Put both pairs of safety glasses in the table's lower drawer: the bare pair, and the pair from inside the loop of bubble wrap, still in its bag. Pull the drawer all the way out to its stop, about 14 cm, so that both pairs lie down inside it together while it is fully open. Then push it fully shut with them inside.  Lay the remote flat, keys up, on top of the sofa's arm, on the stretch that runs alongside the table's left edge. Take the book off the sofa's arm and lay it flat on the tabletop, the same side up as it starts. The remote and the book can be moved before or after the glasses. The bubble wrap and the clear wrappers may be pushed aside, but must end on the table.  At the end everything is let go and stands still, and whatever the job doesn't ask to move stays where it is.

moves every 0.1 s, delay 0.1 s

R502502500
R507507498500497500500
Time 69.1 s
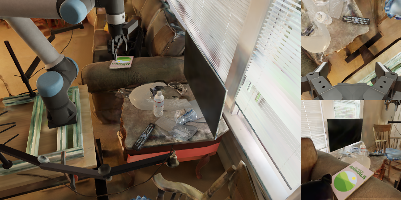C543 R462633466500600500461500408085

R516515496500493500500
R526525493500489500500
R536537490500484500500
R544550487500480501500
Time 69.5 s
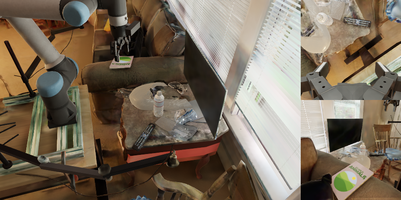C543 R467637465500600500467500406085

R550562484500475501500
R554573482500472501500
R555584479500468501500
R553593477500465501500
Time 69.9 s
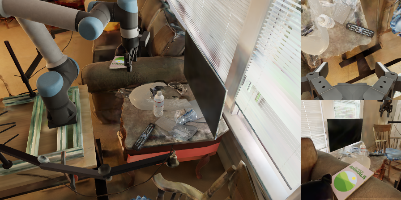C543 R480651461500600500488500401085

R549601476500463500500
R543607475500461500500
R535611475500460500500
R526613475500460501500
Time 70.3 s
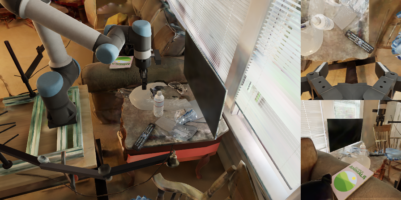C543 R492675455501600500519500402085

R517613476500460501500
R509611478500460501500
R500607480500461501500
R493601483500462501500
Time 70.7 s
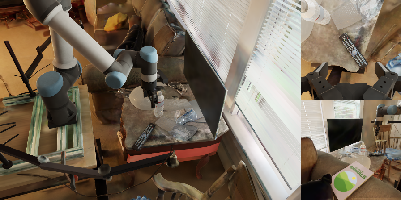C543 R497701450501600500550500414085

R487594485500464501500
R482585488500466501500
R479576490500469501500
R478565492500473501500
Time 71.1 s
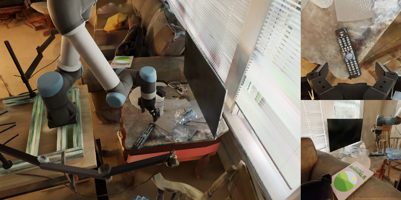C543 R495723446500600500574500432085

R479554494500477501500
R481543495500482500500
R485531497500487500500
R489520498500492500500
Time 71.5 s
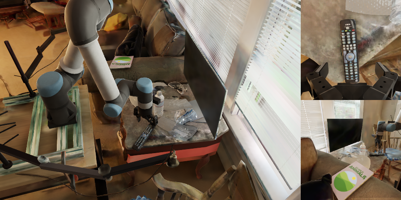C543 R491735445501600500585499447085

R492512499500495501500
R494507500
R495504500
R496503500
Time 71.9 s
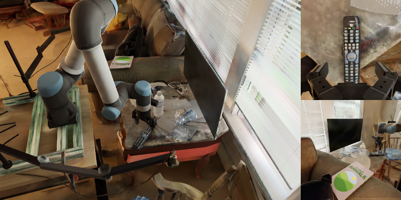C543 R490738444501600500587499451085

R497502500
R498501500
hold
hold
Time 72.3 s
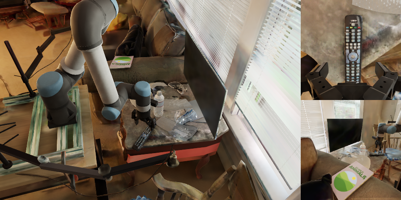C543 R489738444500600500587500451085

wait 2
R500505499500500500485
R500511498500500500485
R501517497500500500485
R502521496
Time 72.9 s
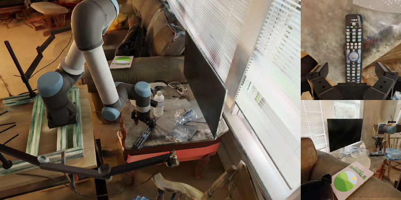C543 R489740444499600500587501451077

R502523496500499499493
R503524496
R503521496
R503521497
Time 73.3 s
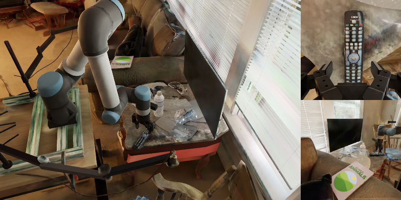C543 R489746443499600500587500451070

R503522498
R502522499
R502522499
R502520500
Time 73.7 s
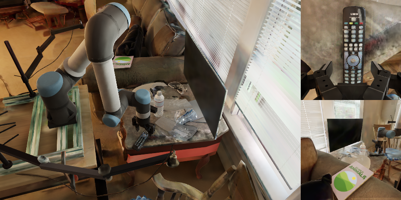C543 R489751443500600500587500451070

R503519500
R503517500
R503516500
R503514500
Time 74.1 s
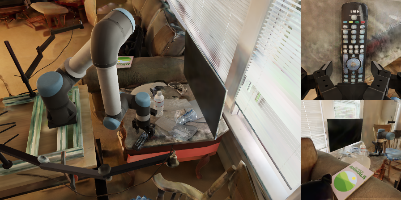C543 R489755443500600500587500452070

R502510500
R502507500500500499460
R502504500500500499460
R502502500500500499460
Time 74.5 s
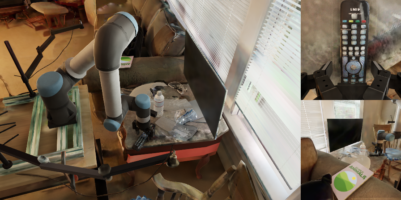C543 R489758443500600500587500451070

R503501500
R503500500500500500460
R502500500500500500460
R502500500500500500460
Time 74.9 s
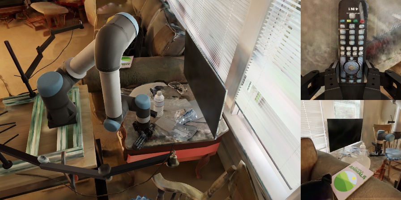C543 R489758443500600500587500451044

R501500500500500500460
R500500500500500500460
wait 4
R500494500
R500488500
R500482500
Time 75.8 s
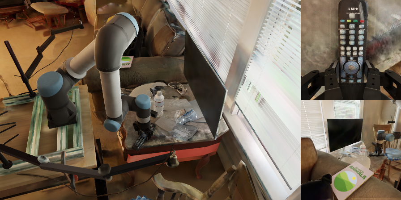C543 R489758443500600500587500451044

R500477500
R500480500
R500485500
R501490500
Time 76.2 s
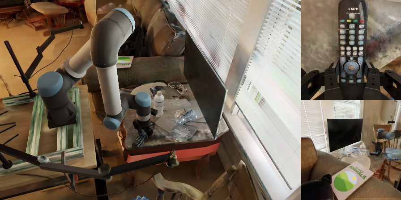C543 R489753443500600500587500451044

R501494500
R501496500
R500498500
hold
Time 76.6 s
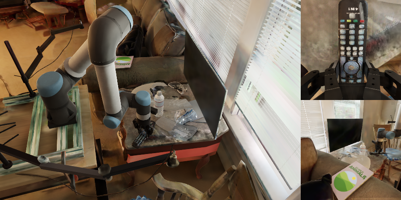C543 R489752443500600500587500451044

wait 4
R502497502
R506486507500503500490
R512470516500506500490
R517451526500510500490
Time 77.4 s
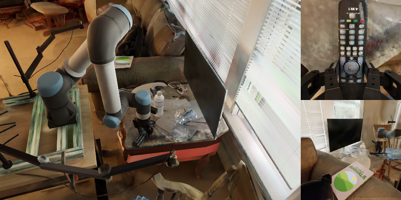C543 R490750444500600500587500450044

R519432537500514500490
R517415546500517500490
R512402554500519500490
R504395558500520500490
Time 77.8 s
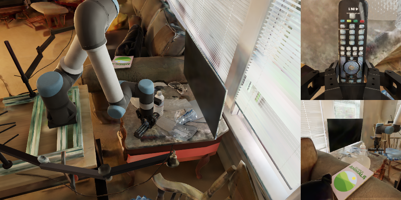C543 R494733452500600500580500440044

R495395559500520500490
R488401555500518500490
R484414547500516500490
R484434536500512500490
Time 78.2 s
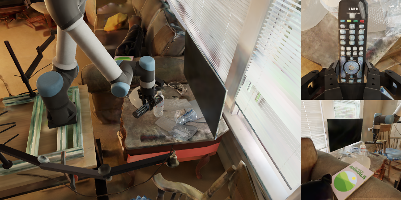C543 R493709466500600500569500428044

R488456524500508500490
R492474514500504500490
R496486508
R499493504
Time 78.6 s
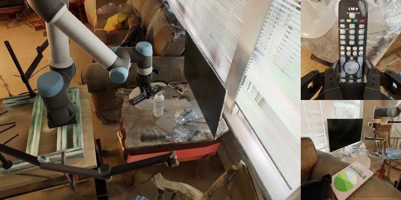C543 R490699471500600500565500424044

R500497502
R501498501
hold
R503499503
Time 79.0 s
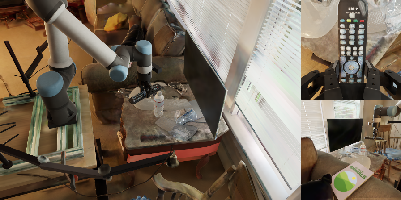C543 R490698472500600500565500424044

R508499509500502500490
R516498520500504500490
R526498534500506500490
R535498550500508500490
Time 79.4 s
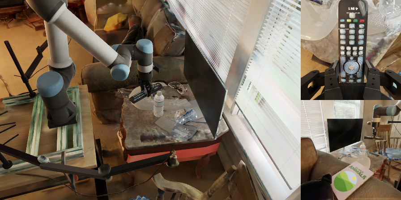C543 R493697475500600500563500422044

R543499567500511500490
R547501585500513500490
R548503602500514501490
R546506619500516501490
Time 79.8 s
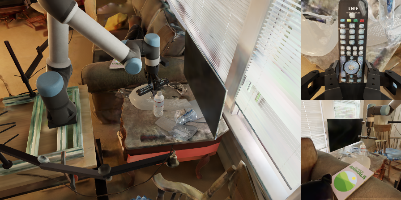C543 R504696491501600500556500417044

R533506596500512501490
R527509607500513501490
R519512618500514500490
R512516635500516500490
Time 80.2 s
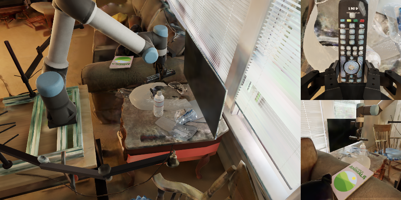C543 R513697517500600500546500411044

R506515610500513500490
R497518619500513500490
R487520624500514501490
R487517598500511501490
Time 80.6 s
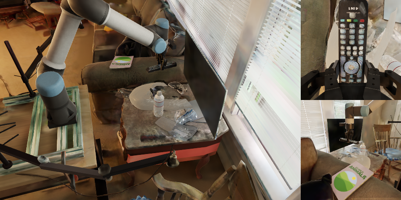C543 R514700547501600500535500406044

R478520606500512501490
R470522608500512501490
R462524613500512500490
R457525611499512500490
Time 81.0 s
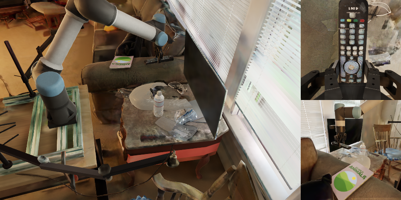C543 R509704573500600500526500403044

R456524600499511500490
R459522582499509500490
R468518559500507501490
R478514537500504501490
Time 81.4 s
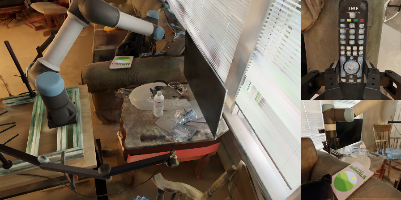C543 R499708597500600500517500401044

R487510520
R494508509
R497506504
R499506501
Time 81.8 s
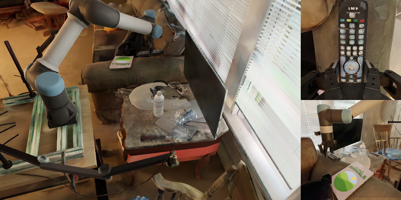C543 R496709602500600501515501401044

R499505500
R500504499
R500502499
hold
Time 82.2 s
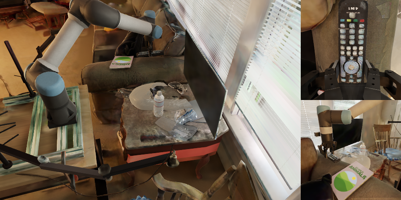C543 R496711602499600500515500401044

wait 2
R501505499
R501511499
R501517499
R501521499
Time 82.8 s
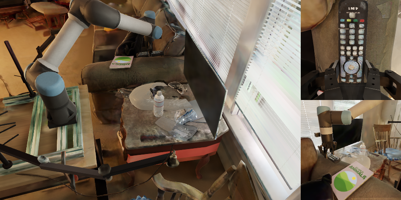C543 R496712602500600500515500401044

R500523499
R500522499
R500517499500500500522
R500511499500500500522
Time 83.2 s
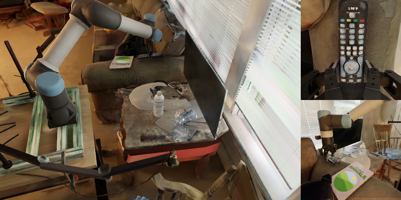C543 R496717602500600500515500401044

R500507499500500500522
R500504499499500500522
R500502499499500500522
R500501499499500500508
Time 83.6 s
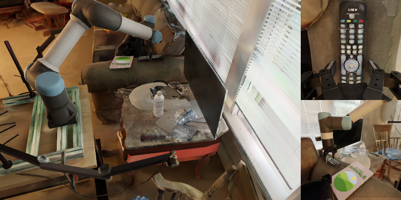C543 R496719602500600500515500401066

hold
hold
hold
hold
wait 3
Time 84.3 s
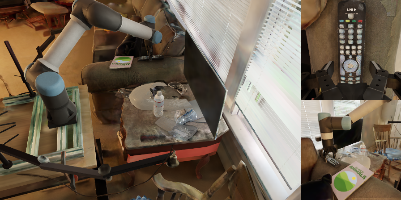C543 R496719602500600499515499401065

R500494501
R500488501
R500482500
R501477500
R501474501
R501472501
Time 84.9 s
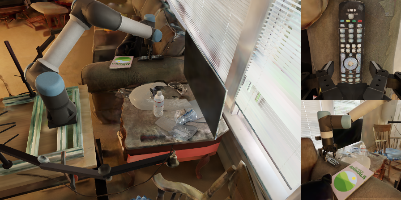C543 R496716601499600499515499401065

R501471501
R501474501
R501480500501500499460
R501485500501500499460
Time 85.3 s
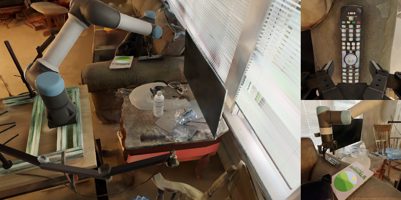C543 R496710602499600499515499401065

R501490500501500499460
R501493500
R500495500501500500460
R500496500500500500460
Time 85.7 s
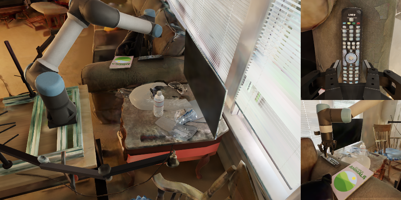C543 R496708602500600500515500401026

R500497500500500500474
R501498500500500500475
R501499500500500500480
R501499500500500500492
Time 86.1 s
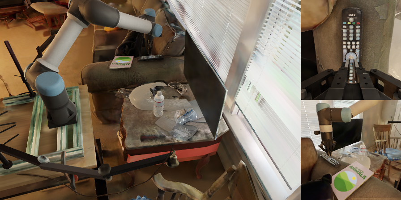C543 R496708602500600500515500401001

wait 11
R498502499500501501499
R494503496501502503499
R487504491501504507499
R479505484502507512499
R469505478503510518499
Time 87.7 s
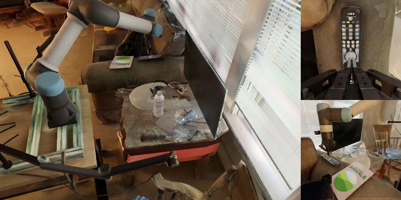C543 R494708601497600501513501401001

R460503473504513523499
R451500468505517528499
R443496465506520533499
R436490464506524537499
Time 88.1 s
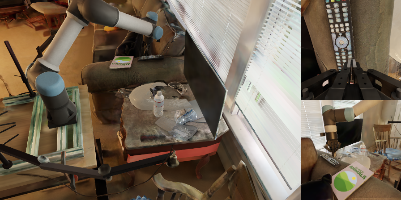C543 R485709594477597506501506400001

R431482463507528541499
R428474465507531544499
R427465467507535546499
R430456470507538548499
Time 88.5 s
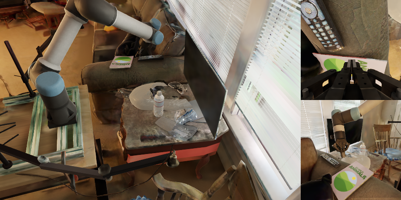C543 R468705585449584520476508403001

R436448474507540550499
R444442477506543551499
R454437480506545552499
R465435483506546552499
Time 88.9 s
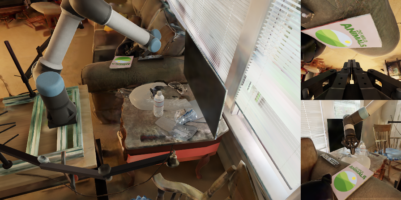C543 R453693579430556545444496417001

R478436484506547552499
R490439484505548551499
R501444482505548550499
R511451479505547548499
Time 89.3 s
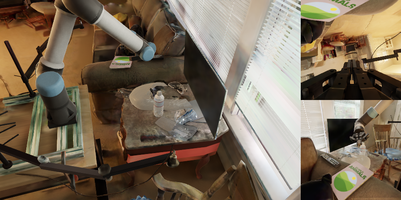C543 R447677575437523574423470444001

R518459476505546546499
R524467473504544543499
R527476470504542540499
R528483468503538536499
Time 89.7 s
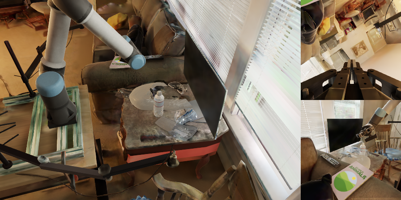C543 R452667570465501594423442472001

R527490468503535532499
R524495468503531528499
R520499471503526524499
R516501475502521519499
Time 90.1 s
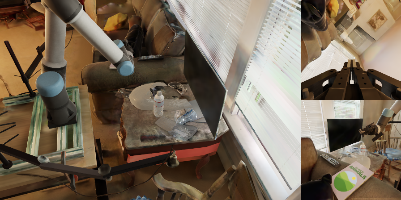C543 R458665562494493600435424490001

R511502481502515514499
R506501488501510509499
R503501493500505505499
R501501496500503503499
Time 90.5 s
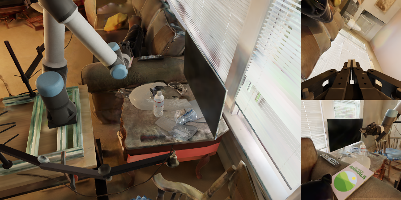C543 R461665558507491599443418496001

hold
hold
R501502499
R507505496499504501499
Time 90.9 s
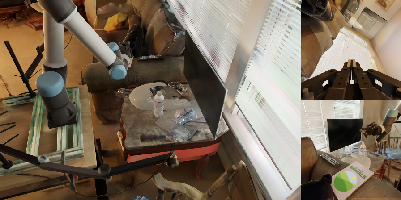C543 R461665558508491599444417497001

R517511491499509501499
R529520484497515502499
R540531475494521503499
R550543465491527504499
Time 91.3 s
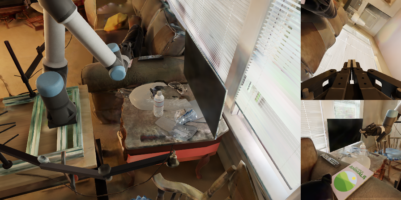C543 R466668555517493598445416503001

R556557453486532505499
R558570441480536506499
R556584428473537507499
R548596415466537510499
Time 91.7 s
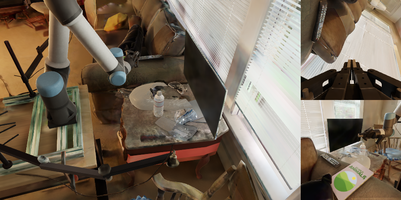C543 R480681543543505590453416527001

R533578431472528509499
R521585422467526511499
R507590414462523514499
R492599400455521519499
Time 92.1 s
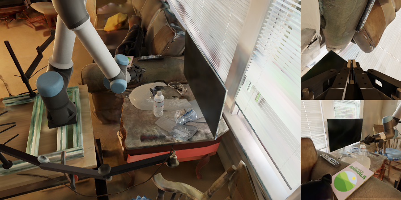C543 R488702525563531571471425559001

R488580419464516516499
R472581413460512520499
R456578409458507524499
R439577402455503530499
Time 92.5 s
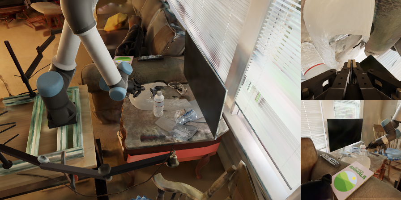C543 R485722503564561546491446584001

R447559423464500525499
R436551423465496529499
R428542427467492531499
R419535426467489534499
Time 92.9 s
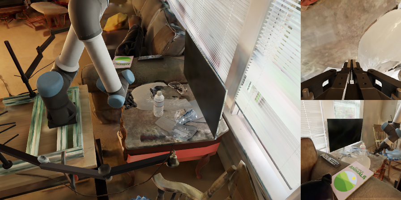C543 R471737482547586521501475597001

R414526429470487536499
R417517437474485535499
R425509447479486532499
R438503459484487527499
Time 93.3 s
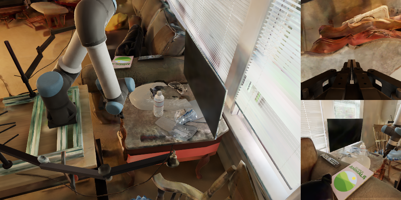C543 R451744466519598501494500600001

R454500471489490521499
R471499482494493514499
R483500490497496508499
R492500495499498504499
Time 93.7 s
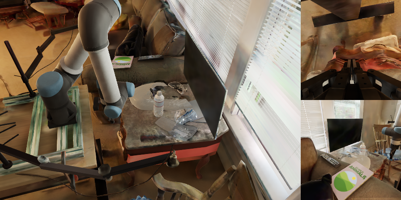C543 R440743459503600493486507599001

R497501498
hold
hold
hold
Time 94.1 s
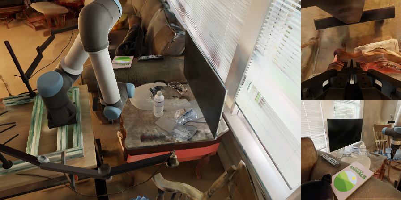C543 R439743458501600493485507599001

hold
hold
R502503500
R506510496498500498499
R511520492495500495499
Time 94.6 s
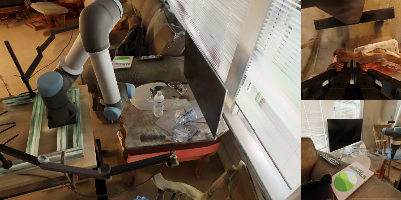C543 R439744458501600493485507599001

R517533486492500492499
R522545481490501489499
R526555476487501486499
R528563473486502484499
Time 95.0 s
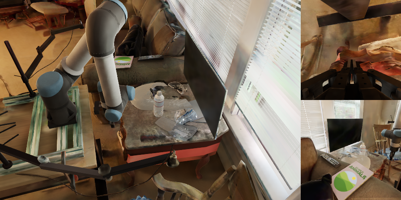C543 R443752455507599487486514598001

R528567471484502482499
R527569470484503481499
R524568471483503481499
R520564472484504481499
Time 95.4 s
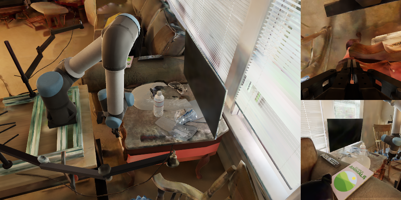C543 R450769447521594474491528595001

R515559475485504481499
R510552477486504482499
R506544481488504484499
R503534485490504487499
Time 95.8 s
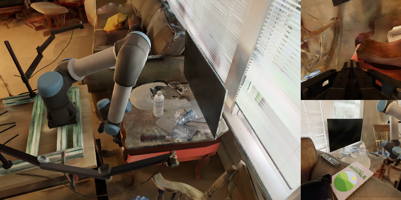C543 R453783441533586462500541591001

R502524489493503490499
R501515493495502493499
R501508496497501496499
R501504498
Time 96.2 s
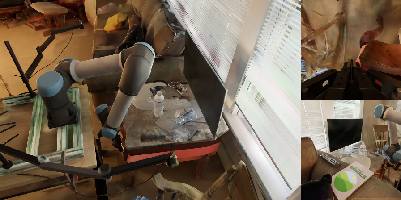C543 R453789439539581456505546589001

hold
hold
hold
hold
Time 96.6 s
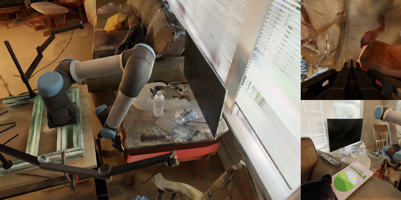C543 R453789438539580455505547588001

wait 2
R502503498
R504506496
R505509495
R506511494
R505511493
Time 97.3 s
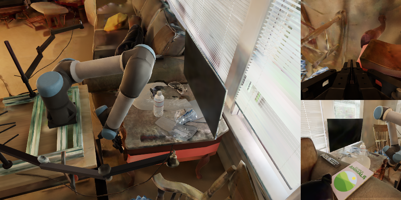C543 R454790438540580455506547588001

R505510493
R504510493
R504509494
R504508495
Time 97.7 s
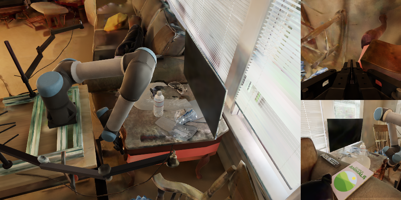C543 R456793436540580455505547588001

R503507495
R503507496
R503506496
R502505496
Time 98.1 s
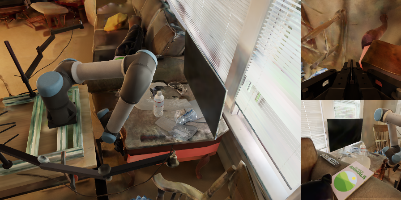C543 R457794435540580455505547588001

R502505496
R502504496
R501504497
R501503497
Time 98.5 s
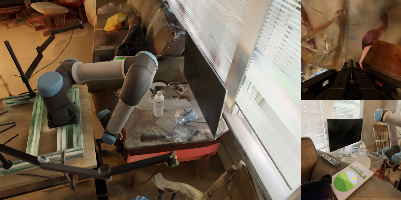C543 R457795435540580455505547588001

R501503499
R500503500
R500503501
R499502502
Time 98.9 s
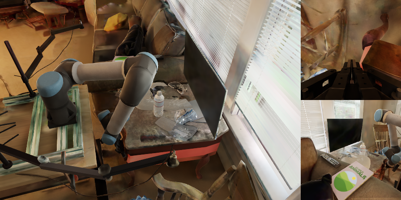C543 R458796434540580455506547588001

R499502503
R499502503
R499502503
R499502503
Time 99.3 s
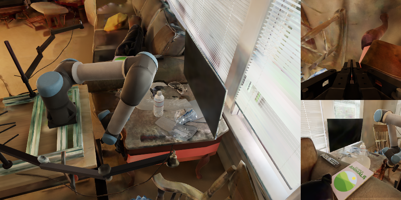C543 R458797435540580455506547588001

R499502503
R499502503
R499502503
R499502503
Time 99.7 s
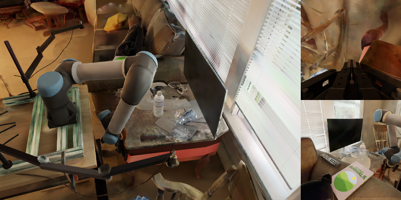C543 R458797435540580454506547588001

R499502503
R499502503
R499502503
R499502503
R499502503
R499502503
R499502503
R499502503
R499502503
R499502503
R493502502502499505499
R487503501503498509499
R480503500503498513499
R478503500503498514499
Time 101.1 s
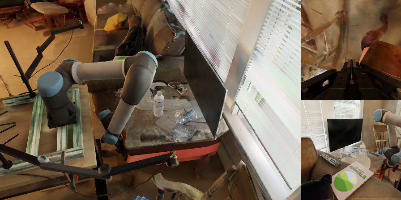C543 R456797435537581455504547588001

R475502500503498516499
R474502499504499517499
R473502499504499518499
R476502499504499517499
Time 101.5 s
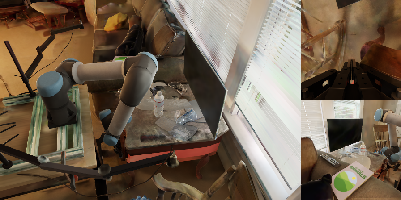C543 R451797434527586457497546589001

R475502499504499518499
R475501499504499519499
R474501499504499520499
R473501499505500521499
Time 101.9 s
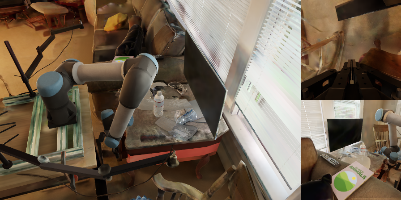C543 R446797433514590459490543590001

R472501499505500521499
R471501498505500522499
R476500499504500517499
R476500498505501516499
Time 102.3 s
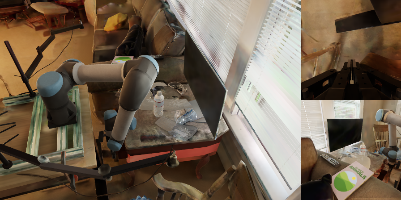C543 R440798433499592462484537591001

R476501498506501515499
R474501498507502515499
R474501498508502515499
R474501498507502513499
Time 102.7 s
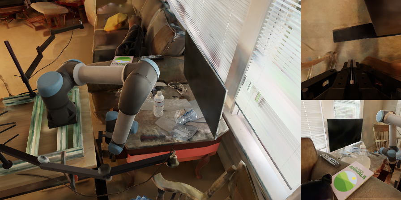C543 R434798432487593466480531593001

R475501498507502512499
R476501498506502510499
R478501499505502509499
R480501499504501507499
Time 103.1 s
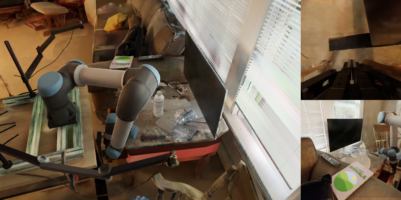C543 R429798431478593470479525594001

R482501499504501507499
R483501499504501506499
R484501500504501505499
R486501500503501505499
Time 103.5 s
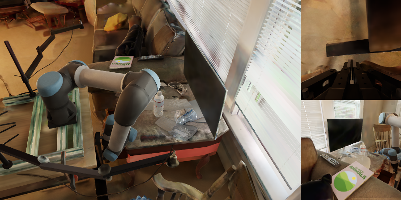C543 R425798431473593473478522595001

R487501500503501504499
R488500500503501504499
R489500499502501504499
R491500499502501503499
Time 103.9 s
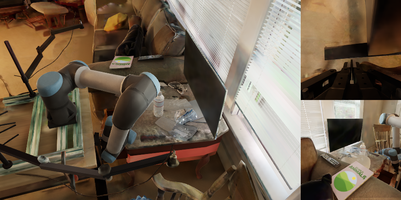C543 R423798430470592475478519596001

R492500498501501503499
R493499498
R494499497
R498496495
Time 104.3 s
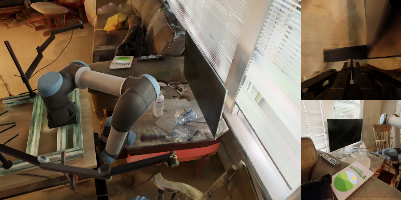C543 R421798430469592475478518596001

R501492493
R502493494
R502493495
R501495497
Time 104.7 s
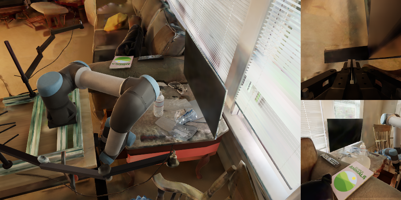C543 R421797428468592475478518596001

R500496498
R500497499
R500498500
hold
hold
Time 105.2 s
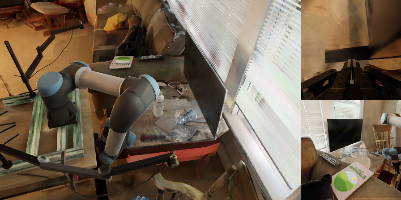C543 R422796428468592476478518596001

hold
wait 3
R502499501
R509494503500501499499
R520487508501502498499
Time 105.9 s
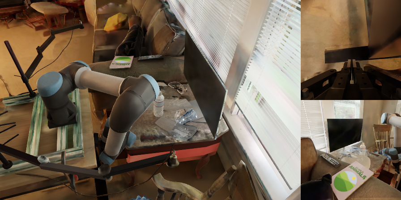C543 R422796428468592476479518596001

R532478515501504497499
R545467524502506496499
R554456535502508496499
R560443547502509497499
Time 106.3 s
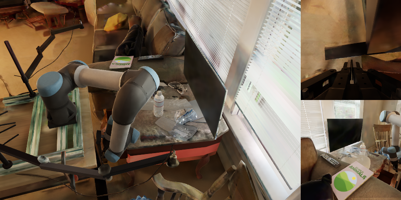C543 R429790432469593478483517597001

R562430560502511498499
R559418574502512499499
R544433561501509499499
R537425570500510500499
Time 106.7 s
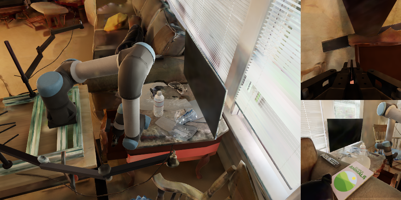C543 R444774446469593483493515599001

R529417577500511501499
R522405588499512502499
R515423572499509502499
R506418575498509503499
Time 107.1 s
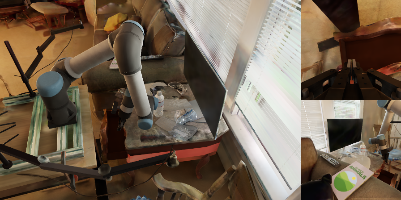C543 R451754464466593486502516599001

R498416574497509503499
R491413575497509504499
R486415571497509504499
R483425561497508504499
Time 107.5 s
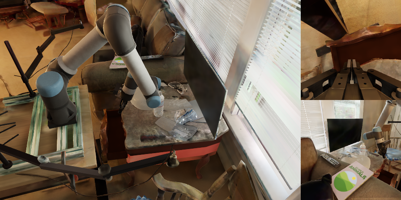C543 R450734481462592487509518598001

R485443546497506503499
R489462531498504502499
R494478518
R497489510
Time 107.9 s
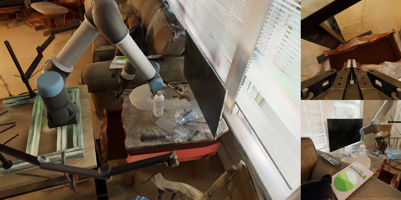C543 R447721491459590487513520597001

R499495505
R500498503
R501499502
R501500502
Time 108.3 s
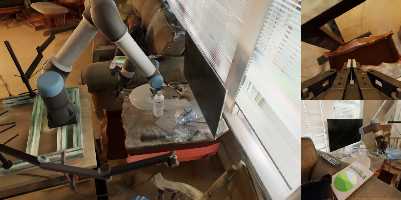C543 R446720492459590487514521597001

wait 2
R505502503500501499499
R519506510501507497499
R540513521501516494499
R564520533502525491499
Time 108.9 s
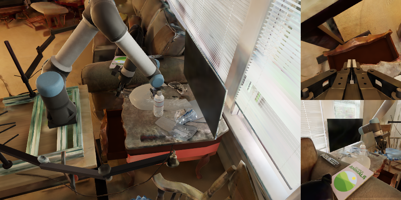C543 R449720494461591488517520597001

R587525544504535489499
R605528551506542489499
R617528555507547489499
R592522542506537492499
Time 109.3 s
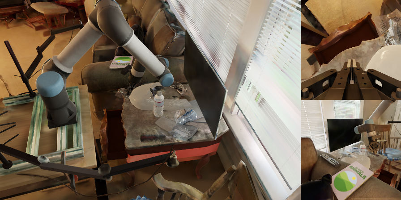C543 R471726506468595502545513588001

R593520541507538493499
R590517538508537495499
R589516536509537496499
R581513532509533497499
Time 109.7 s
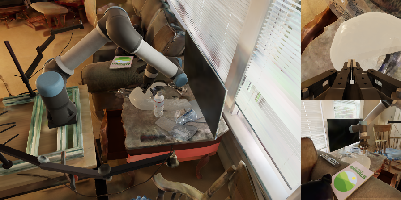C543 R494730516477596517571505570001

R563510523507526498499
R542507514505517499499
R525506507503511500499
R513505502502506500499
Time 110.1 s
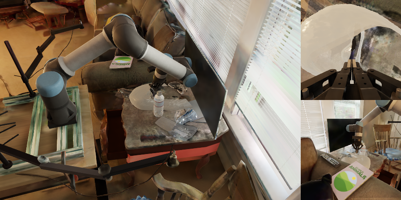C543 R508732522484595526584499554001

R506504499501503501499
R502504498
R501504497
R500503497
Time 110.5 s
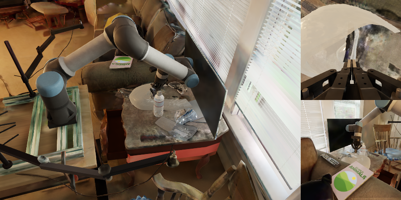C543 R509732523484595528585499552001

R500503498
R500501498
hold
hold
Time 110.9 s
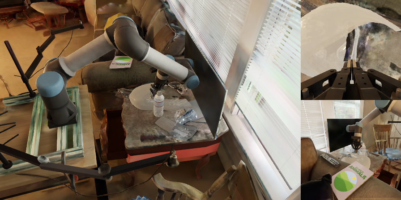C543 R510733522484595528585500552001

hold
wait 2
R498505501496501500524
R497511501493502501524
R497512502493502501524
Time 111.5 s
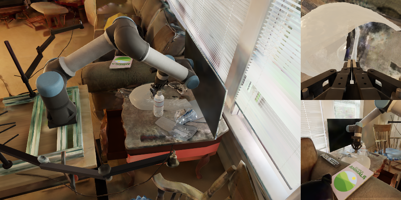C543 R509733522484595526586500552001

R496516502491502502540
R495518502490503503540
R496516502491502503527
R496518503493502502533
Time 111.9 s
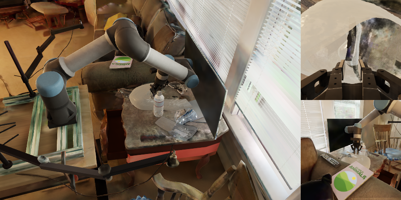C543 R509737522482596520587506550033

R495519504495501501525
R495521504497501501513
R495523505498501501508
R495524505
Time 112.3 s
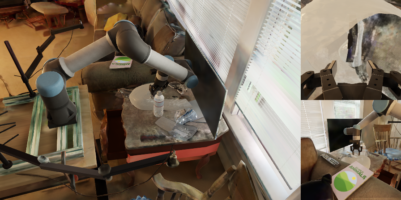C543 R508741522481597516587509548058

R496519504
R496520504
R496520505
R495522505
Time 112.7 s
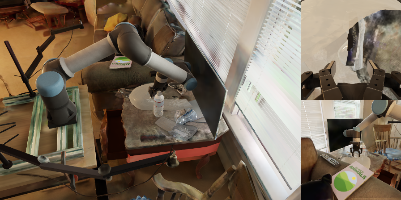C543 R507746523481597515587510548058

R495524505
R495525506
R495525506
R496521505
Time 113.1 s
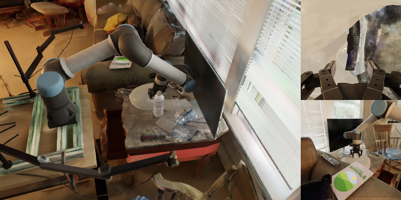C543 R506752524481597515587510548058

R496518505
R497516504
R498511504
R498507503
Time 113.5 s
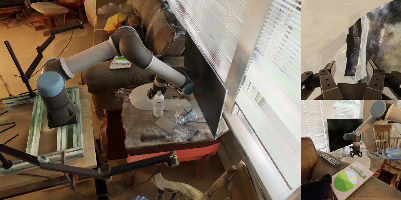C543 R505756524481597515587510548058

R499503503500500500494
R499501503500500500494
R499500502500500500488
R499500502500500500488
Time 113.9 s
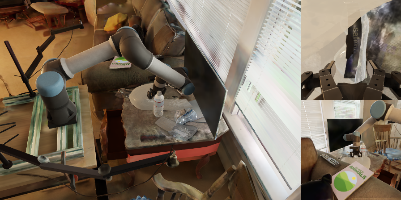C543 R505756525481597515587510548055

R499500502500500500485
R499500502500500500487
R499500502500499500491
R499500502500499500493
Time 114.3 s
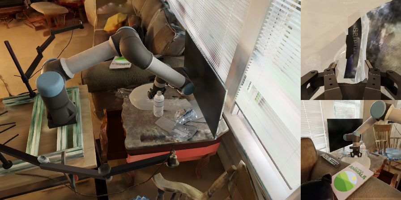C543 R505756525481597515587510548043

hold
hold
hold
hold
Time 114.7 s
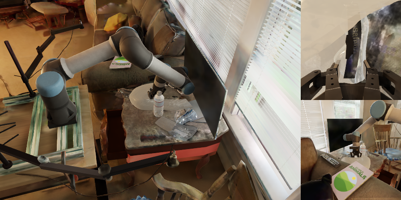C543 R505756525481597515587510548039

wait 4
R500500499500501500461
R500500499500501500461
R500500499500501500461
hold
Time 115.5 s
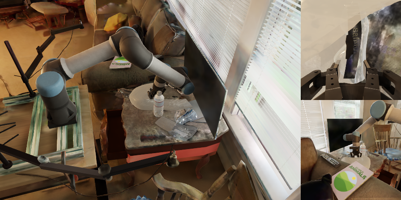C543 R504756525480597515587510548036

R501500500500500499464
R501499500500500499464
R501499500500500499464
hold
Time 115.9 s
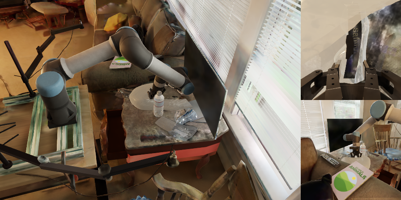C543 R504756525481597515587510548036

hold
hold
hold
R505498501499507499490
R510497501499513498490
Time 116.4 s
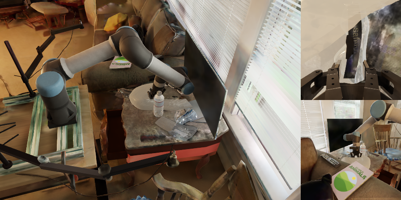C543 R505756525481597515587509548036

R514495502499520496490
R517494502499524495490
R519494502499527495490
R519494502499527495490
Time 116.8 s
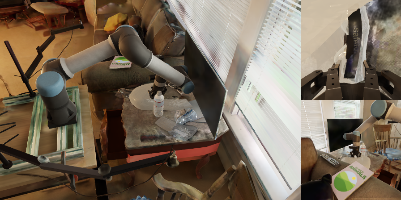C543 R508755526487598517594507532036

R515495501499521496490
R514495501499520496490
R513496501499519496490
R512496501499518497490
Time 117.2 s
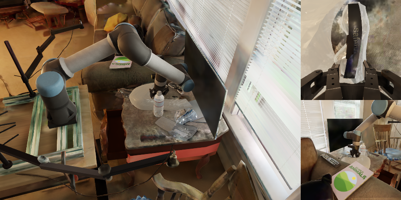C543 R512754526494598517599503514036

R512496501499518497490
R511496502499517497490
R510496502499515497490
R509497502499514497490
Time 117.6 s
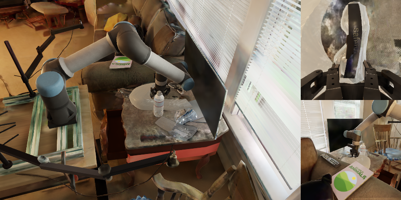C543 R515753526500599517600501499036

R508497502500513497490
R507497502500512498490
R507497502500511498490
R506498502500510498490
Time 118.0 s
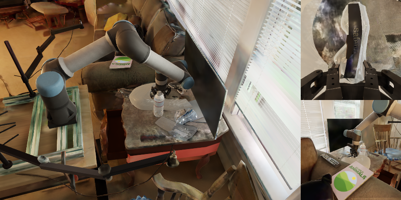C543 R517752526504599516599498488036

R505498502499509498490
R505498502499508498490
R503498502499506499490
R503498503500505499490
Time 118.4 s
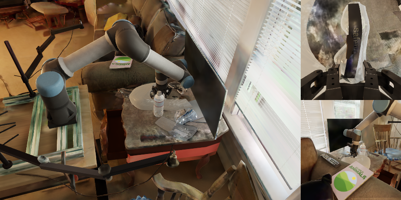C543 R519752526507599515598496480036

R503499503500505499490
R504498503500505499490
R504498502500505499490
R504498502500505499490
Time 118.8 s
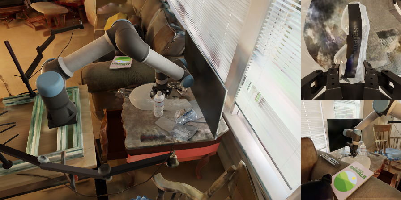C543 R519752526508599515597496476036

R504498502500506499490
R504498503500506499490
R504498503500506499490
R504498503500505499490
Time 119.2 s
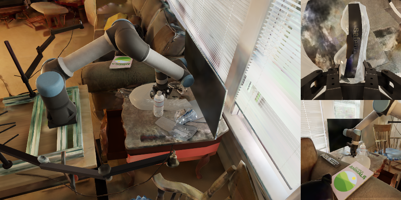C543 R520751526509599514596495471036

R504498503500505498490
R504498502500504499490
R503498502
R501499502
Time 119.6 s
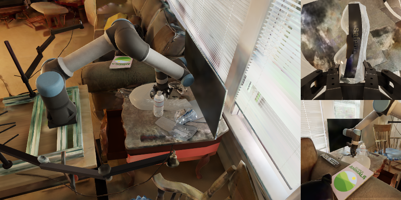C543 R521751526511598514594494467036

R501499502
R500499502
R500499502
hold
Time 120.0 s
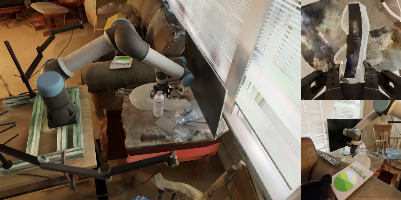C543 R522751527511598514594494467036

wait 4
R498490498501497500490
R495463492503492500490
R489428485505485499490
R481399478507479498490
R475388475508477497490
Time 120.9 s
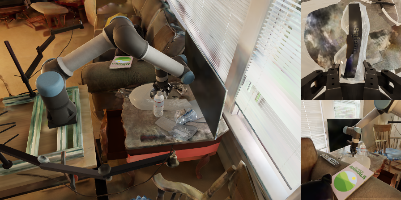C543 R520740525510598517597494474036

R475401477508480497490
R480429483506486498490
R486457489504491498490
R492477493502496499490
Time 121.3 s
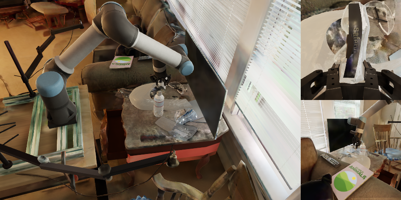C543 R515718521509597524599493490036

R496490495
R498496497
R499498497
R500499498
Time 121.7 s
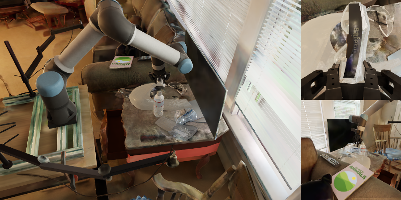C543 R514715520509596525599493491036

hold
hold
hold
hold
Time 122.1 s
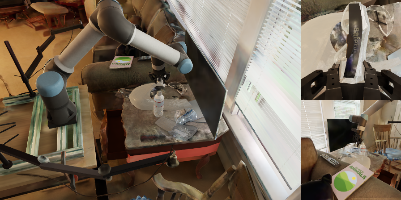C543 R514715519509596525599493491035

R499502500499498500490
R494504501498494499490
R487507501496489498490
R478511502493481497490
R469515502491474496490
R460518502488466495490
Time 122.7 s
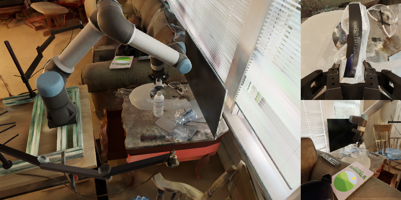C543 R510717519508597523600491502035

R452520501486460495490
R446522499485454495490
R441522497484450495490
R438522494483447496490
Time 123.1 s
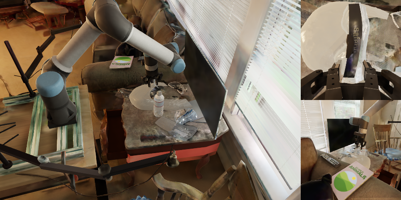C543 R499722519506599514593490536035

R437520492482445496490
R437519489482444497490
R438516487482445499490
R441514486483447500490
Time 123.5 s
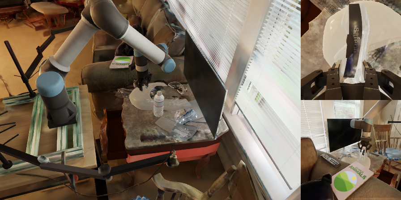C543 R484727517505600501567496574035

R445512485484450501490
R451510485486455501490
R458508486488460502490
R466505488490468502490
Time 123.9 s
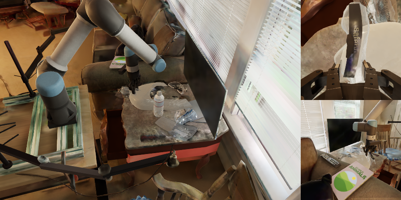C543 R471730513506599490533507594035

R476504491493476501490
R484502495495485501490
R491501498497491500490
R495501500498495500490
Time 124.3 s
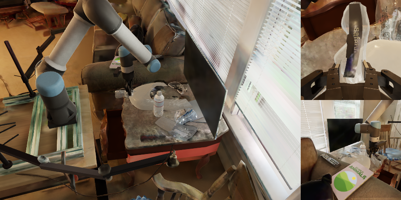C543 R465730511507599486515513598035

R498500501
hold
R498501500500498500490
R494501498498494500490
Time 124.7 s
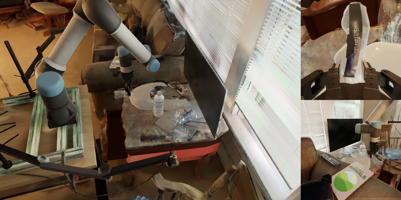C543 R465730511507599485512514598035

R488502495496488501490
R480502491494481502490
R473502486491473503490
R466502482489466504490
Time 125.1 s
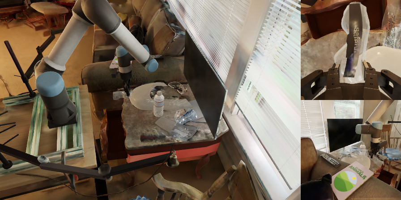C543 R461731509508598482501518598035

R460502477486460505490
R456501473484454507490
R453499469482450508490
R451497466480447510490
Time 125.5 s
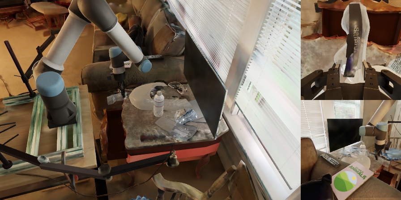C543 R451731504511596474467528590035

R451495464479446511490
R452493462478446512490
R455492462478448512490
R458490462478450513490
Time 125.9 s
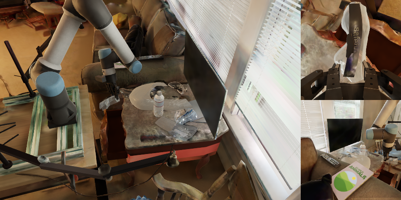C543 R439730495517591463429537560035

R463489464479454512490
R468489467481458512490
R473490471483464510490
R478491476486471509490
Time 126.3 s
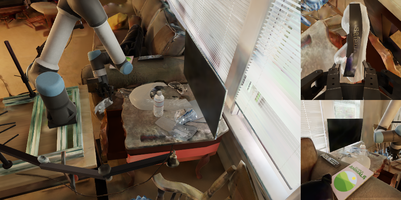C543 R431728486523586456409536522035

R484493482490479506490
R490496488493487504490
R495497493496493502490
R498499497498497501490
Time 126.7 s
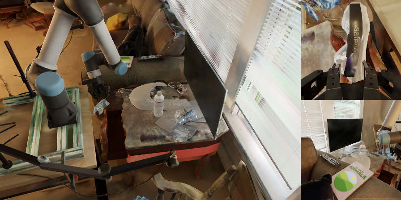C543 R427726482527584453405532503034

hold
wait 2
R501505500
R504518500502500502490
R508537499504499504490
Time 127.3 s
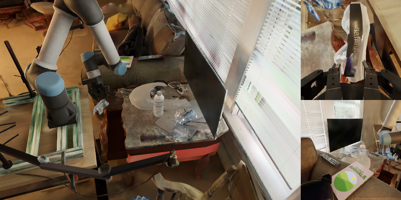C543 R427726482527584452405532501034

R513559498507497506490
R518579496510496507490
R521595494512494507490
R523605491513492507490
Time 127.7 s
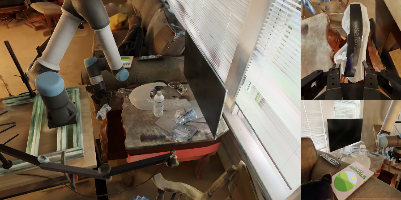C543 R430741482524588458404527501034

R523609488514491505490
R522607486513490504490
R519600485513489501490
R516588486511490500490
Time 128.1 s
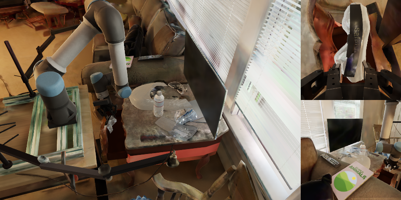C543 R436767479523593470403523496034

R512572488509491499490
R508553490506493498490
R505534493504496499490
R502520496502498499490
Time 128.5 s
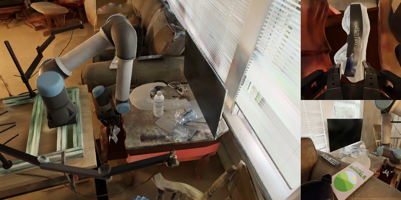C543 R439783476526594479404525490034

R501510497
R500505499
R500503499
R500502499
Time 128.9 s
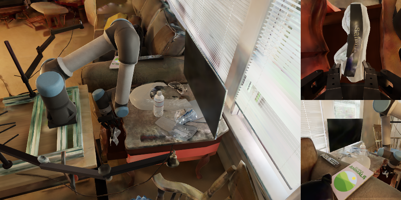C543 R439785476527594480404525489034

hold
hold
R499507500498500500490
R499512500495500499490
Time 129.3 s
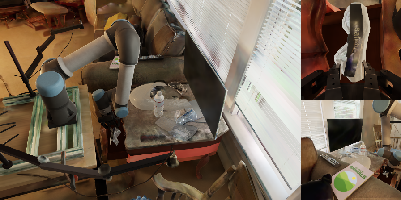C543 R439786476527594480404525490034

R498517499493501498490
R496520499491501498490
R496522499490501497490
R495520499490501498490
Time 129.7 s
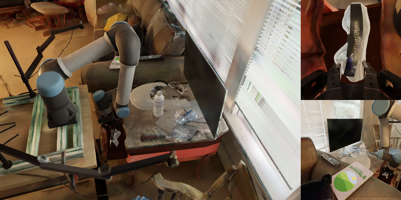C543 R439790475528592474404526489033

R498520500498504498490
R501519501507507498490
R503518502516511498490
R506517503522513497490
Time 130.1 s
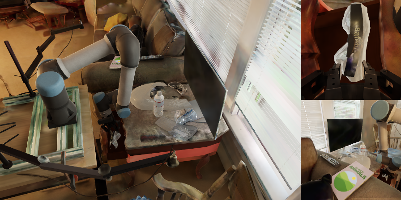C543 R438795475528592473404527493033

R507515503525515497490
R507514503527515497490
R508512503526517500490
R508511503525519502490
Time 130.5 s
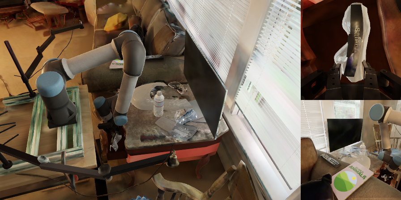C543 R440799476528595489405529511033

R506509503519515503490
R504508502513510503490
R501507501507506502490
R500507501503503501490
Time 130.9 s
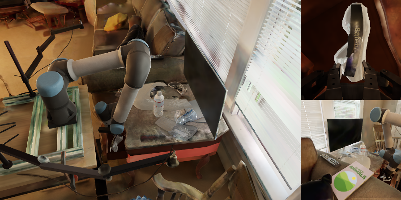C543 R442802477525597501407524526033

R500505501501501500520
R500504501501500500520
R500502500500500500520
R500501500500500500520
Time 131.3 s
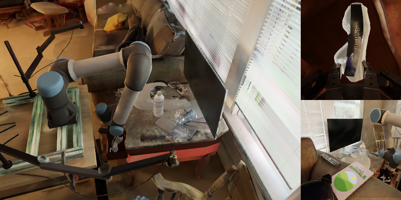C543 R442803477525597502407524528033

R500500500500500500520
R500500500500500500506
hold
hold
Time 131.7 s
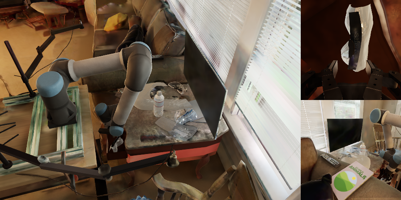C543 R442803477525597502407524528053

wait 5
R498494500
R495489500
R493483500
R492480500
R492479500
R494484500
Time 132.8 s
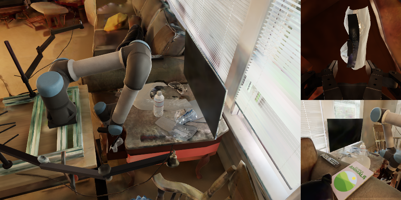C543 R440799477525597502407523528053

R496489500
R498493500
R500496500
R500497500
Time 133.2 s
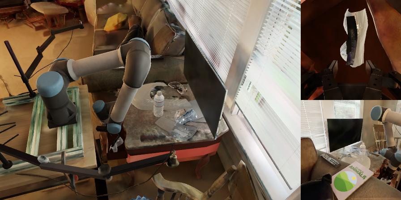C543 R439797476525597502407523528053

hold
hold
hold
hold
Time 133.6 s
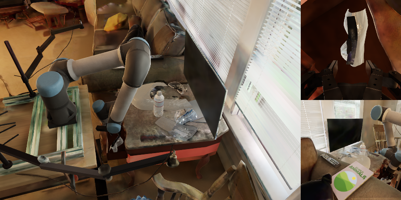C543 R439796477525597502407524528053

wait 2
R501498500500501500500
R503489502501504502500
R504476503502509503500
R505459506503514506500
R504441508504520507500
R501424510504525509500
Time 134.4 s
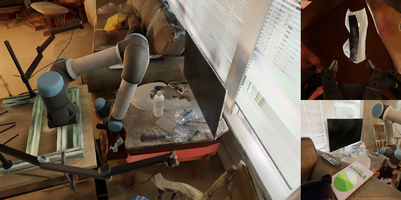C543 R440790477523597502409521536053

R496410511504529511500
R488398512503532512500
R480391511502534512500
R472387510501535512500
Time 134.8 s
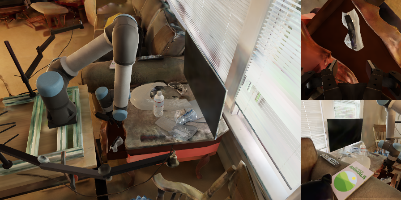C543 R440768480514599500419511557053

R464388508500535512500
R459393505499534511500
R456402503498531510500
R457414501497527508500
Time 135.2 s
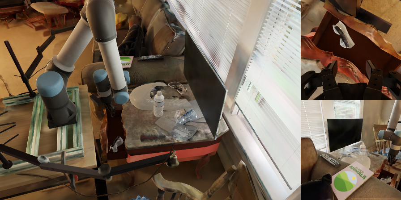C543 R432741482504600498438504578053

R461430499497522507500
R470449499497517505500
R479467499498511503500
R487481499499506502500
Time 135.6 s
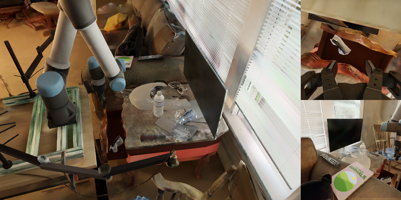C543 R423726482499600496453503588053

R493490499499503501500
R496495499
R498498500
hold
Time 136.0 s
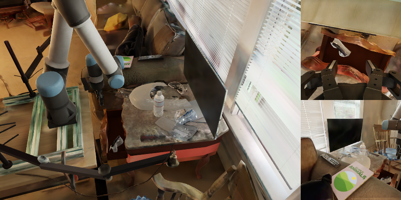C543 R422723482498600495455504589053

R503500501
R515502505500503498500
R534505510500506496500
R555508518501510493500
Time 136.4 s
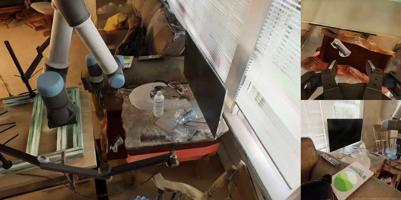C543 R424723482499600495456504590053

R578511526501514490500
R598514536503518487500
R616515545504522484500
R594512538504518487500
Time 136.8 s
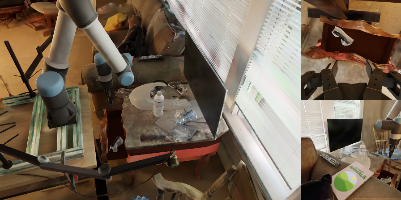C543 R443726489507600496468506595053

R603513545505520485500
R610513553507522484500
R624513565509526482500
R600511554508521486500
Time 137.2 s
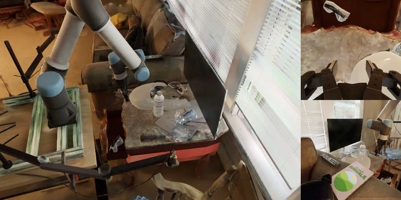C543 R469728500519598498486505599053

R605510562511523485500
R607509569513524484500
R584507556511519488500
R590506564513521487500
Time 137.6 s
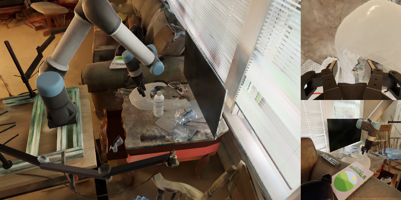C543 R494730515532595502506496600053

R590505570515522486500
R594504577517523485500
R592503582519524485500
R585502581520523486500
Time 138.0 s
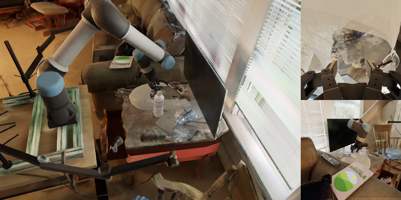C543 R516731532544590506523482596053

R573501576520521488500
R560501566518518490500
R547501554515514492500
R533501539511510495500
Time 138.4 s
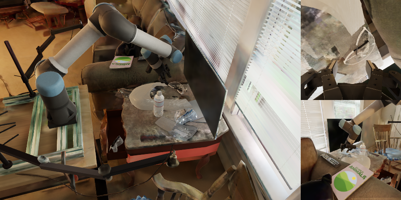C543 R533730550554583512536465586053

R521502525507506497500
R512502514504503498500
R506503507
R503503503
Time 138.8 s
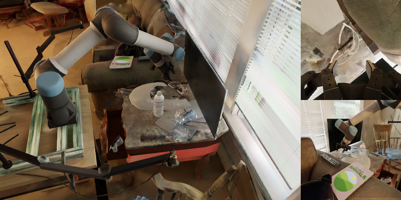C543 R538730555557581514539459582053

R502504502
R501504501
R501503500
R501503500
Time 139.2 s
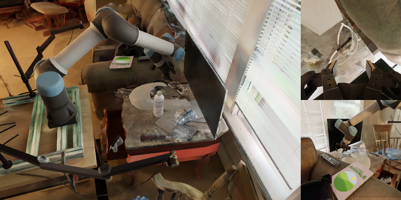C543 R538730556557581514539458582053

hold
hold
hold
hold
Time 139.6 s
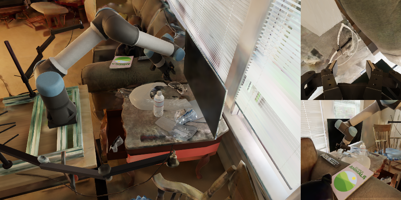C543 R538731556557581514539458582053

hold
R502504502501500501493
R505509504503500501493
R506511504503500501493
R507515505504499502485
R509517506505499502488
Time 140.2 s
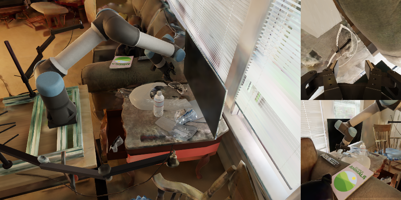C543 R539733557557581516539457582046

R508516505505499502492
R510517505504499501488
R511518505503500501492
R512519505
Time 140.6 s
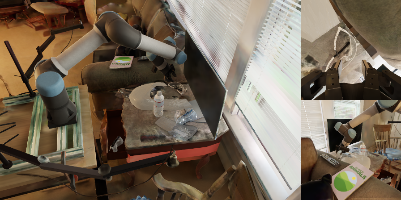C543 R541737559555581519538455580038

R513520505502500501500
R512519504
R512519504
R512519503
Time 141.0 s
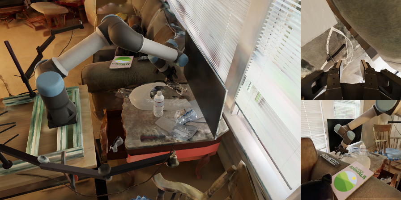C543 R544742560555581520538454580034

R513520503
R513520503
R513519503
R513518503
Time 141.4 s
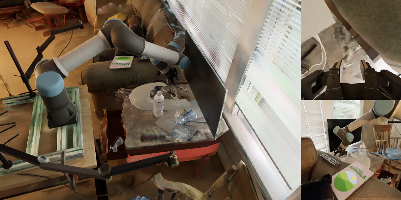C543 R547746561555581521538453580034

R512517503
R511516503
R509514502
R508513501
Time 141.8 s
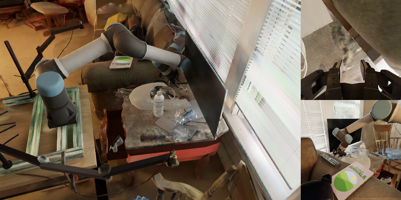C543 R550750562555581521538453580034

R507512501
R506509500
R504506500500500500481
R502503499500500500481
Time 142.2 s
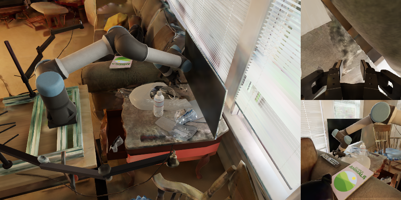C543 R552753563555581521538453580034

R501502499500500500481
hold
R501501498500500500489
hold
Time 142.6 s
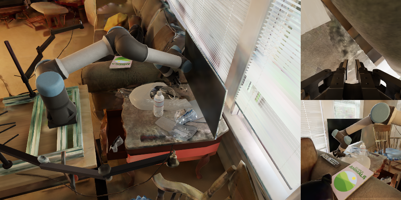C543 R552753563555581521538453580015

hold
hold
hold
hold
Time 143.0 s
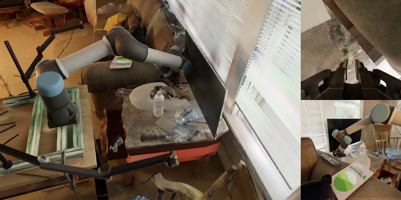C543 R552753562555581521538453580015

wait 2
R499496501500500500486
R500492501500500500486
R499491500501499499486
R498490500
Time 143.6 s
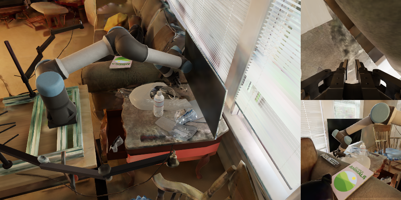C543 R552753562555581521538454580007

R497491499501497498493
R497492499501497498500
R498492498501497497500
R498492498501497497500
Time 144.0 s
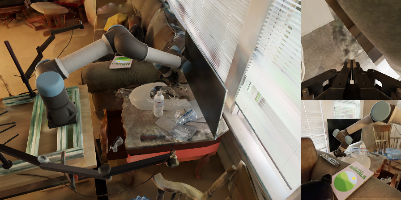C543 R551752562555580522536453580001

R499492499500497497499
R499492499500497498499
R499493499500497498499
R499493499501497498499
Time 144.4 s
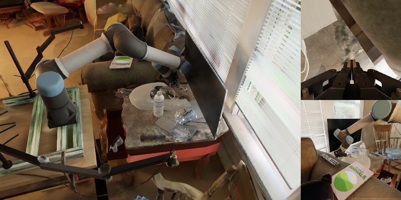C543 R550751561556579524533452581001

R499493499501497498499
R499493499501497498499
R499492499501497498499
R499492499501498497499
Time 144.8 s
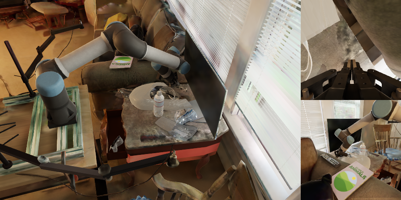C543 R549751561556579526531451582001

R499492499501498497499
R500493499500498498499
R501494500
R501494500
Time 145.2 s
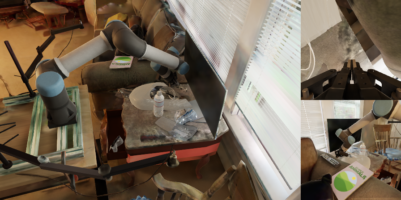C543 R548750560557578527529451582001

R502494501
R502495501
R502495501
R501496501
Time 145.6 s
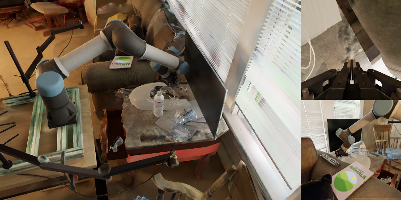C543 R549750560557578527528451582001

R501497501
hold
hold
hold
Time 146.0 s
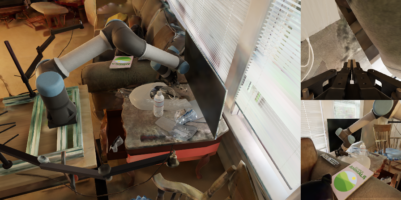C543 R549749561557577527528451582001

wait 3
R495498497500503501499
R483488489500511505499
R467473477499521510499
R451457465497531514499
R439444456496537515499
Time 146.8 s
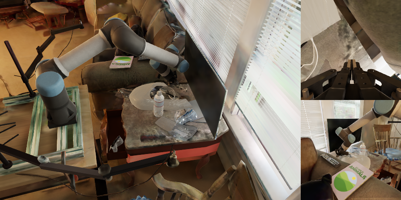C543 R545745557556580521539452579001

R437440453494538513499
R446447460494532510499
R461462471496522506499
R475476483497513503499
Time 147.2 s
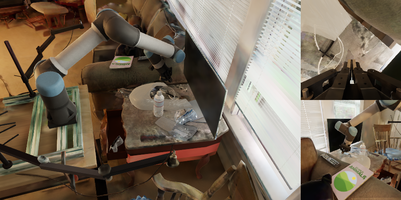C543 R531732547550586501565461565001

R486488491498507502499
R492494496499503501499
R495498498
R497499499
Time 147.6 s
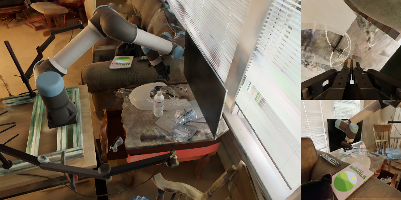C543 R528728545549587497570463561001

R498500500
hold
hold
hold
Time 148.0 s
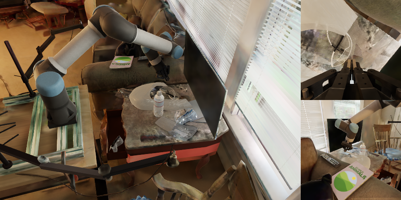C543 R528728545549587497570463561001

hold
R502506501501499502514
R503512502502498505511
R504514502502498506511
R505519502503497508522
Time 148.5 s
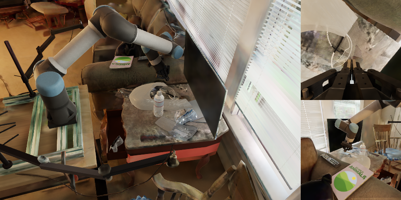C543 R528729545547588498570464562008

R506521502503497509515
R506520501503497508510
R507521501503498506517
R508522500502499505511
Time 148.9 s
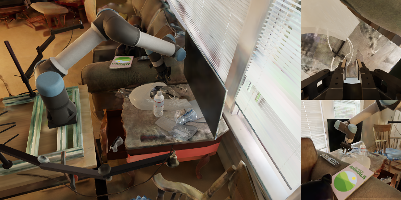C543 R529733546541591502570467563023

R509524500502499504506
R510525500501499503506
R510525499501499503500
R510525499
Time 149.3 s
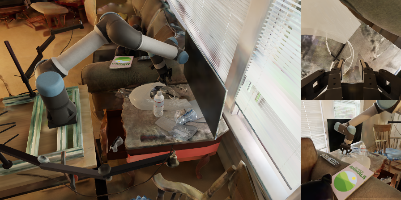C543 R531738547539592504571468563029

R510525499
R510525499
R509524499
R509523498
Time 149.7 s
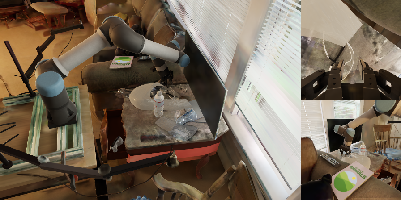C543 R533743547538593504571468563029

R508521498
R508520498
R508518498
R507517499
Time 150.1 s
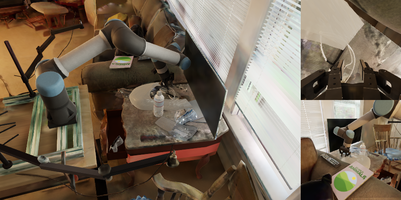C543 R534748547537593504571469564029

R507515499
R506513498
R505512498
R505511498
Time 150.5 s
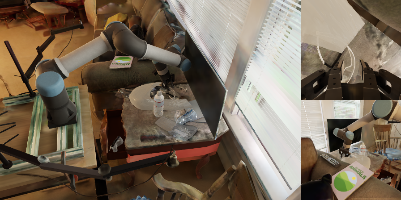C543 R535750547537593504571469563029

R505511498
R504509498
R504507498500501500485
R503505498500501500485
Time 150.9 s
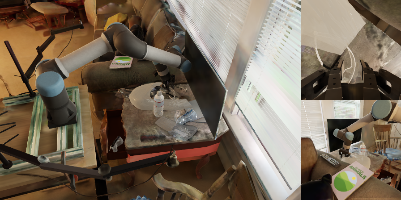C543 R536752547537593504571469563029

R502504498500501500485
R502504497
R501504497500501500493
R501503498
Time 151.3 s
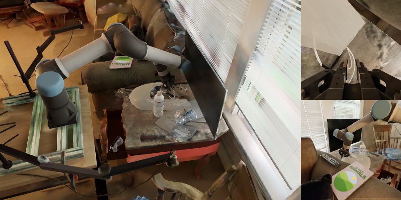C543 R536752547537593504571469563014

R501503498
R501502499
hold
hold
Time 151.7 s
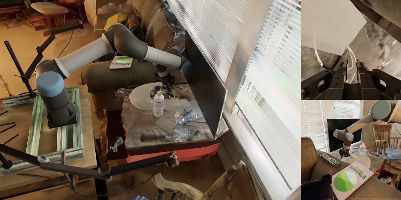C543 R536753547537593504571469563014

hold
hold
R500495500500499500486
R500492500500499500486
R501489497500494499486
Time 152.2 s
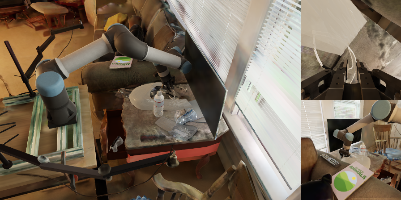C543 R537753547538593504571469563014

R501486495501489498490
R501488495501490498491
R501490496501492498491
R501493498500495499491
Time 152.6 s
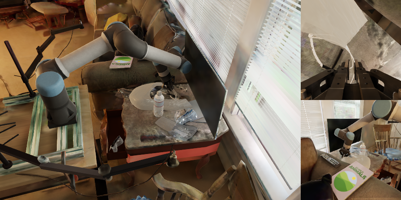C543 R537751546538592507566467567008

R500495499
R500496500
R500496500
R500497500
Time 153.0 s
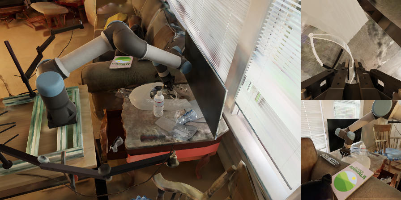C543 R537750545539592507565467569008

R500497500
hold
hold
hold
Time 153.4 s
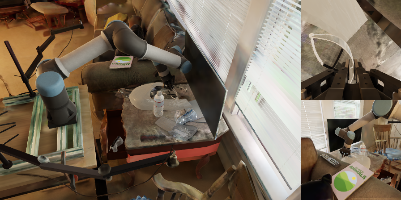C543 R537750545539592508564467569008

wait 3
R499490500501500499493
R495464498502500498493
R489430496503499496493
R481402492504498494493
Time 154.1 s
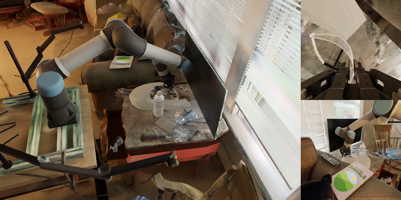C543 R536745545539592508564466569007

R475391489504498493494
R475404489503498494494
R481432492502499496494
R487458495501499497494
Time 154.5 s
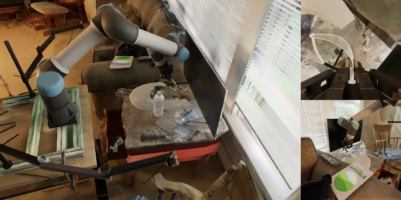C543 R531721543544589512561461569007

R493478497
R497489499
R499495500
R500498500
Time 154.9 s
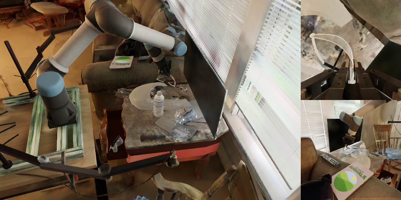C543 R529716542544589512561460569007

hold
hold
hold
R497501500
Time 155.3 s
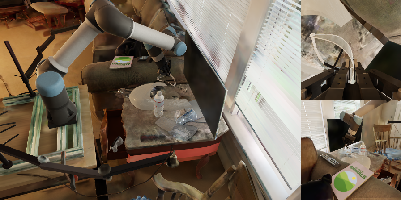C543 R529715542545588512560460569007

R487504497501500502494
R471507494501500504494
R451511489502500507494
R430515483503500509494
R410518478503500511494
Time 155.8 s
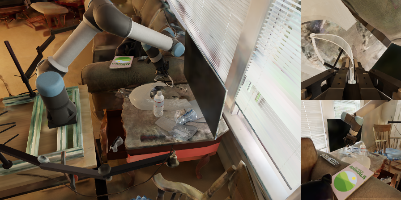C543 R522717540542590513562461569007

R391520473504500513494
R375520467504500514494
R400515474503500512494
R391514470503501512494
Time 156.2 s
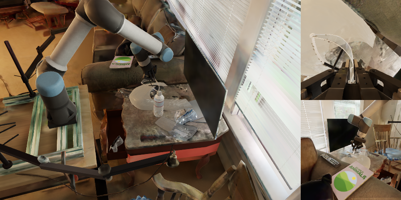C543 R496722533532593516566466567007

R384512467503501513494
R372511462503501514494
R397508469503501511494
R395507467503501511494
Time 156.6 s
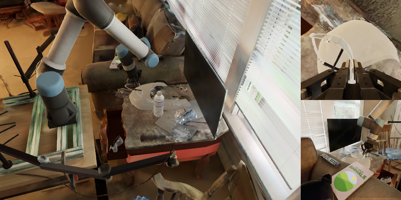C543 R469725525522596518569471566007

R398505468503501510494
R400504468502501510494
R409503471502501509494
R428502477501501507494
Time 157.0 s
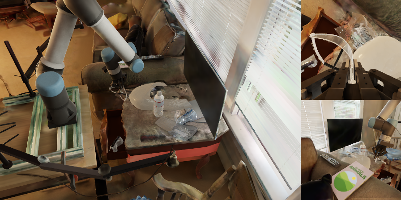C543 R445726517515597520572476565007

R452501485501501505494
R471501491501501503494
R485500496
R492500498
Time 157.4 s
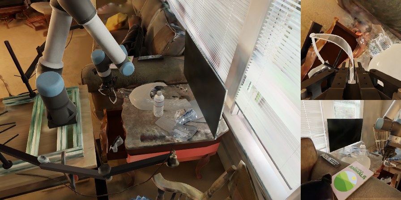C543 R434726514511597520573478564007

R496500500
hold
hold
R502507502
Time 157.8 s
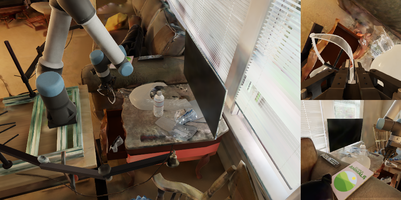C543 R433726514511597521574478564007

R506524505501502500494
R511551508502505500494
R514580511504508500494
R513607512506510500494
R508626510507512500494
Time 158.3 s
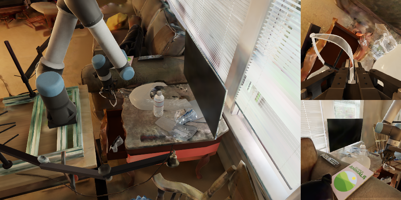C543 R436739516512597522576477560007

R504603506506510500494
R496606502506510500494
R489602499506510500494
R485597496505510500494
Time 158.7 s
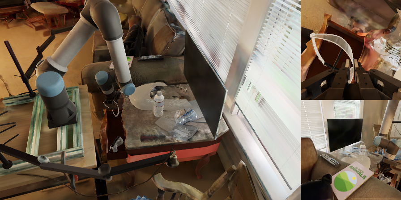C543 R436765517514595527581473552007

R485580495504508500494
R488556495503506500494
R492534497502503500494
R496518498
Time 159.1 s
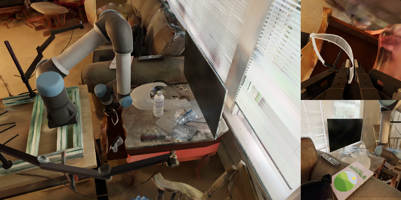C543 R433783517516594529584472546007

R498509499
R500505499
R500503499
R501502499
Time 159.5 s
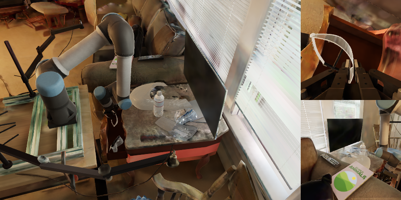C543 R432785516516594530584471545007

hold
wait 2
R504505500497498496494
R507509501494495492494
R510513501492494489494
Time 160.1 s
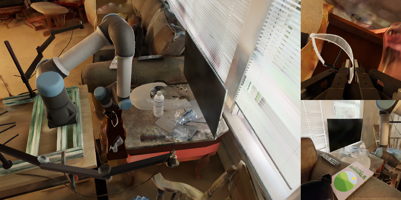C543 R433786516518594528584471546007

R512516502490492486494
R513517502489491484494
R513517502489490484494
R514517502491488484494
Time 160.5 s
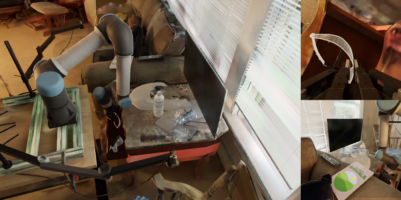C543 R436790516527594522577465554007

R514518503492486484494
R511515503494487487494
R509515503498483489494
R507515503501479491494
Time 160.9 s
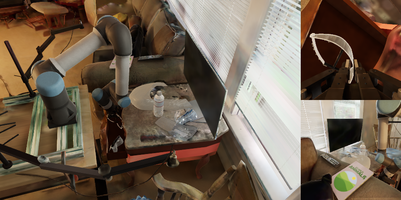C543 R440794517536591520566460564007

R507515503504475492494
R506515503505472493494
R507516502503472494494
R507517502501473494494
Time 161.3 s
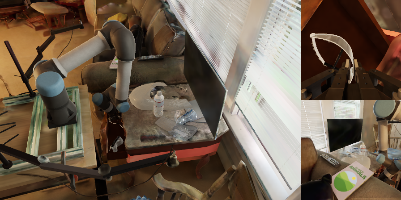C543 R442798518536588530549455575007

R508518501495478494494
R510520501489483494494
R510519501486488495494
R507516501487493496494
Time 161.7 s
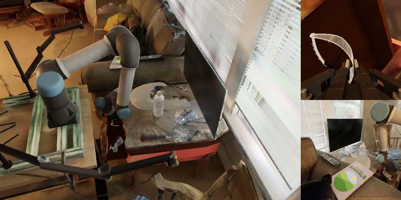C543 R444803518535588532533457584007

R504513501491496498494
R501511501495498499494
R500510500497499499493
R499507500498499500520
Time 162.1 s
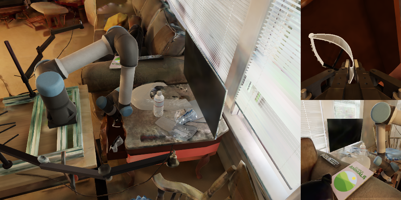C543 R446806518536589527529462588008

R498505499499499500520
R497503499499499500519
R497502499499499500519
R497501499500500500515
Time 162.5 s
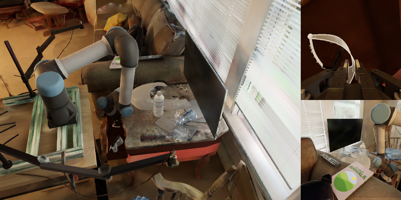C543 R446807518536589526529463588027

hold
hold
hold
hold
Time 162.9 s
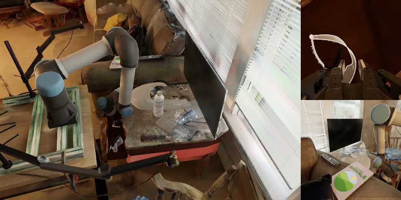C543 R445807518536589526529463588027

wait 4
R499494499500500501500
R496489498
R495484496499500502500
R494480495
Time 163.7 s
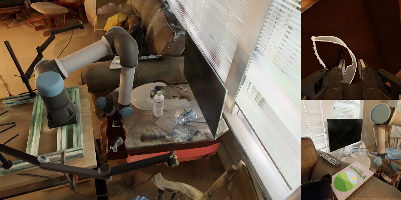C543 R444806518535590526529463588027

R494478494499500502500
R494478494
R494478494499500509500
R493478494498500515500
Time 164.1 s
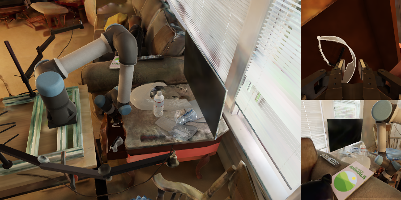C543 R442801516534591526529464589027

R495483496498500514500
R498487497499500511500
R500492499499500507500
R502495500500500503500
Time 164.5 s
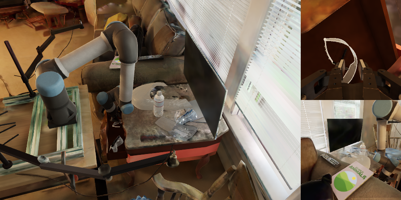C543 R440797515523594524533469589027

R503497500
R504498500
R504498500
R503499501
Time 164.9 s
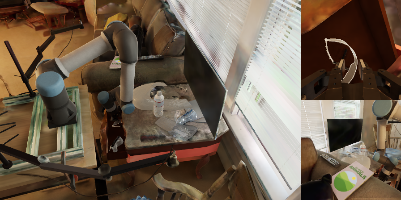C543 R440797515522595524533470589027

R502499501
hold
hold
hold
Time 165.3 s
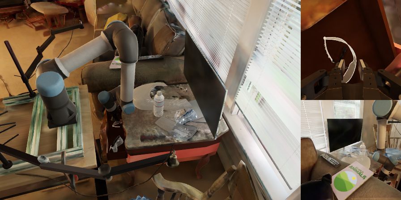C543 R441796515522594524534469589027

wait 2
R494499497499497502492
R488498495498494503492
R483496493497491505492
R479495491496489506490
R481495491497490505500
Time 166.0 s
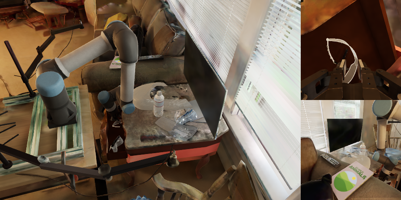C543 R438796514519595524530472591019

R480494491497489506491
R480494491497489506491
R479493490496488506492
R478493490496488506493
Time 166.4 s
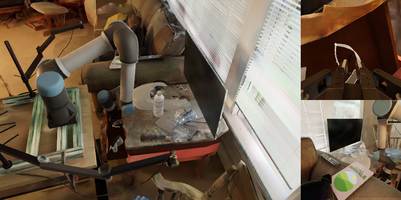C543 R434795512512597522522475594013

R481494491497490505500
R480494491497490506490
R479494490497490507490
R478494490497489508490
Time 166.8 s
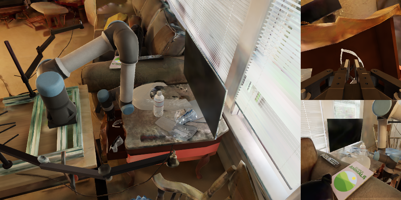C543 R429793510506598521514479597010

R477494489497489508490
R480496490497491507500
R479497490497491508500
R477498489498492509500
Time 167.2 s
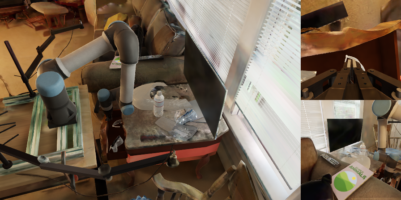C543 R425792508499598518507482598001

R476499489498492510500
R475499488498492511499
R478500490498493510499
R478500490498493510499
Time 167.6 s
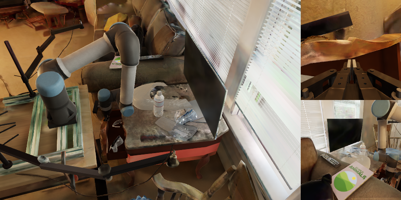C543 R419791506490598516502484599001

R478501490498493511499
R477501489498493512499
R475502488498493513499
R478502490498494512499
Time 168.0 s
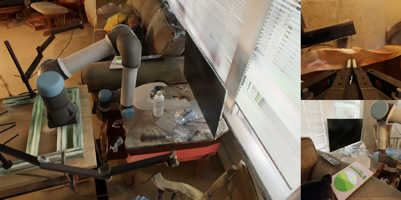C543 R414791503481597514497486599001

R477502490498495512499
R477502490498495512499
R476502489498494512499
R476502488498494513499
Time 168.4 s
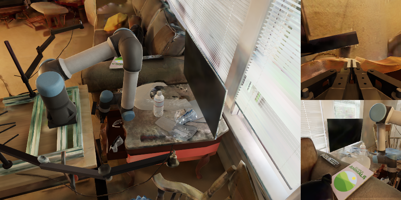C543 R409792501471595511494487599001

R478501490499494511499
R483507492500496505499
R487512495501498499499
R491515497501499495499
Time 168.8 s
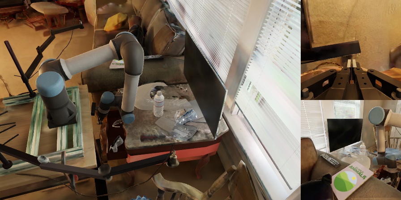C543 R405793499464593509490487599001

R493519497501500491499
R493521498502500489499
R493520498502500489499
R500515499501500490499
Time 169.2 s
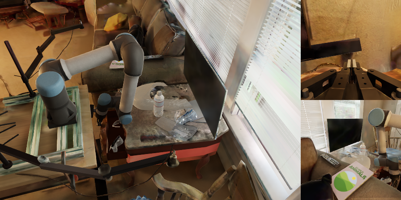C543 R404797499472595510489487598001

R507510500500499490499
R514506501499499491499
R518503502499499490499
R521501503499500490499
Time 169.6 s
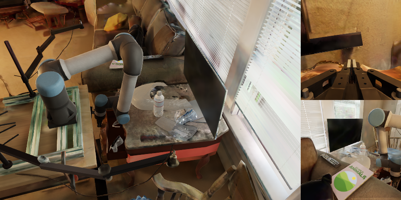C543 R406800499480597510488487598001

R523500504499500490499
R520500503499500492499
R521500504499500492499
R521500504499500491499
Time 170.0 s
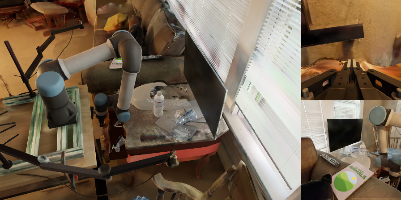C543 R411800500487599509487489599001

R523500504500500491499
R525500504500500490499
R525499504500500490499
R526499504499500490499
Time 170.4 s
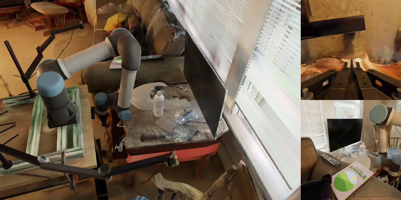C543 R417800500495599509486491599001

R521499504499500491499
R521499504499500491499
R522500504499500491499
R524500504499500491499
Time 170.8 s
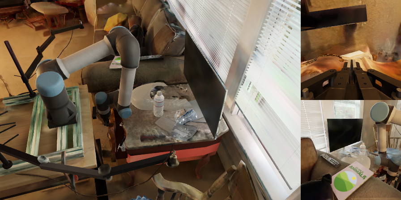C543 R422800501502600508485493599001

R525500504499500490499
R526500505499500490499
R525500505499500490499
R523500504499500491499
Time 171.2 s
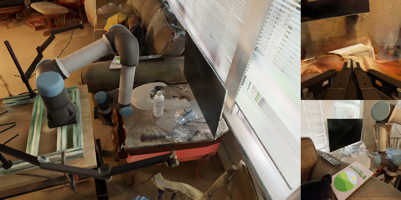C543 R427800502510599507485495599001

R518500503500500493499
R516500503500500494499
R515500503500500494499
R515500503499500494499
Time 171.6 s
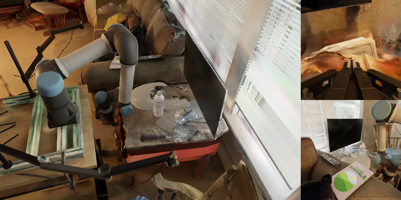C543 R431800503516599506485496599001

R515499503499500494499
R515499503499500495499
R514499503500500495499
R513500503500500496499
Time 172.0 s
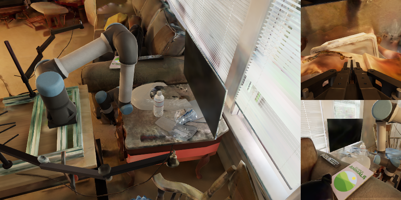C543 R434800503520598505485498599001

R512500503500500496499
R511500503500500496499
R510500502500500496499
R509500502500500497499
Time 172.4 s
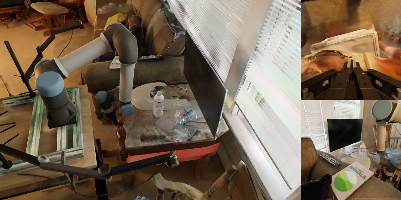C543 R437800504523597505485498599001

R508500502500500497499
R507500502
R507500502
R507499502500500497499
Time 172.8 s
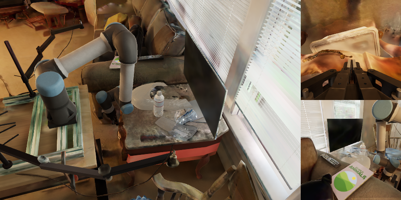C543 R438800504524597505485499599001

R506499502
R506499502
R506500502
R506500501500500498499
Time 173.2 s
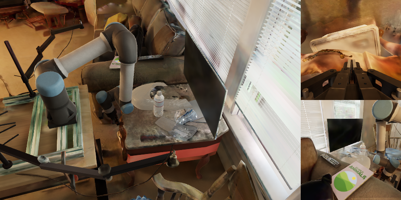C543 R439800504526596505485499599001

R506500501
R506500501500500498499
R506500501
R506500501499500498499
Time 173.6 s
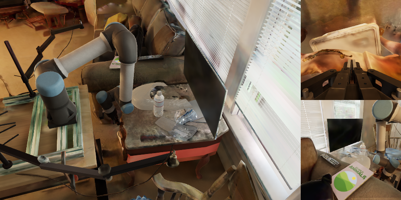C543 R440800504527596505485499599001

R505500501
R504499501
R503499501
R503499501
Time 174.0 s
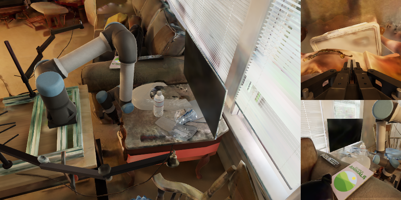C543 R441800504528596504485500599001

R503500501
R503500501
R503500501
R503500501
R503500501
R503500501
R503500501
R503500501
R503500501
R500500500501500499529
R498500500501500499529
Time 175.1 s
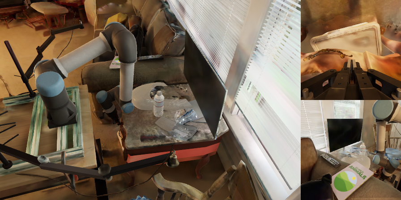C543 R441800504528596504485500599001

R496500500501500499529
R494500500500500499529
R493500499500500499521
R492500499500500500506
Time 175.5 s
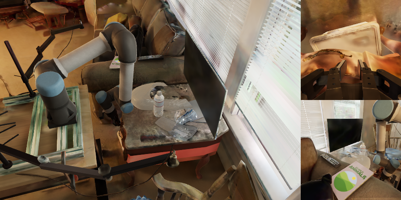C543 R440800504529596504485500599030

R492500498
R492500498
R492500498
R492500498
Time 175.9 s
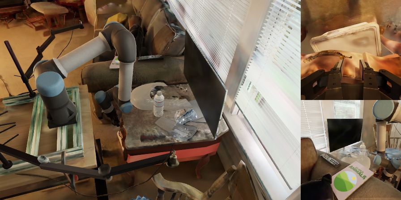C543 R439800504529596504485500599030

R492500498
R492501498
R492501498
R493501498
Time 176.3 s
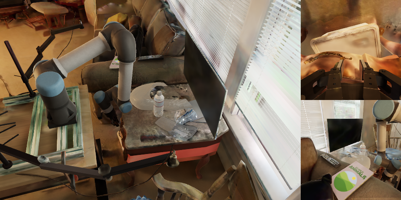C543 R438800504529595505485500599030

R492501498
R492501498
R492501498
R492501498
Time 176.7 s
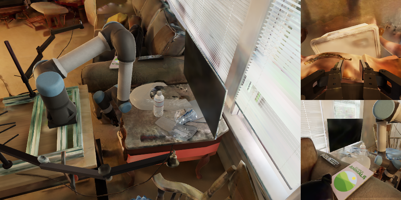C543 R437800504529595505485500599030

R492501497
R492501497
R493501497
R494502498
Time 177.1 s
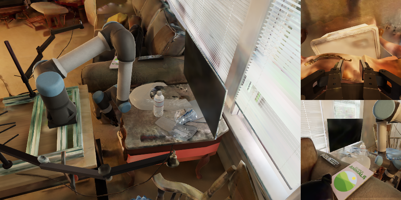C543 R436799504529595505485500599030

R495502498
R495502498
R496502498
R497501498
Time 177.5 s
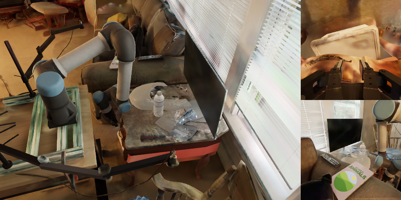C543 R436800504529596505485500599030

R498501499
hold
hold
hold
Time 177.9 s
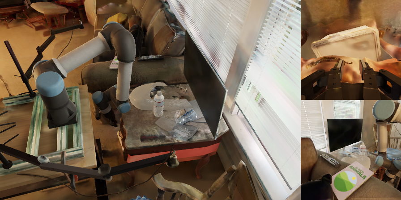C543 R435800503529596504485500599030

hold
R500497501501501501500
R499489501503502504500
R496477502505505509500
R492460504509509516500
R488442506514513522500
R484423510519517527500
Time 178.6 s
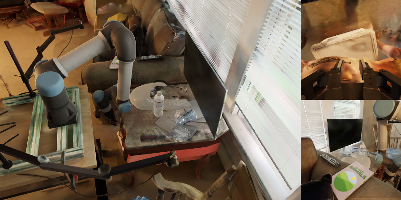C543 R433794504520598508490494599030

R481403513524522532500
R480383518528526534500
R481366523532530536500
R487391519526524528500
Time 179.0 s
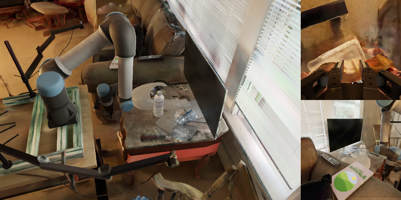C543 R428771507497596526512474596030

R491381522528527527500
R496372524531529527500
R499397519524524520500
R504384521528527521500
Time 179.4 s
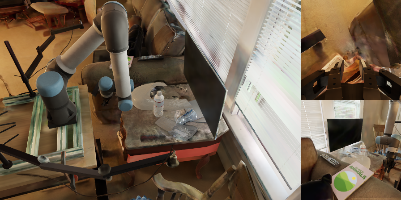C543 R425742513484585551540458582030

R511378520529529521500
R517369520532532521500
R516395515525526516500
R520399512525526514500
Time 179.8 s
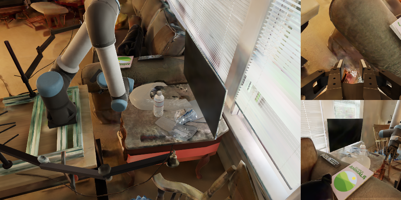C543 R427714518486567573564450558030

R522409508522524512500
R522418506520522510500
R519435504516518508500
R514456502511512506500
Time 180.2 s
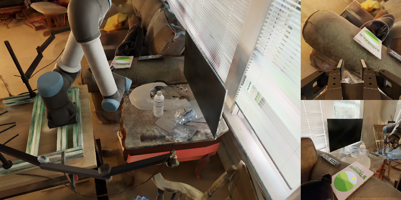C543 R432693520495552585578449536030

R509474501507507503500
R505486500503504502500
R503493499
R502496499
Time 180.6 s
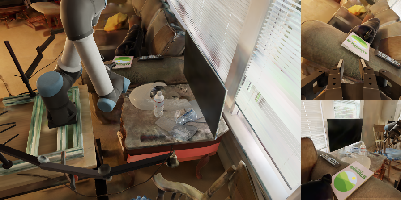C543 R434687520499547588581449528030

R501498499
R501498499
hold
hold
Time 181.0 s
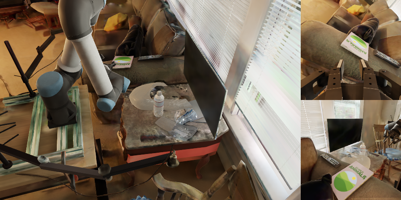C543 R434687520499547588582450528030

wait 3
R500502501500499499500
R502506502500499497500
R504512505500499494500
R507519508500498489500
R511525511500497485500
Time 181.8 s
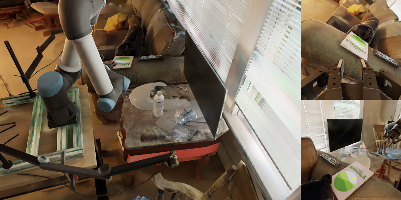C543 R435688520500547588580447528030

R514531514501496481500
R517535518501495477500
R519538522503494474500
R520539526504493472500
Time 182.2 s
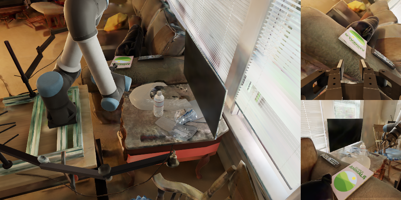C543 R438696524505547588570435530030

R521539530505492470500
R521538533507491469500
R520536536508490468500
R518533538509489469500
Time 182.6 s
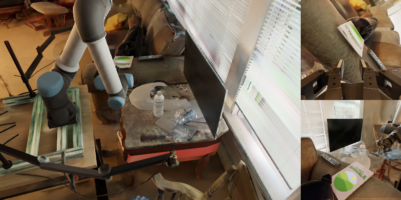C543 R444705531511541591549419531030

R515530540510488469500
R512527540511487471500
R509523540511486472500
R505520538511487475500
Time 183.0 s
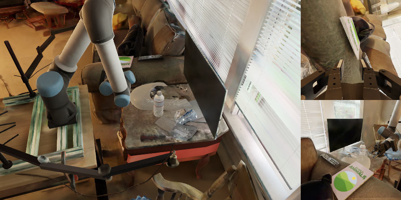C543 R448712540511531595524407527030

R503517535510488477500
R500514530508489481500
R499511525507491485500
R498508519505493489500
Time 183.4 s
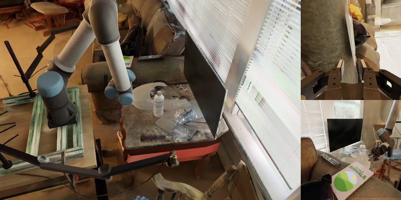C543 R449715547507522597504402521030

R498505513503495493500
R498504508502497496500
R498502504501498498500
R498502503
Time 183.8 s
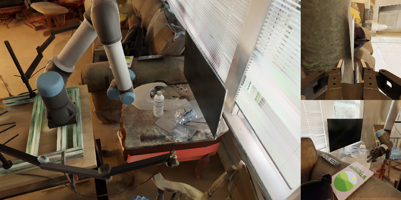C543 R449716550504519598498402519030

R499502502
R499501501
hold
hold
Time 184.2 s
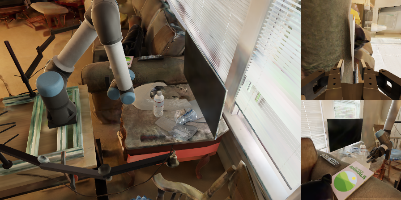C543 R448717551504519598497402519030

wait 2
R500501506
R501502512
R501503517
R502503521
R502502523
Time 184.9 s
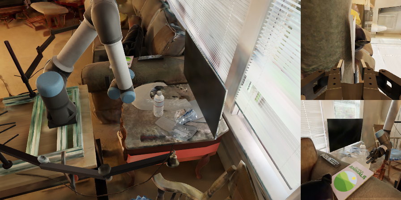C543 R448718553503519598498402519030

R503502524
R503501524
R503501521
R503501519
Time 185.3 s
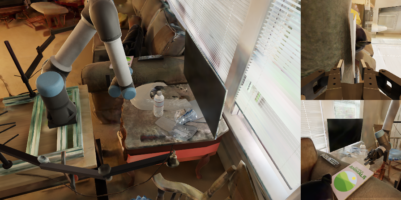C543 R448719559503519598498402519030

R503501517
R503501516
R502501515
R502502514
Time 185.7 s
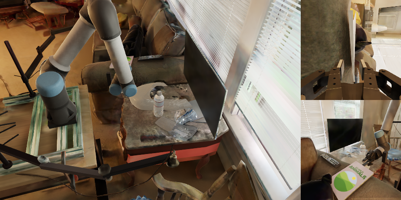C543 R449719563503519598498402519030

R502502513
R502502512
R501502511
R501501510
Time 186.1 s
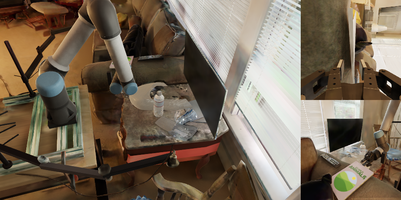C543 R449719566503519598497402519030

R501501509
R501501508
R501501507
R501501506
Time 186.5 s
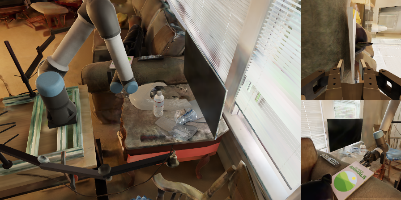C543 R449720568503519598497402519030

R502501505
R502501505
R502501505
R501501505
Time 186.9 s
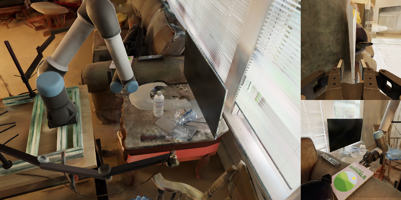C543 R449720569503519598497402519030

R501500504
R501500504
R501500504
R501500504
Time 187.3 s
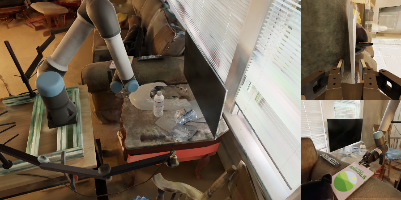C543 R449720570503519598497402519030

R501501504
R501501504
R501501504
R501500504500500500470
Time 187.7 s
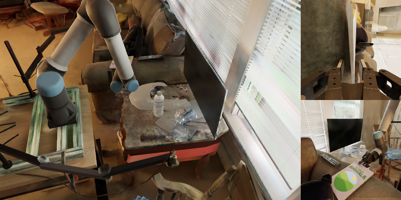C543 R449720571503519598497402519030

R501500503500500500470
R501500502500500500470
hold
R501500500500500500479
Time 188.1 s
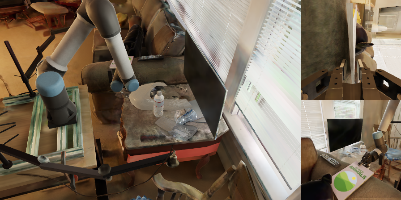C543 R449720572503519598497402519006

R501500500500501500494
R501500500500501500495
R501500499500501500495
R501500499500501500495
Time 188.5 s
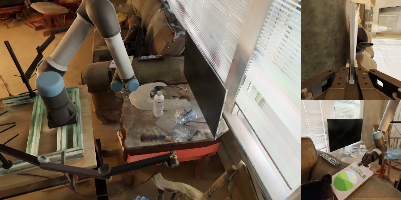C543 R449720572503519598497402519005

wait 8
R502498498
R505493493503501500495
R509485487506501501495
R513475478510502501495
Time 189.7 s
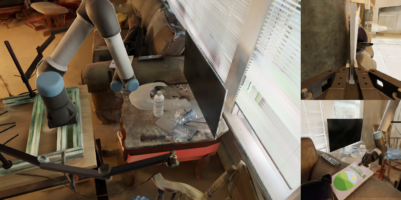C543 R449720572504517598497402518005

R516466470512502501496
R517460464514502500496
R516458459514501500496
R513458456513500499496
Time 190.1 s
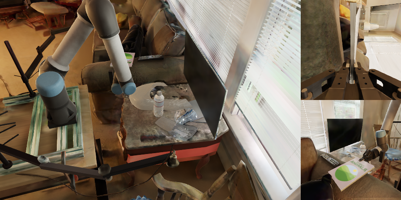C543 R453712565505507600499400507005

R509461456511499498496
R506466459508499498496
R503472464505499498496
R502480473503499498496
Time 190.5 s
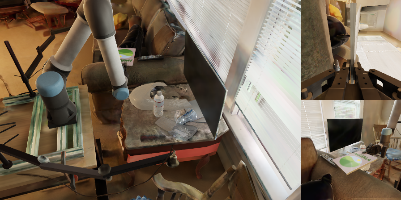C543 R455703555504498600498400498005

R501487482
R501492489
R501495494
R501496496
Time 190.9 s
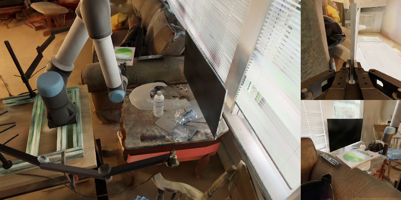C543 R455701551503497600497400497005

R501497498
hold
hold
hold
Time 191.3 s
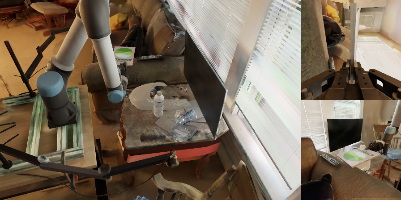C543 R455700550503497600496400497005

hold
R502501499
R509501493500499500496
R519501483499498499496
R531502470498497498496
R543503455496496498496
R552504439494495497496
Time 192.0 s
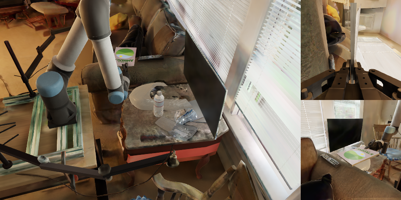C543 R460700545502498600495400498005

R558505421492494497496
R560506404491494497496
R558506387489493498496
R543505408491495498496
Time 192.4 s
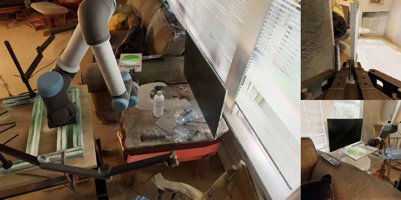C543 R474701526497504600493400504005

R537505398490495499496
R531505388489495500496
R525506372487494501496
R517505396489496501496
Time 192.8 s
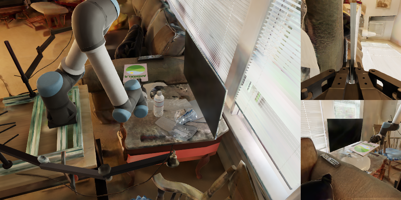C543 R483702501493513599492401512005

R510505390488496502496
R503504390488496503496
R497504387488496504496
R492503390488497504496
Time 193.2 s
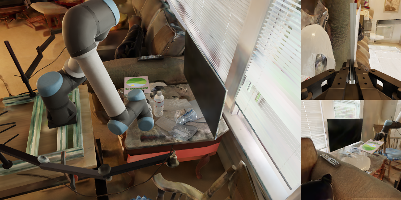C543 R486703474489523597493403522005

R489502404490497504496
R490501427492498503496
R492500452495499502496
R495500472497499501496
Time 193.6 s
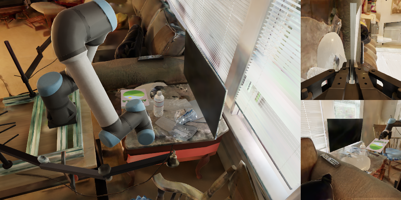C543 R483704453486530594495405529005

R497500486
R499500493
R500500497
hold
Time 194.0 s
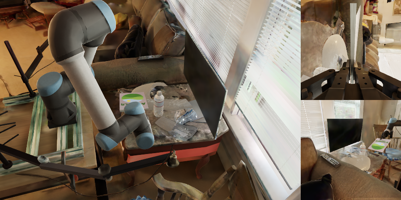C543 R483704450486531594495405531005

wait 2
R503508498
R508530493497500500496
R515558488494500500496
R519583484492500499496
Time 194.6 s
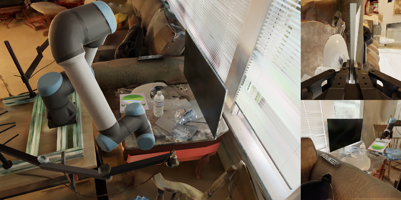C543 R484707448486532594495405532005

R520594484491500499496
R517585487492500499496
R511562492494500499496
R507539497496500499496
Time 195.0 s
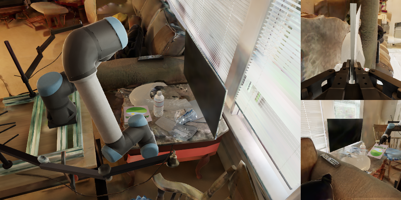C543 R489728444486539591494408539005

R503522500
R501511501
R500506502
R500504502
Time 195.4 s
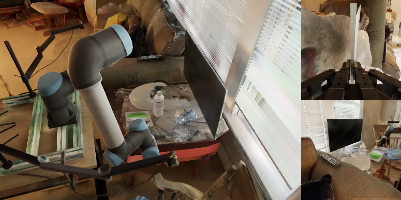C543 R489733443487541590494409540005

R499503502
R499501502
hold
hold
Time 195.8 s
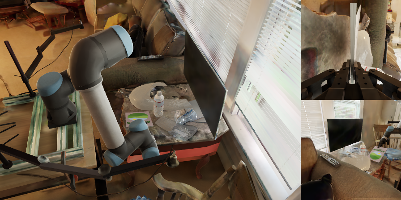C543 R489733443486541590493409541005

hold
R500505500
R500511499
R500517498
R501521496499500500496
R501523495
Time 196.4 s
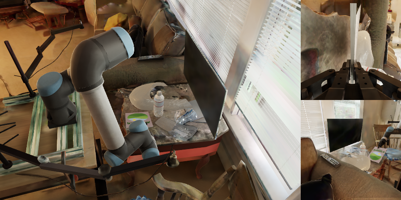C543 R489736444486541590494409540005

R501519495
R501520495496500500514
R502520494495500499510
R502522492493501499510
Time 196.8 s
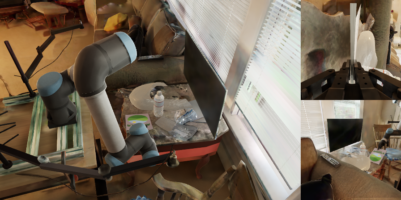C543 R489741443486542589494409542006

R502524492492500499509
R501521493493500499506
R501521494493500499514
R501521494492500499515
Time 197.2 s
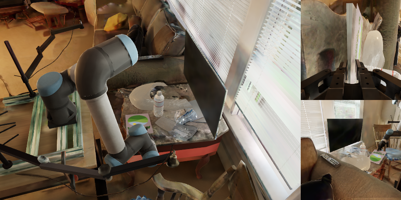C543 R490746441486548587493412547015

R501522494492500499515
R501524493492500498515
R500520494493500499507
R501515490495500499500
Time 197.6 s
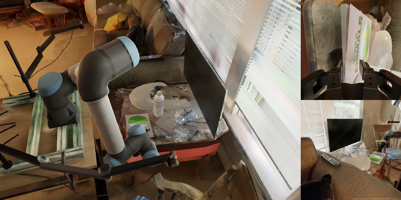C543 R490751440487554583492416553030

R502509486497500499500
R502505483
R503502480
R503501480
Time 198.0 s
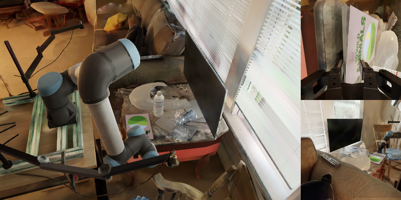C543 R490754437487556582491417555030

R503500481
R503500482
R503499483
R502499484
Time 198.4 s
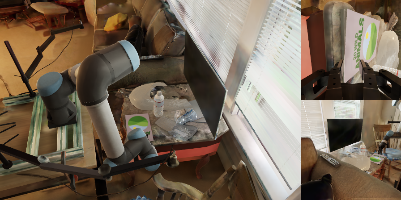C543 R491754433487556582491417555030

R502499487
R502495487
R502490487
R502485486
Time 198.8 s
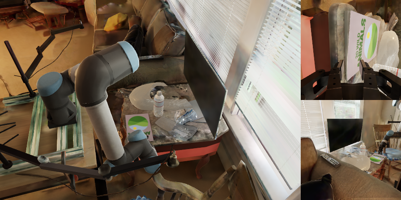C543 R491753431487556582491417555030

R502482485
R502485487
R502489490
R502493493
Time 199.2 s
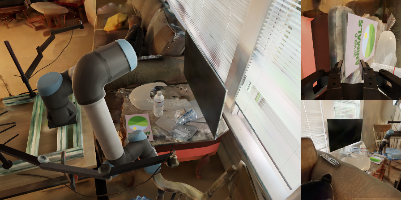C543 R491750428487555582491417555030

R502496494
R502497496
R501499497
hold
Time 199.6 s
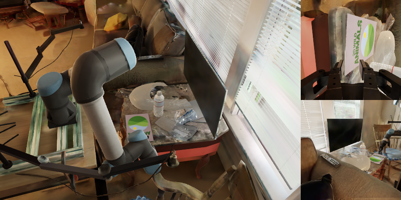C543 R492749427487556582491417555030

hold
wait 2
R499494500498500500500
R495475498494500500500
R489451496488500499500
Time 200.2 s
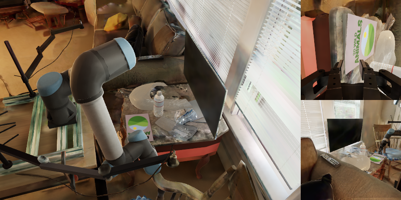C543 R492748426488557582491418556030

R481430495482499498500
R474418497478500497500
R470420499477500496500
R473435502481501497500
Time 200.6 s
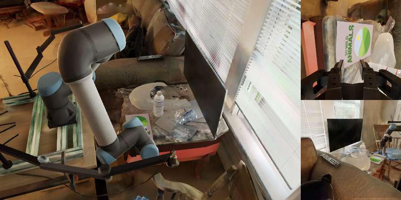C543 R488731425489568572489427567030

R480456503486501498500
R487475503492501499500
R492487502496500500500
R496494502
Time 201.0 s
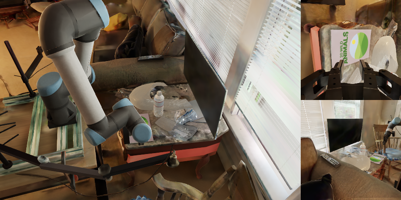C543 R483721425490576564489435575030

R497498502
R498499502
R499500502
hold
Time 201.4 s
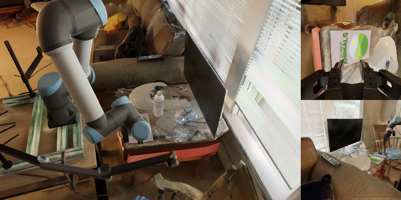C543 R483720425490577564489436576030

hold
hold
hold
hold
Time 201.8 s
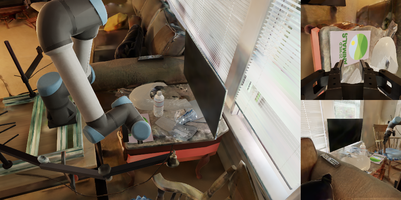C543 R482720426490576564489436576030

hold
hold
hold
hold
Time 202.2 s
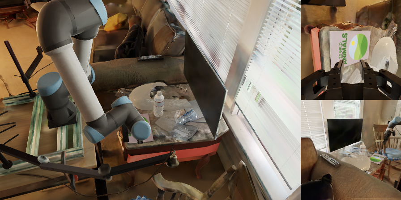C543 R482720426490576564489435576030

hold
hold
hold
hold
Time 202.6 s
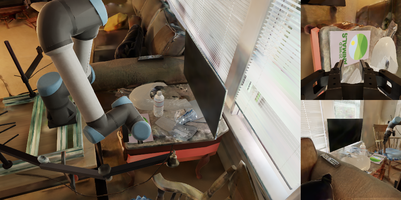C543 R483720426490576564489435575030

hold
hold
hold
hold
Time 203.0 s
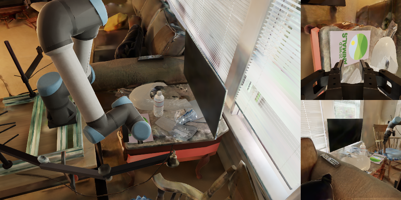C543 R483720426490576564489435575030

done
